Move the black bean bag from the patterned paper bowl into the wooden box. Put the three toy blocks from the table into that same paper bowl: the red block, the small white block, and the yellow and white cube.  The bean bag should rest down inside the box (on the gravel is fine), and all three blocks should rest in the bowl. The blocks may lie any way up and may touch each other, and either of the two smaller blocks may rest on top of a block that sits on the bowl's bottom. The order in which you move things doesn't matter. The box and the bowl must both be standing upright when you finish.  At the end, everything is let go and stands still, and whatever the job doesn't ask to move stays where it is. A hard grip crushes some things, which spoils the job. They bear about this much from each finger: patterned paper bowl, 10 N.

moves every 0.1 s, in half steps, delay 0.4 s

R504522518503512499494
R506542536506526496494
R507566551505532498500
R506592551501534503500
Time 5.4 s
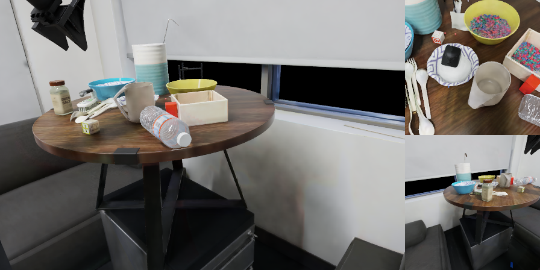C521 R423506414540569561583501444074

R509594546499532504500
R509586546499528502500
R511576555503526499500
R509572558503522499500
R504586554497520501500
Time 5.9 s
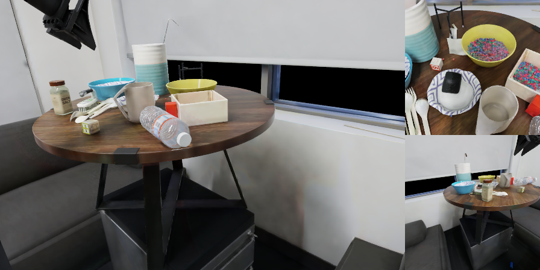C521 R425509427553556564575504434068

R503594552497518501500
R503596552497518501500
R501598551495516502500
R499600551495516502500
R500590553497516501500
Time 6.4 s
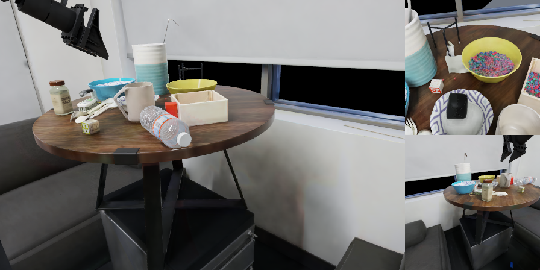C521 R427514442561548563569507428068

R503572552500514500500
R507556547503514499500
R507546541501512498500
R504544531500510500500
R500538519497506501500
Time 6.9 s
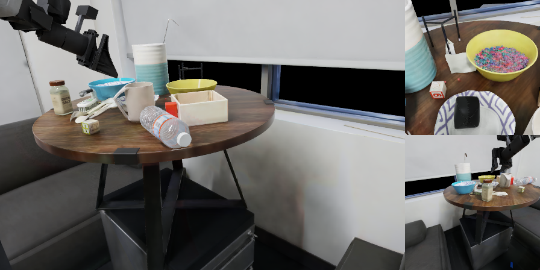C521 R428530456567545559563508423068

R497540503495504502500
R493542495493504502500
R493544491490502503500
R491552488488502504500
R491556484486502504500
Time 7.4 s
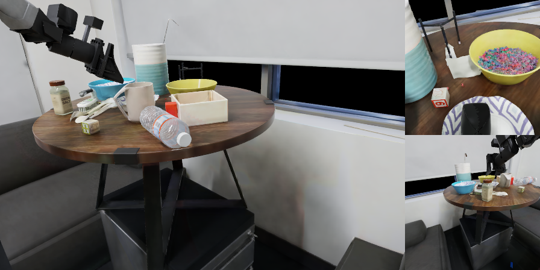C521 R429533461570543557559510420068

R490562481486502504500
R488564479483502505500
R488564479483500505500
R488564481485500505500
R488564481485500505500
R488564481485500505500
R488564481485500505500
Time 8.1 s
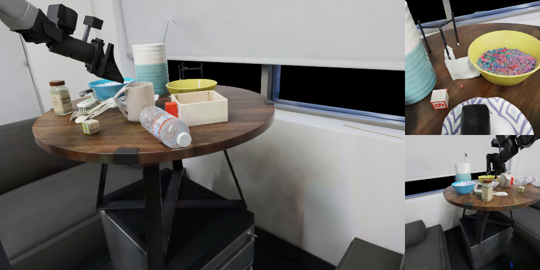C521 R430533461571542557559510420068

R488552485488500504500
R493528491493500502500
R497508497
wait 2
R522486516503500499500
R541472535508500496500
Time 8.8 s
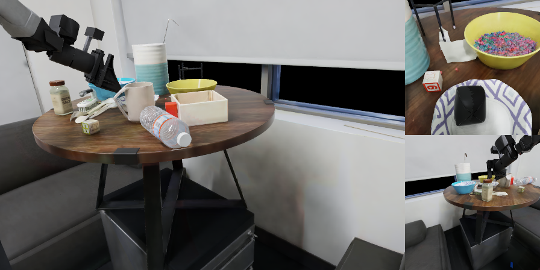C521 R428541459569547554559506419068

R540470537508500496500
R554474546510500497500
R571482552508498496500
R574492554505498498500
R569504550
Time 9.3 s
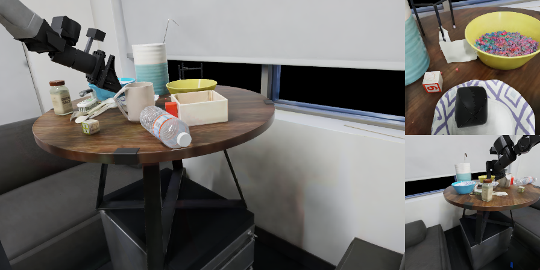C521 R429541462570547554558507419068

R557504548505496498500
R547502542503494497500
R535498538506494496500
R529494538506494496500
R523486531506494496500
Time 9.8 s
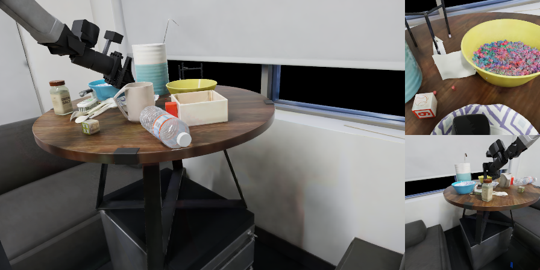C521 R440544468571546553556508418068

R519488519503494497500
R516488510503496497500
R514492507503496499500
R513498505
R511504500498496499500
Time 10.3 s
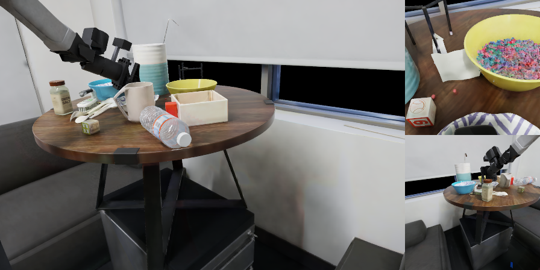C521 R443549473571546553557507418068

R510510497
R508514494496496501500
R509514493496496501500
R510512495
R510510495
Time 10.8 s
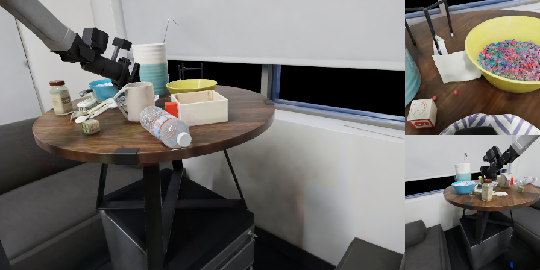C521 R443549473571546554557507418068

R510508497
R510508497
R510508497497496501495
R510508497497496501495
R508504496497498501489
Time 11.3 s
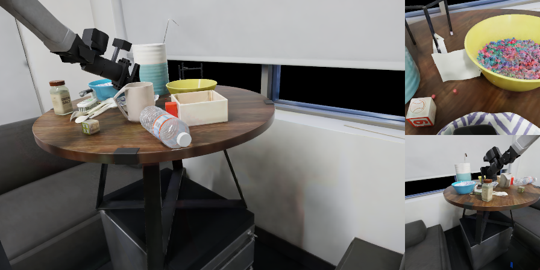C521 R443549473571546554557507418068

R503502499500498500489
R499498502500498500489
R499500502500500500489
R499498502500500500489
R500498500500500500489
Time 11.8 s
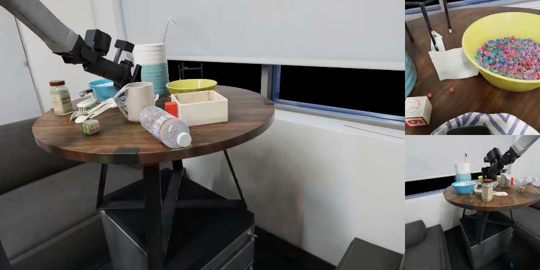C521 R444550472570547554559506419051

R500498500500500500489
R500498500500502500489
R500498500500502500489
R500496500500502500505
hold
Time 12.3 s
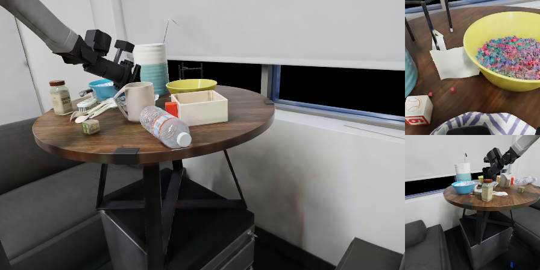C521 R444551472569547555559506420042

hold
hold
R502496501
R502496501
hold
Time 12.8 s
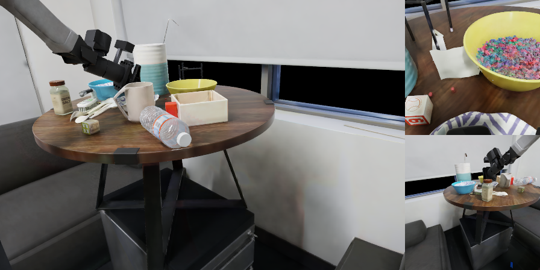C521 R444551472569547554559506420042

R501496503
R501496503
hold
R501496503
hold
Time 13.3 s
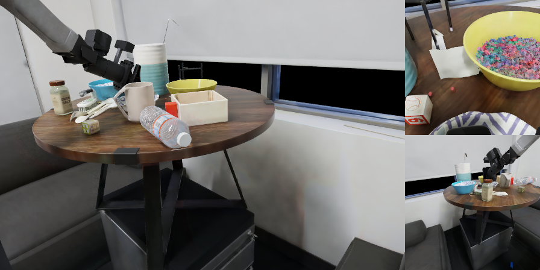C521 R444551472569548554559506419042

hold
hold
hold
R506450513512500496500
R510402525522498491500
R507372522524500492500
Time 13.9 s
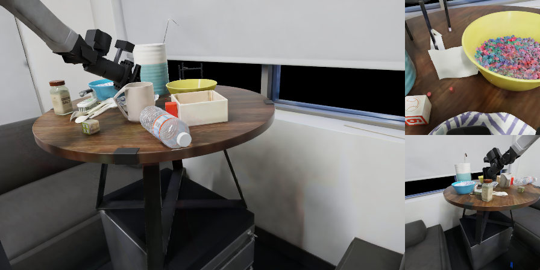C521 R444551472570548554558506419042

R502348518524502492500
R517324495520508492500
R518344496522508493500
R529338485520510492500
R524398481511508498500
R519442481507506498500
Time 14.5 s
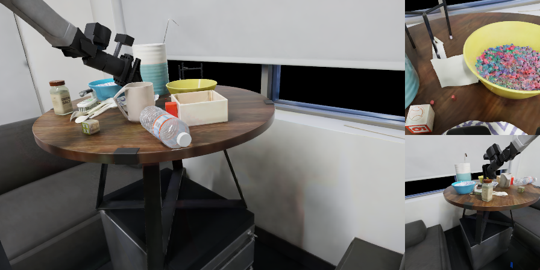C521 R445542472571547553557506418042

R510470489507504498500
R503480492504502499500
R501488492
R501492492502500501500
R499498491
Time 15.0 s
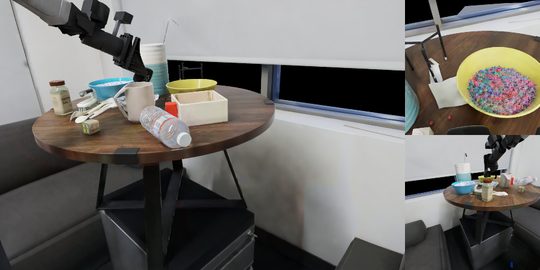C521 R448531470573546551554507416042

R500504489499500502500
R500510489
R500514489
R500514489
R500514489
R500512489
R500512489
R499508491
R501496496
R503490499
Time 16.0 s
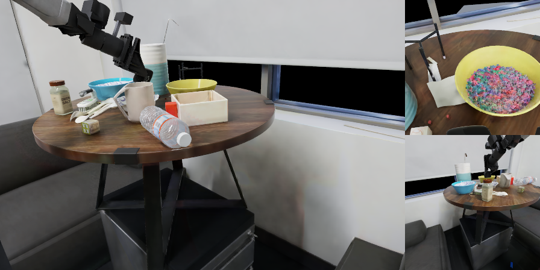C521 R448532470573546550554506416042

R500490500
R497490501
R497490501
R497490503
R497490501
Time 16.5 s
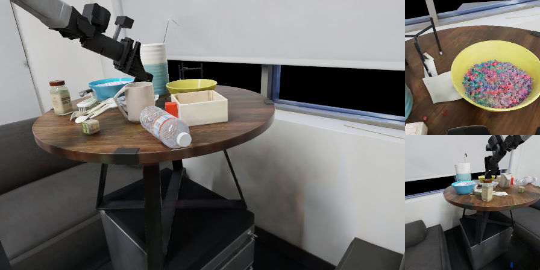C521 R448534469573547549553506415042

R497490501
R497490501
R499488502
R499490502
R504448508510500497500
R510408514517500493500
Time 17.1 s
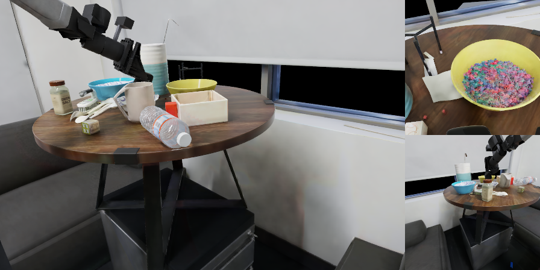C521 R448534469573548549553506416042

R534396501518506496500
R558394486516512502500
R578418470511518506500
R585444462506520508500
R573464468503518510500
R567478471500516511500
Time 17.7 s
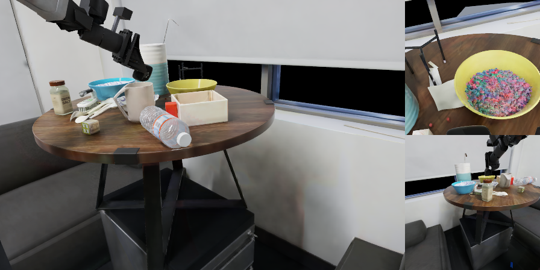C521 R450524468573546550552510415042

R569494473499516510500
R572510470498516512500
R576536465495518515500
R573554462492518516500
R572558464492518516500
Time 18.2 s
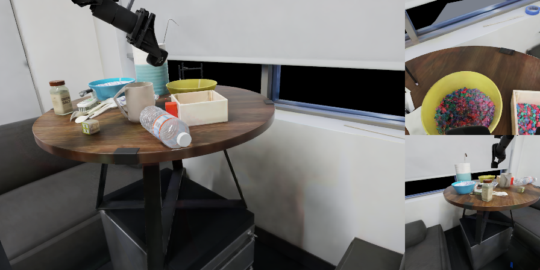C521 R466513457577550540539513409042

R569562465492518516500
R569564465495518515500
R568568464495518513500
R562580467495518515500
R559590472495518515500
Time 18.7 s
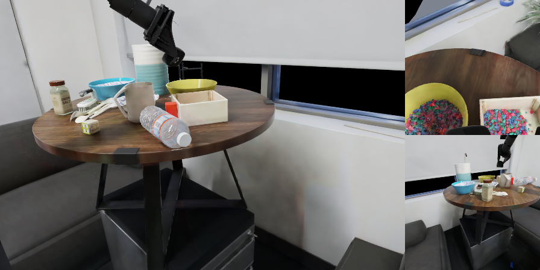C521 R478516447577557529526513404042

R555594475494518517500
R545600486493516514500
R535596495494512511500
R527588501495508509500
R520566505496506505500
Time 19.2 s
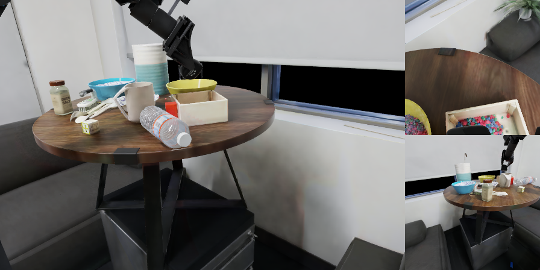C521 R491526436575564516511512401042

R516558502496504505500
R513554498496504505500
R510560497494504506500
R506566496494504506500
R504572495491502507500
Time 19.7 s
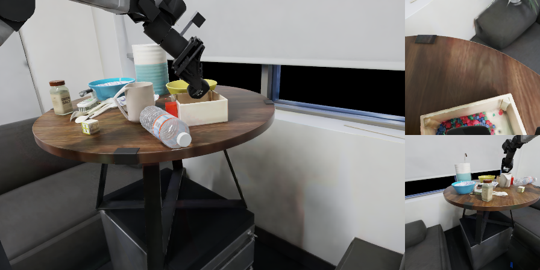C521 R494537435572568512506511401042

R501574492490502509500
R498580489488502511500
R498584489488502511500
R498582489488502511500
R498578489488502511500
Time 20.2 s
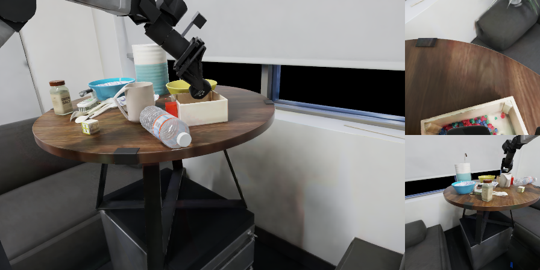C521 R495537436573567512505512401042

R500572489488502509500
R500568489488502509500
R500568489488502509500
R500566489488502509522
R501558492491502507522
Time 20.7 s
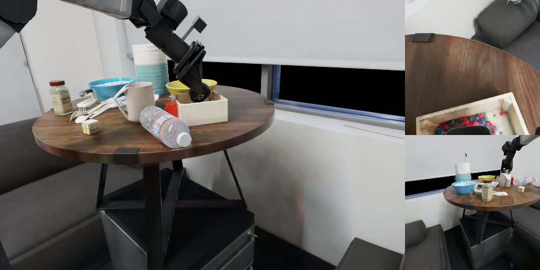C521 R495540435572568511505511401042

R501536492494502504512
R502512494
R501500496
hold
hold
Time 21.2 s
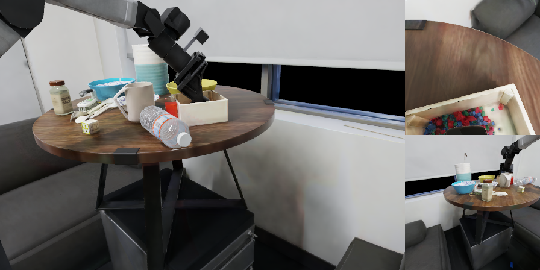C521 R494548434569571509504508400064

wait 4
R506452506507500492500
R512402513514500484500
R510374514515496482500
R507348517517494481500
R507352517517494481500
R488356521514484484500
R465372522506474489500
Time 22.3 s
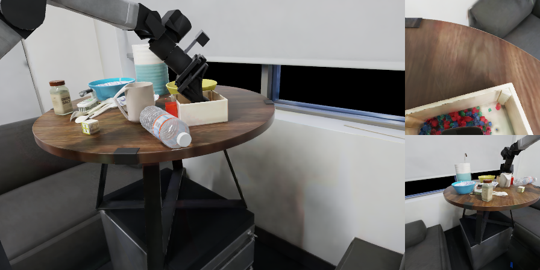C521 R495547434570571508504507400064

R442384533503460492500
R430388543503452492500
R432406544505454493500
R423424558505454493500
R417438562505456493500
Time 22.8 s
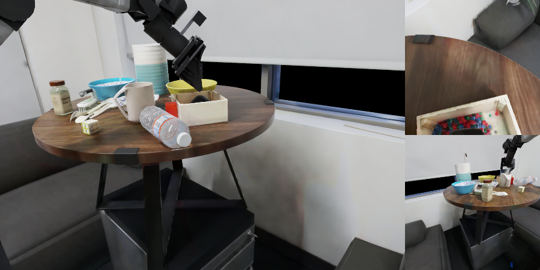C521 R493533434572568513510509401064

R410442568505456493500
R428442555506464494500
R431440558507464492500
R429442558508464490500
R418446565508460490500
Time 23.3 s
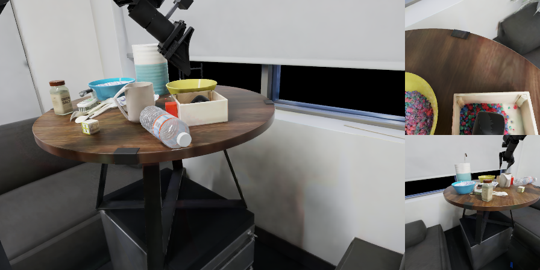C521 R482526442568568528532508406064

R425448556506464494500
R424454558506464494500
R426458561509464493500
R417462566510460491500
R426460553507466492500
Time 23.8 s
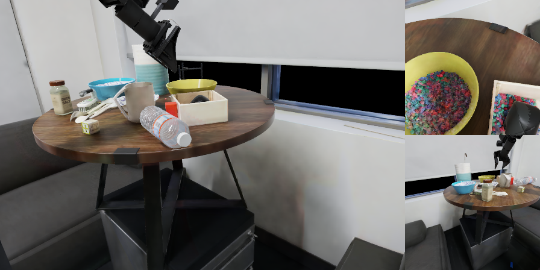C521 R470525453562567541549508413064

R431472552506466494500
R438482555506466494500
R435498560504464495500
R440502551501468498500
R435516558501466498500
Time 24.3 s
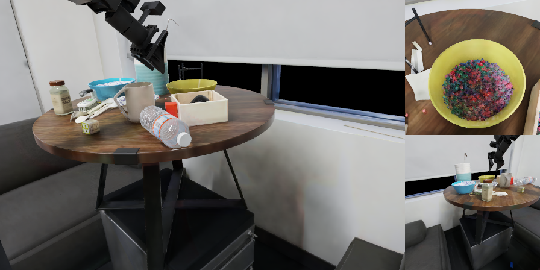C521 R460528463555565552563508423064

R434528566501464496500
R430536573501460496500
R438532557498466499500
R440528551499468497500
R449518550501470496500
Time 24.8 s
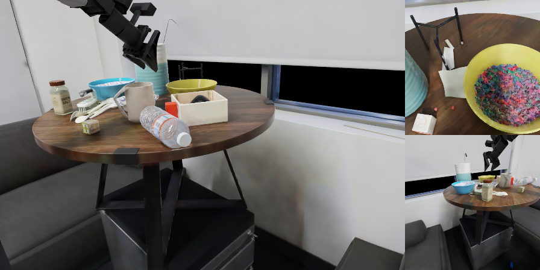C521 R453527471549562561573508433064

R451510550504470495500
R449510548503472497500
R459502539503478497500
R468500525501482498500
R477498517501486498500
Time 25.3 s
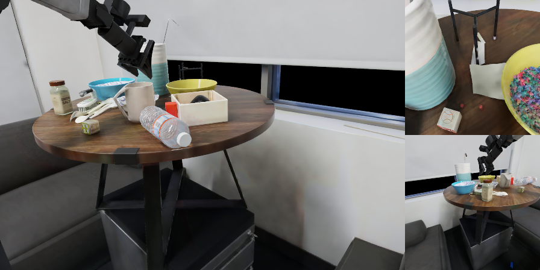C521 R445535480540562568583507445064

R478500514500488500500
R479504512500490500500
R478510509499490502500
R476514507497490501500
R475520504495490502500
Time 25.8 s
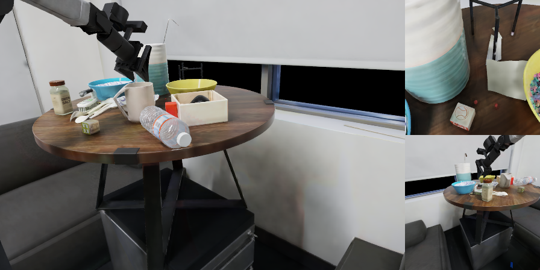C521 R441538483535563570587506451064

R477518505497490501500
R476516507497490501500
R476512507497490501500
R478508507497490501500
R478506507497490501500
R478506509497490501500
R480506508499492502500
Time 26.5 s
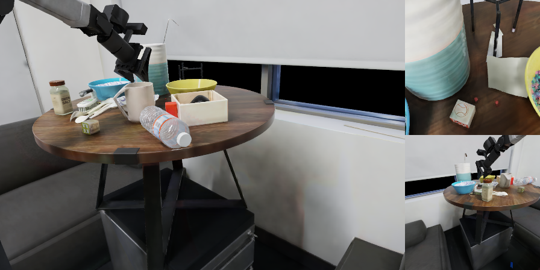C521 R441540482535563569587506451064

R485502507
R492498506
R497498501
hold
hold
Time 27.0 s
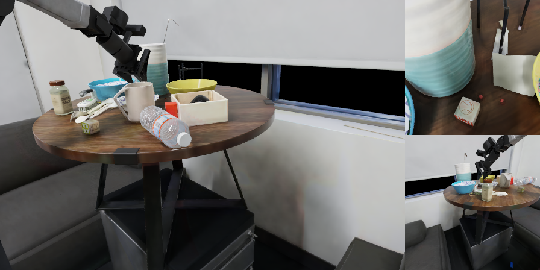C521 R438541483532564570589506454064

R513478517505502498500
R524460534510502495500
R539468552511502493500
R552480558508504494500
R549512555503504497500
R540534550
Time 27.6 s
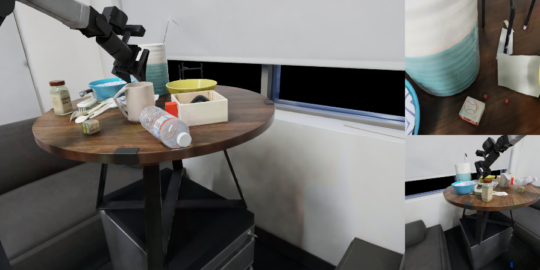C521 R439541485531564570589506455064

R527528531
R522520522
R521510520
R519494517506502496500
R516496514506502496500
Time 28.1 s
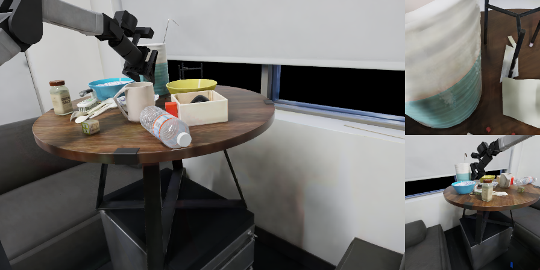C521 R444546496531563571589506455064

R516498514506502496500
R516502510503502497495
R513502505503502499495
R511500500501502498500
R510498497500502500500
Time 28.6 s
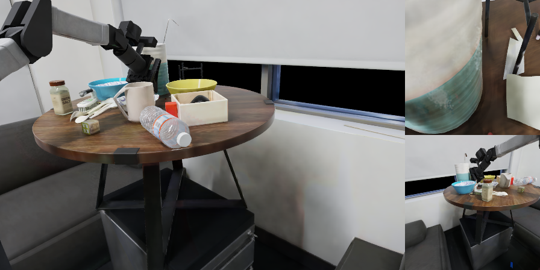C521 R445551498531563571589506455064

R510504495
R508508494497502501500
R507512492
R509510493497502501495
R508506494500502500495
R508506494
R508506494
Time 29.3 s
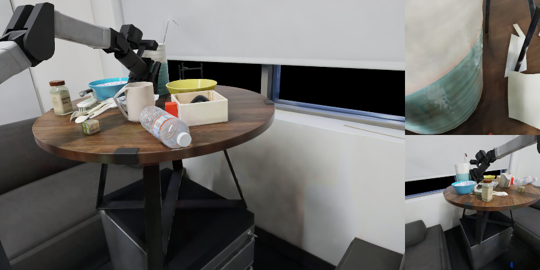C521 R445554498531565570589506455058

R508500494
R510496497
R507498498
R504496499500502500495
R504496499500502500495
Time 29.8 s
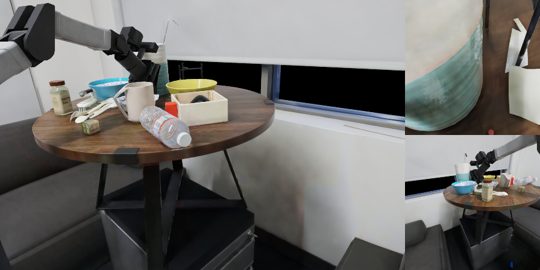C521 R445555497531565569589506455053

R502496501500502500493
R502496501500502500493
R502496501500502500495
R504496501500502500493
R504494501503500499495
R502494505503500499493
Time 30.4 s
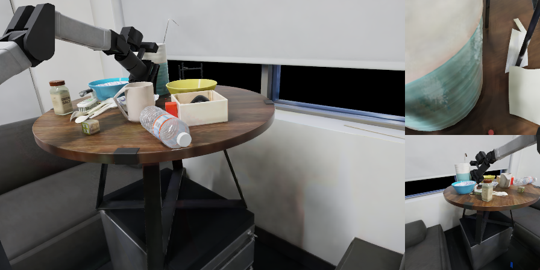C521 R445555497531565569589506455043

R501498503503500499495
R500500500500500500495
R500500500500500500507
hold
hold
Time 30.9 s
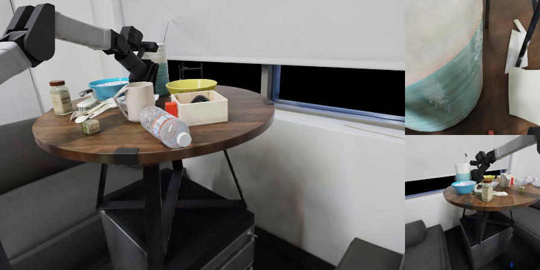C521 R445555498531565570589506455037

hold
R501454503508500496500
R504408506515500495500
R502382501515502493500
R499358496515502493500
R491334484515506493500
R493354489515506493500
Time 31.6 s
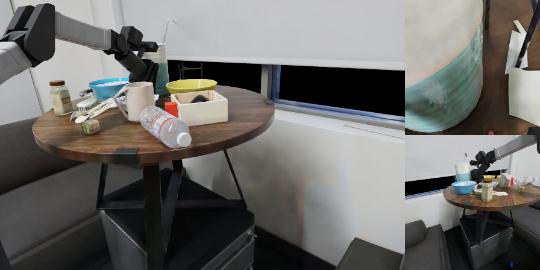C521 R445554498531564570589506455037

R490354480513510494500
R482384454507516498500
R475400438504522499500
R476416447507520498500
R474430442510522497500
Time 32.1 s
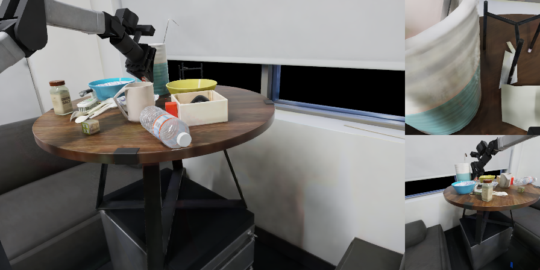C521 R445537496533561572588506454037

R470452428507526498500
R470468417504528501500
R472476418504528499500
R472480418507530498500
R470486417504530499500
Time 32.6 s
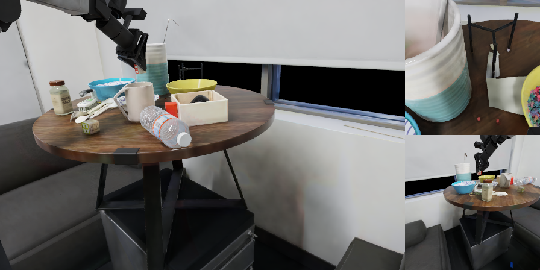C521 R441529484541562567582506444037

R474490423504528499500
R481488434507526498500
R486486444507522498500
R490482456505518498500
R491486471505512498500
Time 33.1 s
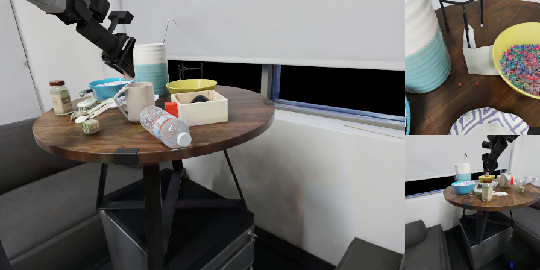C521 R436532469550563559573506432037

R493488485503508497500
R491492490
R492494493503502499500
R490500492500502500500
R493504491
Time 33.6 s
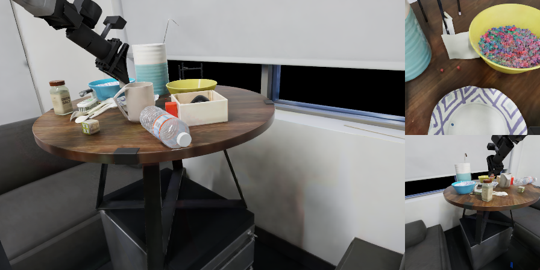C521 R434536461556564553565505424037

R492510493497502501500
R493512491
R492510493
R493510491
R493510491
R492510493
R492510493
R492510493
R494508494
R497502497
hold
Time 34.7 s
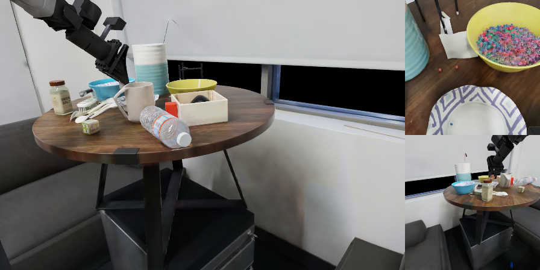C521 R434537461557564552564505423037

R500494500
R500494500
R500494500
R500496500
R500494500
R500496500
R500494500
R500496500
R516480516505500498500
R529464531511500498500
R538490537510502497500
R542520538506502500500
R533540522
R523560508494500504500
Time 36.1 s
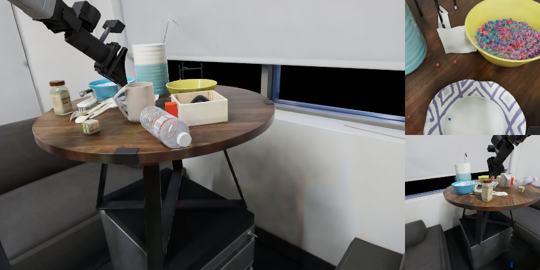C521 R433538460557564551564504423037

R519550507
R513550507499500502500
R508562496492500506500
R508570490489500507500
R507558492492498506500
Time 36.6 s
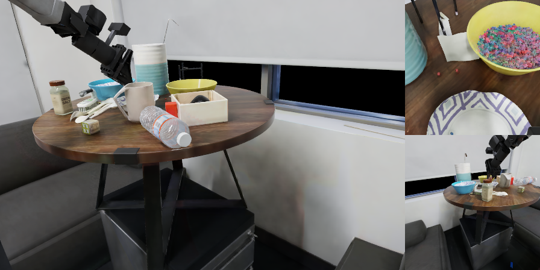C521 R437540465558562553563506423037

R506550494494498504500
R506544496494498504500
R503546497494498504500
R503550497494498504500
R501552496494498504500
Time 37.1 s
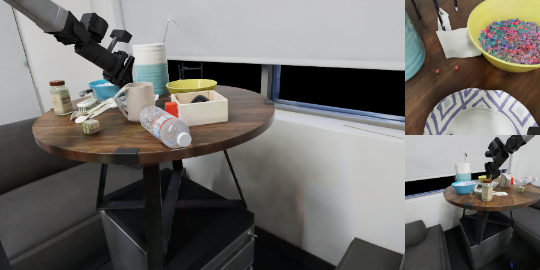C521 R437545465558562553563506423037

R501548496494498504500
R501542496494498504500
R501534496494498504500
R503532497494498504500
R503532497494498504500
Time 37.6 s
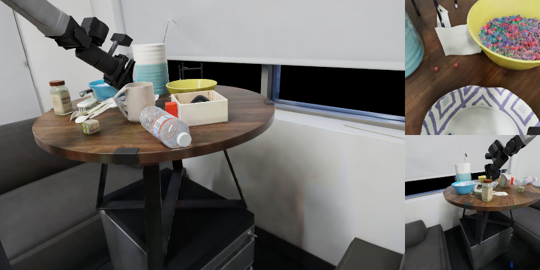C521 R437548465558562552563506423037

R503526499497498503500
R503514499
R504502499500498500515
R505500498500500500515
R505500498498500499507
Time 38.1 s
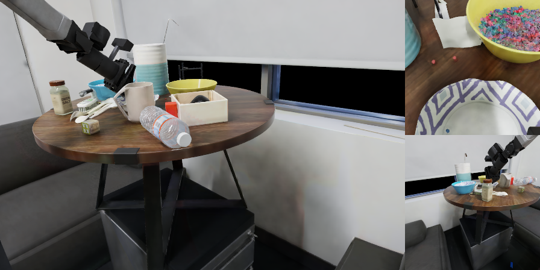C521 R436552465557564551564505423037

hold
hold
hold
hold
hold
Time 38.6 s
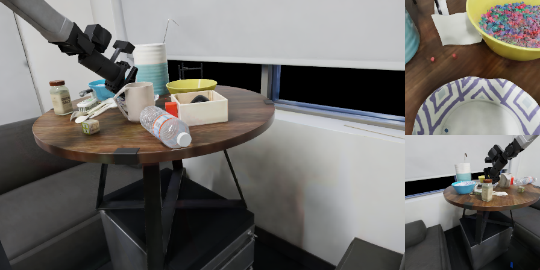C521 R437553465556564552564506423052

hold
hold
hold
R501496503
R501494503
R501494503
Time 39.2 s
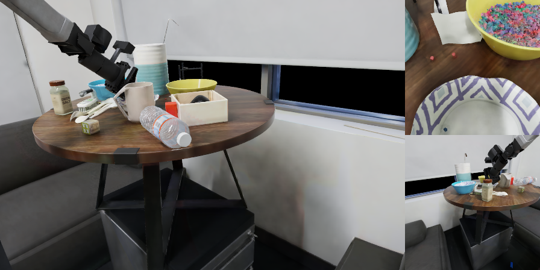C521 R437553465556565551564505423052

R501494503
R501494503
R501494503
R501494503
R501494503
R501494503
R507448515512500496500
R512404527522500491500
R508384526522498491500
R502370518520496492500
R489358500512488496500
R479356488505480498500
R469382468499476502500
R464408451497474503500
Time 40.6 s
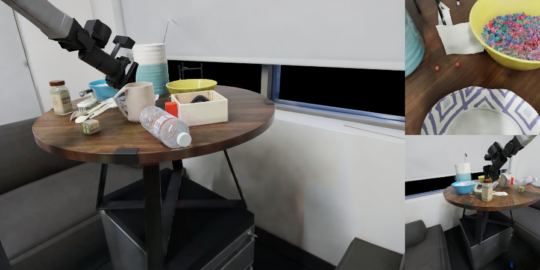C521 R438546467557562554564507424052

R462436440492474504500
R461456429490474505500
R458478415487476506500
R456490408487478508500
R466494433491482507500
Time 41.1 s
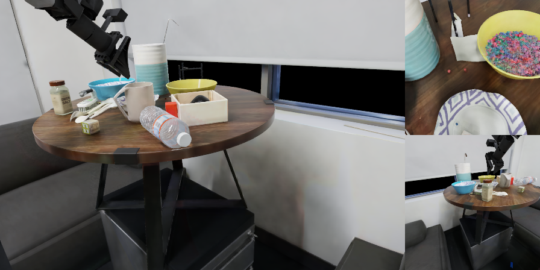C521 R433528460550566556572504431052

R469492436494482506500
R469494426492480506500
R465498407487480506500
R473492433494484504500
R476498434496484505500
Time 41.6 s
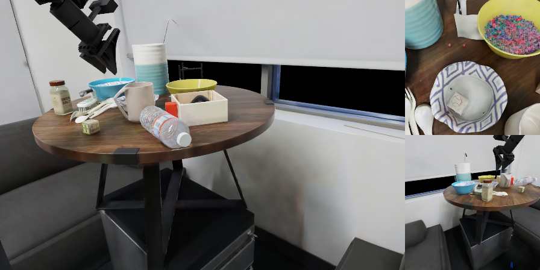C521 R428525446541573555579501439052

R476510424492482506500
R474518406487480506500
R479510433492484504500
R480514436494482504500
R479522427492482506500
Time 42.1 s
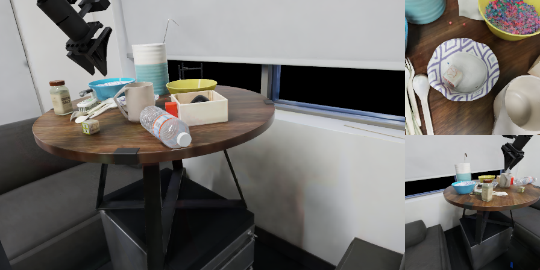C521 R424526432534579551584499446052

R480530412488482509500
R483522435494484506500
R482518447496486505500
R480518453496486505500
R481520451494488506500
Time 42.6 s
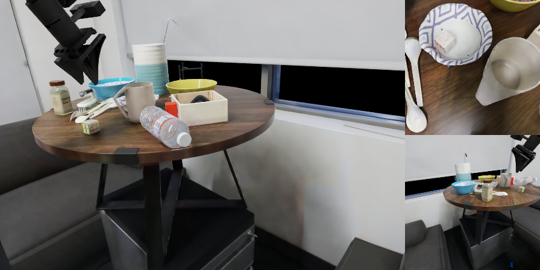C521 R423529416528584547588498452052

R482518455496490505500
R483514462496492505500
R482512468499492504500
R484510473499492504500
R483514477499494504500
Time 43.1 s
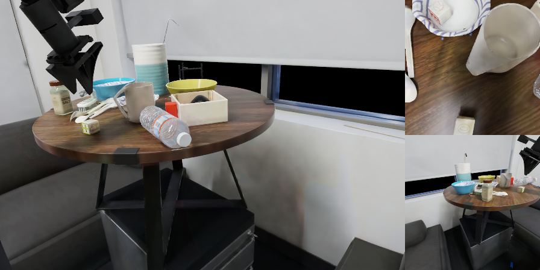C521 R423532409523587544590498457052

R484518484498496506500
R484522486497498508500
R483520488497498508500
R483520488497498508500
R485520488497498508500
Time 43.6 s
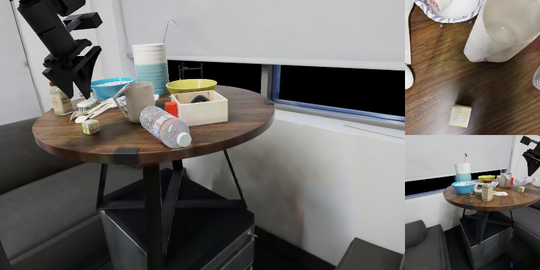C521 R423534405521588542591498459052

R485520488497498508500
R485520488498498506500
R483520488498498506500
R486516491
R494504498
hold
R500496500
R502496501
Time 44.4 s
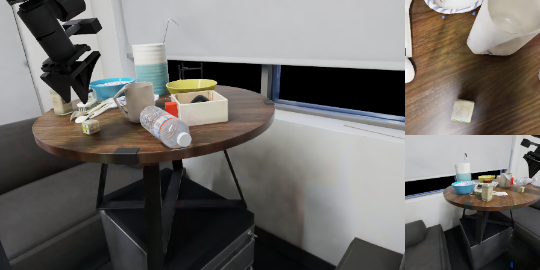C521 R421537403518590541592500460052

R502496501
R502494501
R500496500
hold
hold
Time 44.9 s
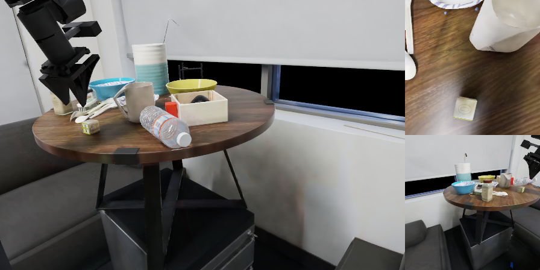C521 R420537403517590541592501461052

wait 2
R496522518497510501504
R491546537495520502500
R489556537492526506500
R488572523486526510500
R498568512489524507500
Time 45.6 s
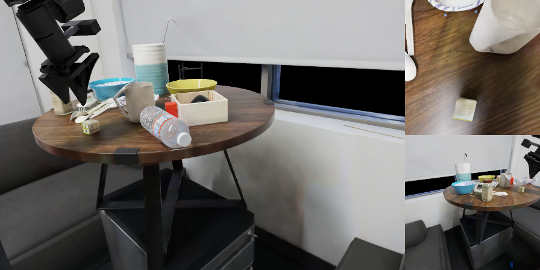C521 R421537404518588543592500460053

R502560511490520505500
R500554506490516505500
R497548508490512503500
R497538503492510504500
R496534501492508504500
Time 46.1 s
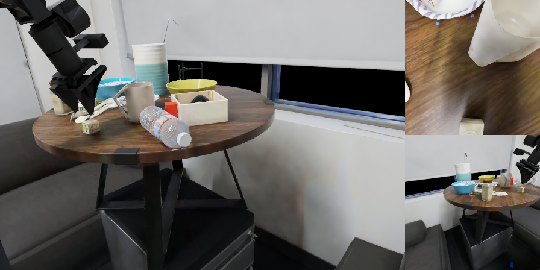C521 R421546410522589540587501450056

R498534499493506502500
R498536499493506502500
R497538497493506502500
R499536496492506504500
R498530495492504504500
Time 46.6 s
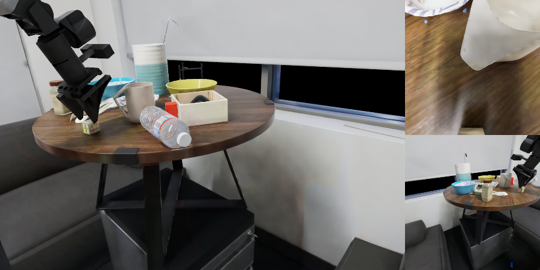C521 R422551412523589539584502446056

R497524497492504504493
R497520497493504502493
R497520497493504502500
R497520497493504502500
R498520495493504502500
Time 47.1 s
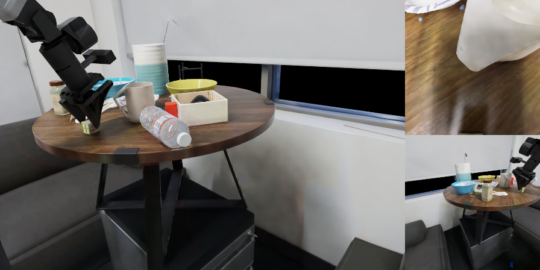C521 R422554412523589538584501446051

R497514497495504502500
R498508499
R497502501498500499493
R497500501500500500493
hold
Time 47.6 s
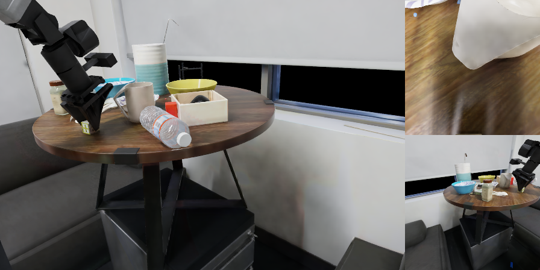C521 R422556411523591536583501444049

hold
hold
hold
hold
R499500502500498500460
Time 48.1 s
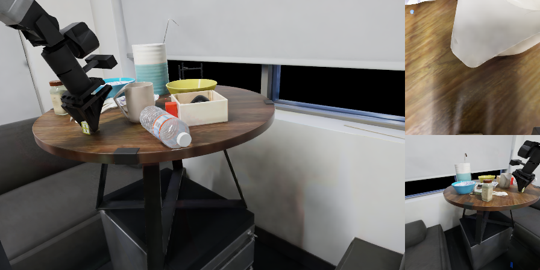C521 R422556411523591535583501444043

R500500500500500500460
R500500500500500500472
R500500500500500500474
R500500500500500500474
R500500500500500500474
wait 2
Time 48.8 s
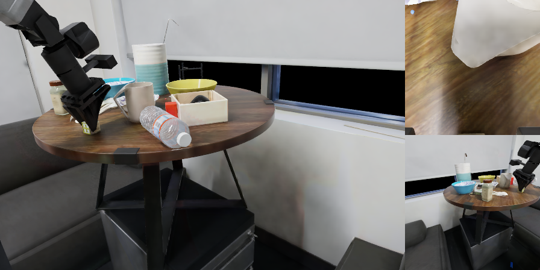C521 R422556411523591535583501444027

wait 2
R507464515508500494490
R517428531517500489490
R512400551517500489490
R509376571517500489490
R511370595516496491490
R514376605513496492490
R525392615511494493490
R529410616508494494490
R533438605506494496490
R534454597506496496490
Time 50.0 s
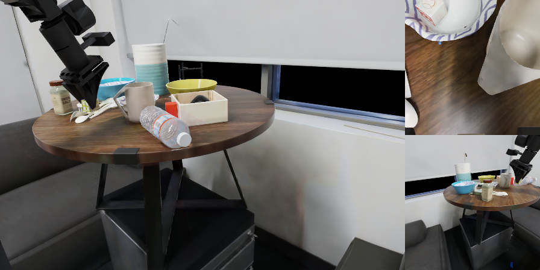C521 R422538423524588540585501447027

R535466588506496496490
R524476559505496498490
R526482560505496498490
R529486567503496497490
R537490583506494496490
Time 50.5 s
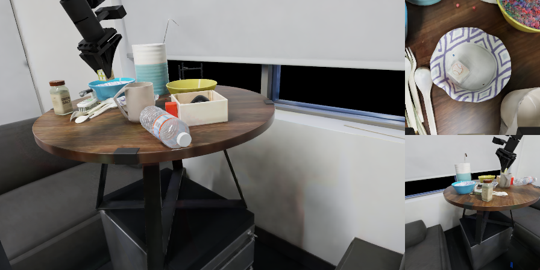C521 R428527444523587543587501450027

R525494562505494498490
R519494553503494497490
R517490548503494497490
R520490552506494496490
R515494541503494497490
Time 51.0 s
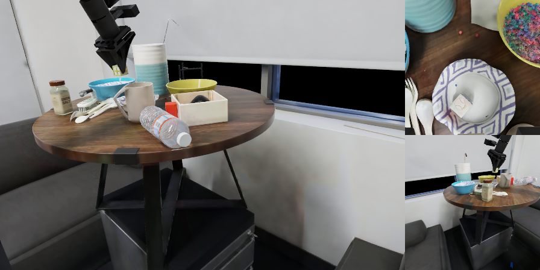C521 R434527455524587544587501451027

R513496534503494497490
R508494526503494497490
R501498515501494498490
R498502506500494500490
R497506503497494501490
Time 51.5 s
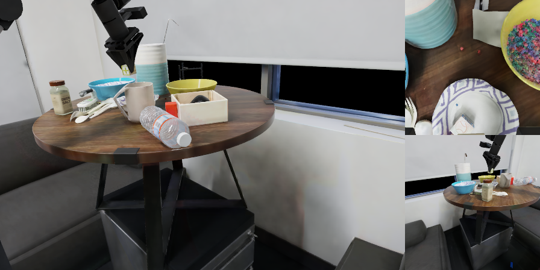C521 R438528464524586544587501451026

R494512500497494501490
R494516498495494502490
R496514499496496501490
R496508499
R496508501
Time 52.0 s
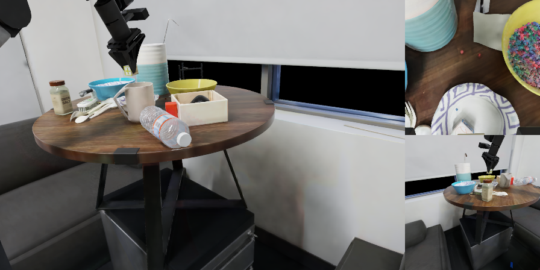C521 R438528465524587544587501452026

R495508502
R495508502
R495506502
R497506501
R497506501
R500504500
hold
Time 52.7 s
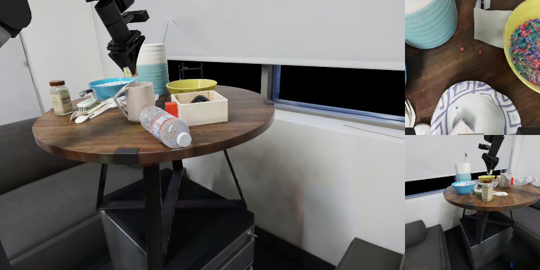C521 R438530464523587543588500452026

hold
hold
hold
hold
R501456503510500497490
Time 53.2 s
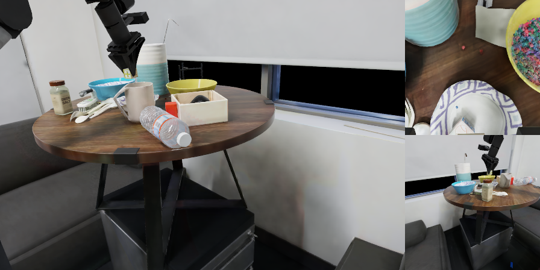C521 R438531464523588542588500453026

R501414503518500491490
R509424516525514490490
R517440525529528489490
R515476529522536493490
R513512524511542500490
R510518519506534502490
R512546515499528504490
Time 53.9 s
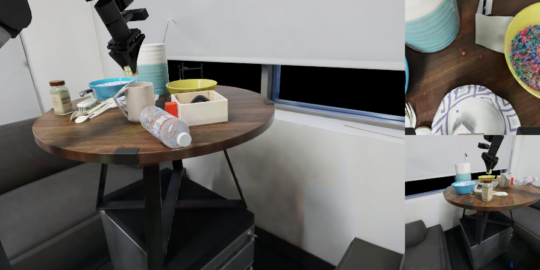C521 R439527468527584548587501451026

R513566511494522504490
R512570508492518506490
R511564506492516504490
R508552503495512502490
R506538502498510499490
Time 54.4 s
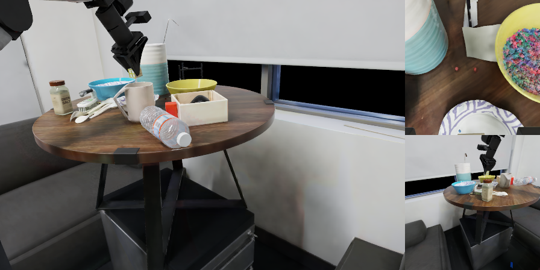C521 R440535471533584543578502437026

R506530502500508500490
R502536494496508501490
R502528494496508501490
R502530494497508501490
R500532494497506501490
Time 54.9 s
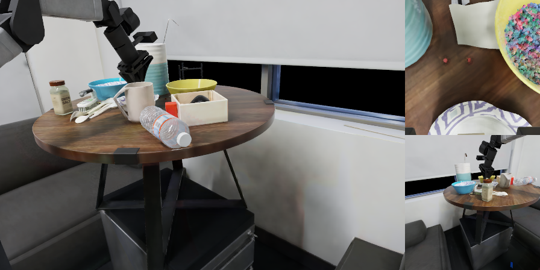C521 R441546472533587538575500434026

R498532493497506501490
R498524493497506501490
R499518496
R499516496
R499514496
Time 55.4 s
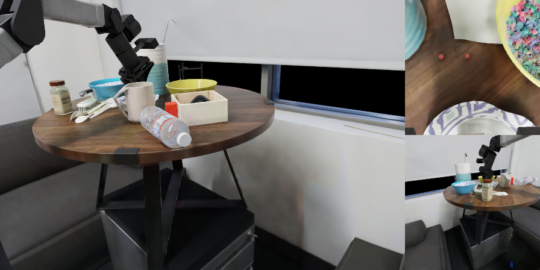C521 R441551471532587536575500433026

R500506494
hold
hold
hold
hold
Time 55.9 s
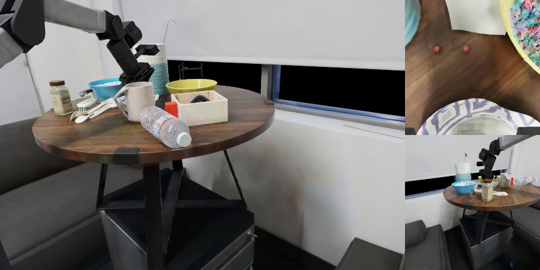C521 R441555471532588535575500433026

R501494498500504500517
R500492500500502500517
R500490500501502498516
R501490503
R501492503
R501492503
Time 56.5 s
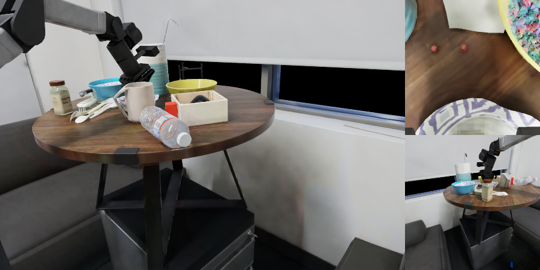C521 R441556471532588535573500432035

R501492503
R501492503
R501492503
R501492503
R501492503
R501492503
R501492503
R501492503
R501492503
R501492503
R499494502
R500496500
hold
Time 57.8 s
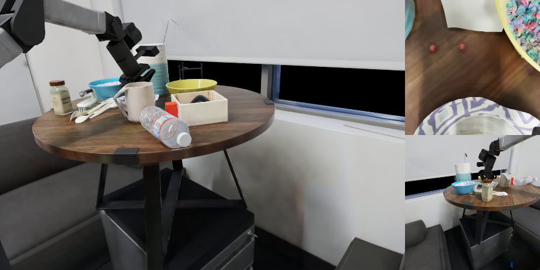C521 R441555470533588534573499431043

hold
R505454510510500497500
R509410522518500491500
R510372520523500489500
R507352515525502490500
R512362496522508493512
R517386483518514496512
R520412448515522501505
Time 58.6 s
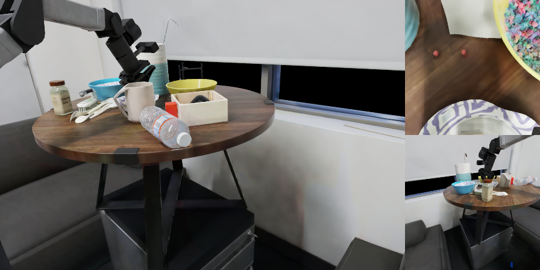C521 R442548472535586538573501431043

R524426419511526504500
R534442404506528506500
R546456406506528506500
R546474412504526508500
R542492415499522508500
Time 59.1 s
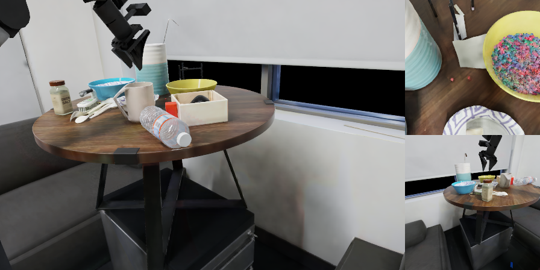C521 R441523468540579546569507428055

R543496420499522510500
R544494418499522510500
R529502440499516510500
R529512440496516511500
R534524433495516515500
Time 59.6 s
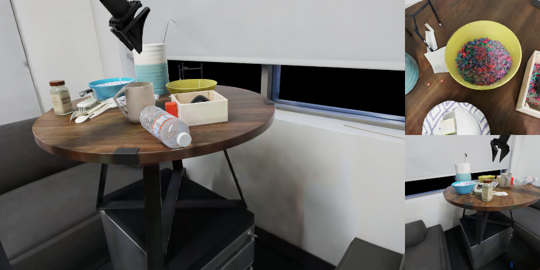C521 R450511452547577543557511419055

R542530423492520518500
R547546421488520521500
R543558430488520521500
R541566444490518522500
R529566466491512520500
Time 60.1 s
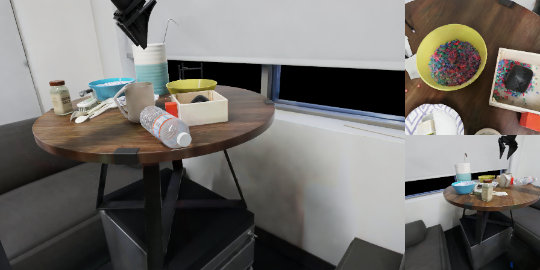C521 R457509438548580535546511412055

R526574467490510524500
R526578469490510524500
R528572468490512522500
R528564469492512518500
R525558477494510517500
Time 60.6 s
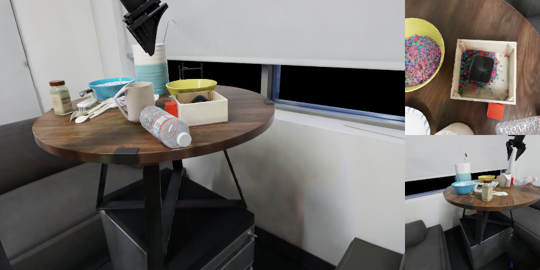C521 R463513427546585526536509407055

R518550485495506515500
R512550491495504515500
R506552494495504515500
R503556492495502515500
R501558492495502515500
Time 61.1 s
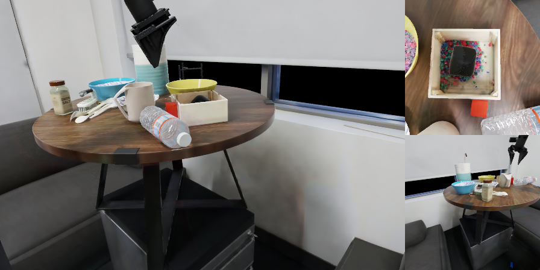C521 R467519421540590518530506405055

R499562491494502517500
R498566489492502516500
R500564489492502516500
R500562489492504516500
R501556490495504515500
R501556490495504515500
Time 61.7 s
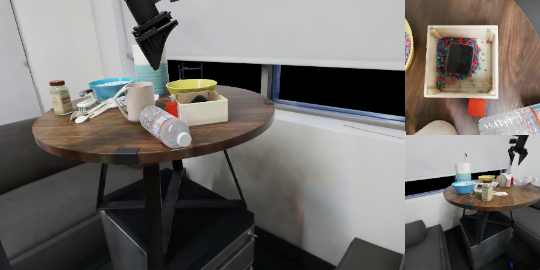C521 R467520420538591517530506405055

R501558490495502515500
R501556490495502515500
R503550492495502513500
R501532496497502508500
R499512502
hold
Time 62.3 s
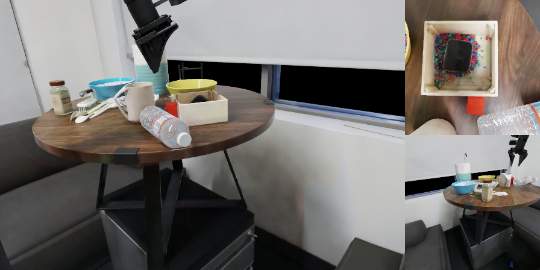C521 R466524419535592516529505404055

R499496502
R499496502
R500496500
R500494500
R500494500
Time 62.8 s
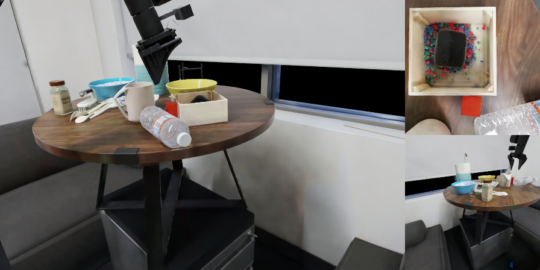C521 R467529419532594514528505404055

R500494500
R500496500
R500496500
R500496500
R519498511500498494500
R541500521501498490500
R549524524501498492500
R543554517496498494500
R528552505494498498500
R517554495491498501500
R506556489490498503500
R505562487490498505500
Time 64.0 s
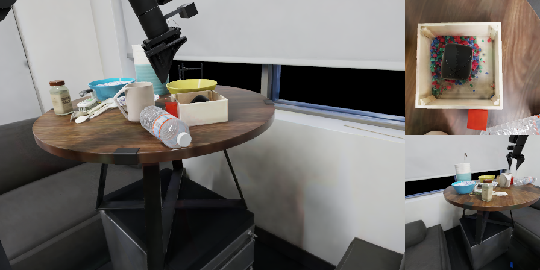C521 R471529422535592517528507404055

R501562485488498504500
R505552487490498503500
R505544487490498503500
R505540487490498503500
R505540487491498501500
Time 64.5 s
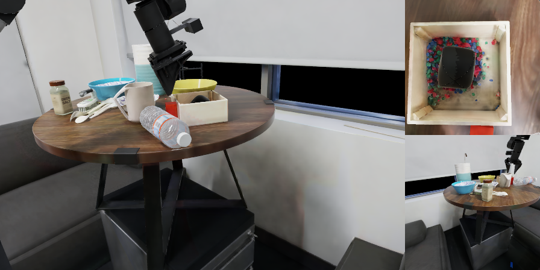C521 R473538424535592516528506404055

R505544487491498501500
R502544484490498503500
R503536486491498501500
R505530487491498501493
R505526487491498501493
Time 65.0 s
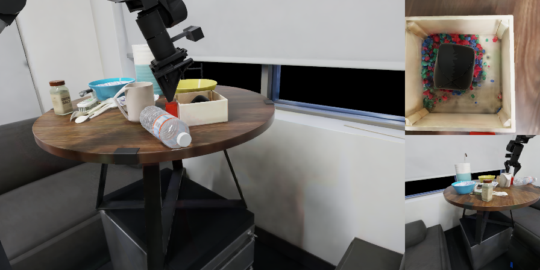C521 R473542424534593516528506404055

R505522487491498501500
R505522487491498501500
R507522487492498499500
R506520489494500500500
R503512492
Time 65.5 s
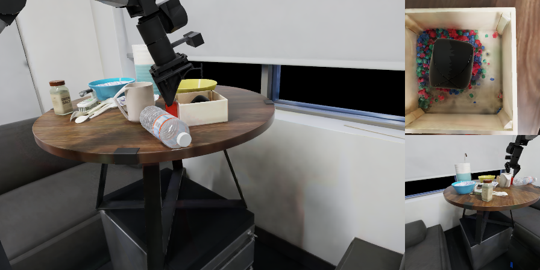C521 R473544424534593515528505404048

R502506494497500501494
R501504498500500500494
R500502500
hold
hold
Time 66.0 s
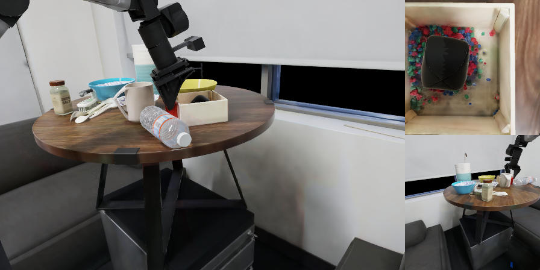C521 R473547422534593512529502404046

R500496500
hold
R500496500500500500460
R501494503500500500460
R501494503500500500472
R501494503501500498474
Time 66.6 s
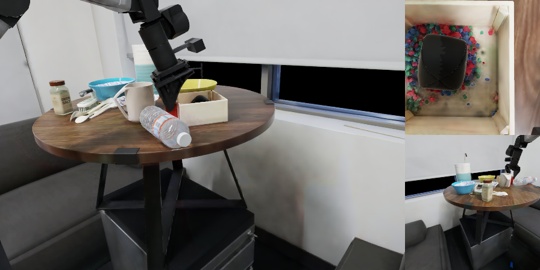C521 R473548422533594512529502404042

R501494503503500499474
R501494503500500500474
R501494503
R503494503
R504496506
R503498503
R503500503
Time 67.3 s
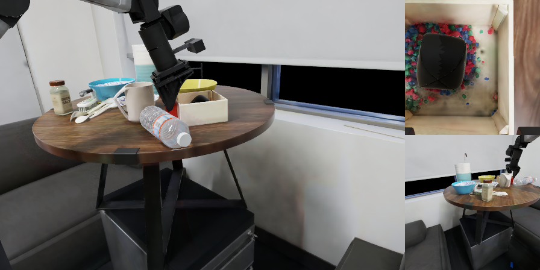C521 R473548422533594511529502404027

R503500503
hold
hold
hold
hold
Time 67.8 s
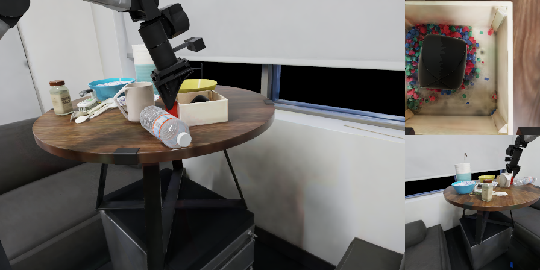C521 R473547422533594512529502404027

R502458505507500492490
R506416506514500486490
R496388511514498484490
R486358514515496482490
R484324516519492475490
R491354514519494477490
R486352514519490477490
R475350523519486475490
R467338533523482470490
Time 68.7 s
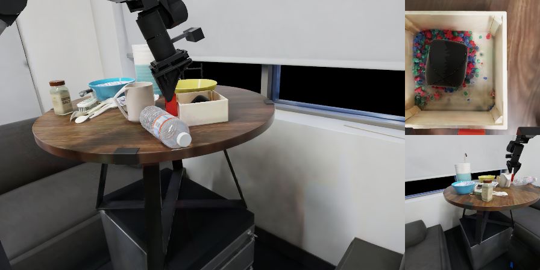C521 R473539422535593513529503404027

R468364531520484473490
R454370547522480474490
R444382563519478475490
R436422575512476483490
R433454576508476490490
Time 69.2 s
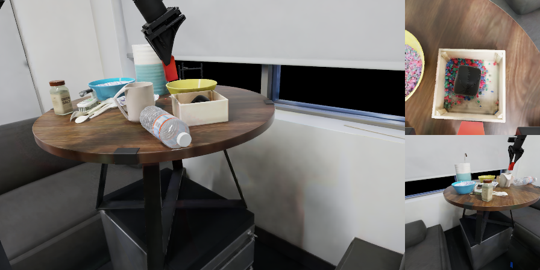C521 R473513427549583527535509407026

R434494566499480497490
R458510540496486501490
R458534534490488505490
R451550532487488508490
R439558536484486509490
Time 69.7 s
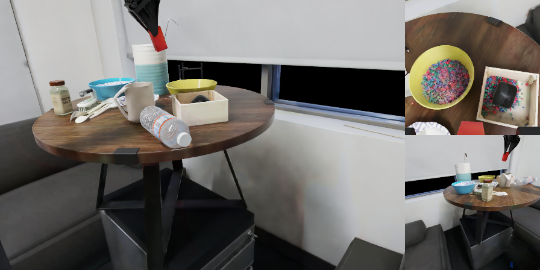C521 R463500441552575541549513414026

R445548530487488508490
R441560524484488509490
R442572516480490510490
R439574517480490510490
R443560518484490509490
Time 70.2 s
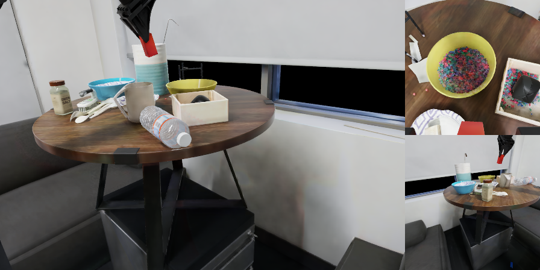C521 R454506449546578541556511418026

R452552515487492508490
R461548510487494508490
R466546505487496506490
R467544503487496506490
R468538500489498507490
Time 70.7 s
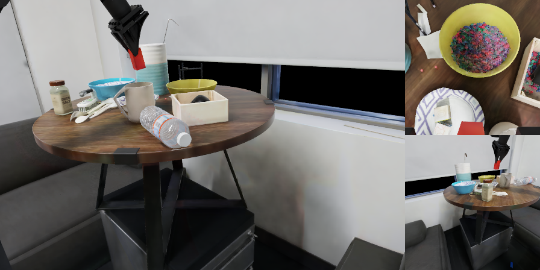C521 R446515452540584537561506421026

R470536500490498505490
R471536498490498505490
R473536499490498505490
R472534501490498505490
R477530500492498506490
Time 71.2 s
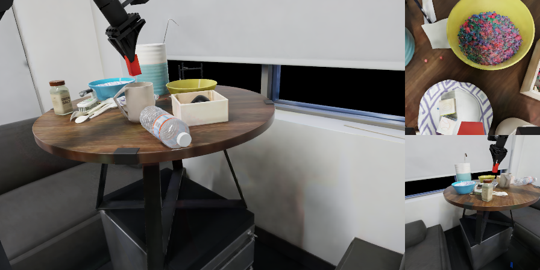C521 R442519454538586535563504422026

R479526499492500506490
R482522498494500504490
R484516498
R485512499
R484512498
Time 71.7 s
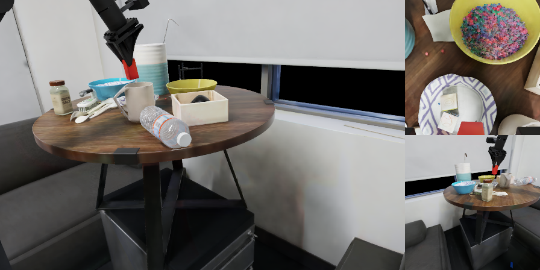C521 R440522455536587533564502423026

R485510499
R490504499
R496496499
R501494498
R503490499
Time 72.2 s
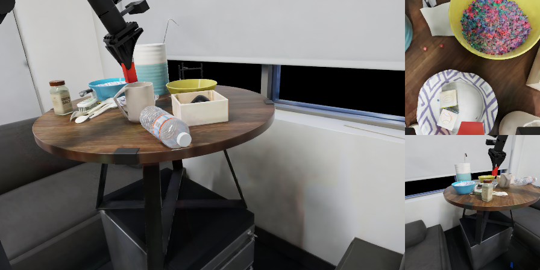C521 R438525455535589531564502423026

R503490499
R501490498
R501490498
R501492498
R501492498
R501492498
R501490498
R501490498
R502492501
R502494501
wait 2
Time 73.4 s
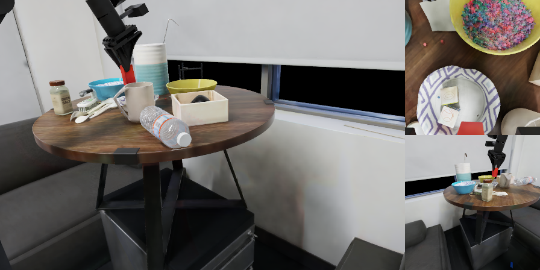C521 R438525455534589531564502423026

R526490511505492493490
R550484522508484488490
R548488534509478486490
R540504537503478491490
R516560527491482501490
R497606520482484509490
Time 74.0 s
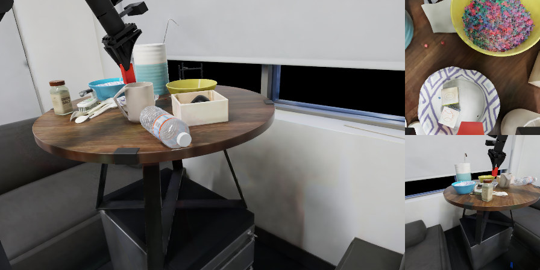C521 R439523456536587534566502425026

R487618512481488512490
R486624504480490514490
R489616502483492513490
R489606500483494511490
R489586500486494510490
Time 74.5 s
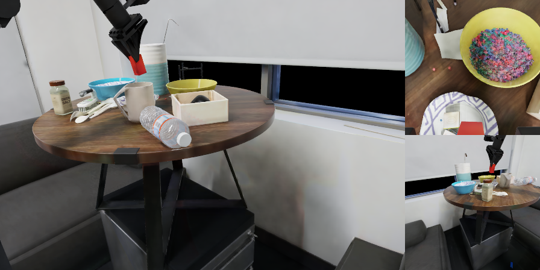C521 R444522460539583539571500429026

R489582500486494510490
R489582500485494512490
R489584500485494512490
R489586500485494512490
R489582500485494512490
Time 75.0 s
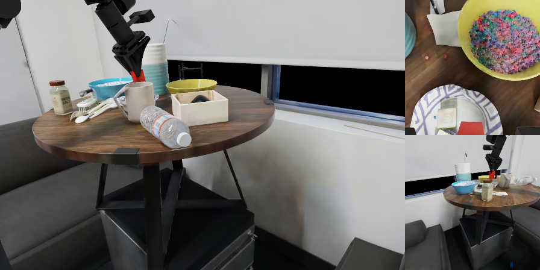C521 R444531460537585536571499430026

R489580500486494510490
R489580500486494510490
R490574499486494510490
R487570500488494511490
R487564500488494511490
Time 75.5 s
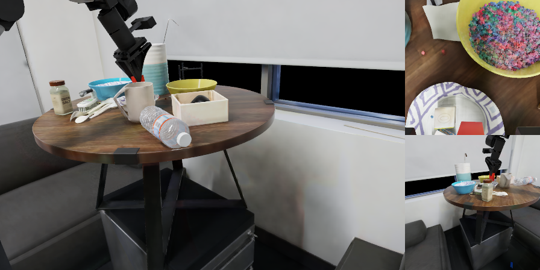C521 R444536460536587534571498430026

R487560500488494509490
R489558500488494509490
R489558500490494509490
R489548500491494507490
R491526501496496505490
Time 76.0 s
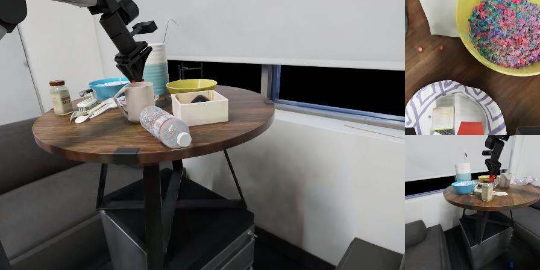C521 R444538460535588533571497430026

R495506502
R496500501
hold
hold
hold
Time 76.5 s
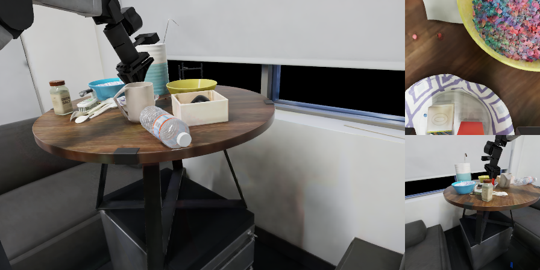C521 R443545460531590529573497432026

hold
R502496501
R502494501
R502494501
R502494501
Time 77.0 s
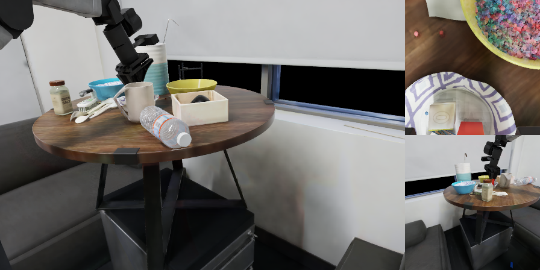C521 R442546459530591529573497432026

R502494501501500498516
R502494501500500500516
R502494501500500500515
R502494501
R502494501
R501494503
R503494503
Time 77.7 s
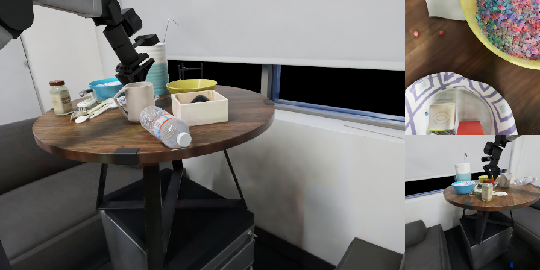C521 R442546460531591529573497432042

R508454513511500493500
R512418521519500490500
R505390515519500490500
R502366507521500488500
R491374495516502491500
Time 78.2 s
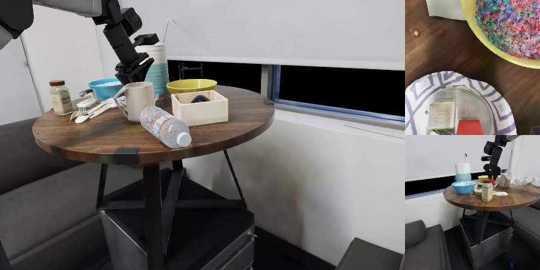C521 R442545460531591529573497432041

R482390485511502493500
R466406469505502498500
R455418454502502501500
R456426451500502500532
R458438449497504501532
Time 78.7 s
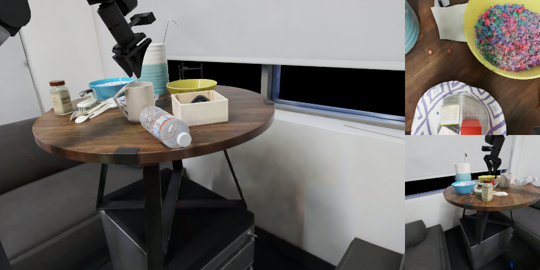C521 R442528460534587535573499432041

R473474467497504503518
R487504483495506502500
R495522490492506504500
R496524492492506504500
R498528493492506504500
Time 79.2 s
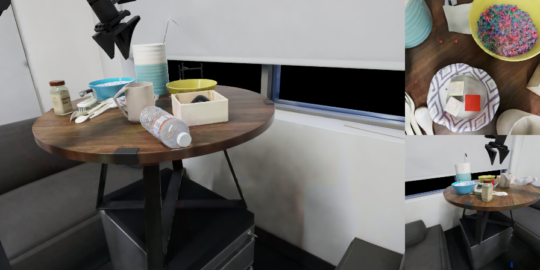C521 R434515453532588535575499434074

R499532496492506504500
R499538497490506503500
R499538497490504503500
R499538497490504503500
R501538496490506503500
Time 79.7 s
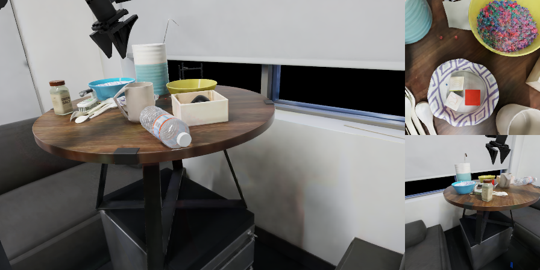C521 R433516452531589534575499434074

R501536496490506503500
R501536496490506503500
R499532496492504504500
R499518496
R501506498
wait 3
R502496501
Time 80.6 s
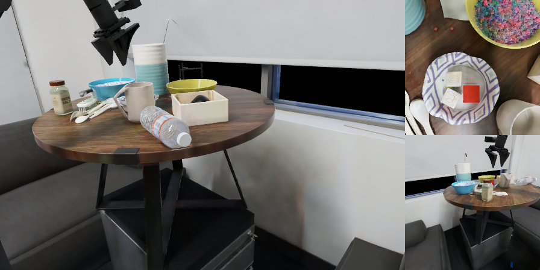C521 R433521451530591529573497432074

hold
hold
hold
hold
hold
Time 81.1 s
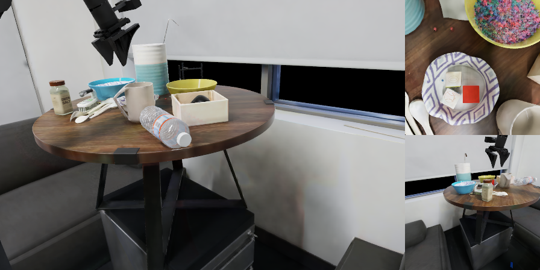C521 R433521451530591529573497432074

hold
hold
hold
hold
hold
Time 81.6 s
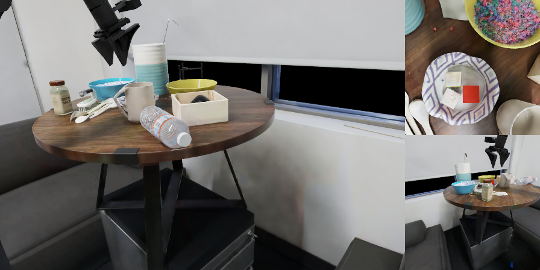C521 R433521451530591529573497432074

done
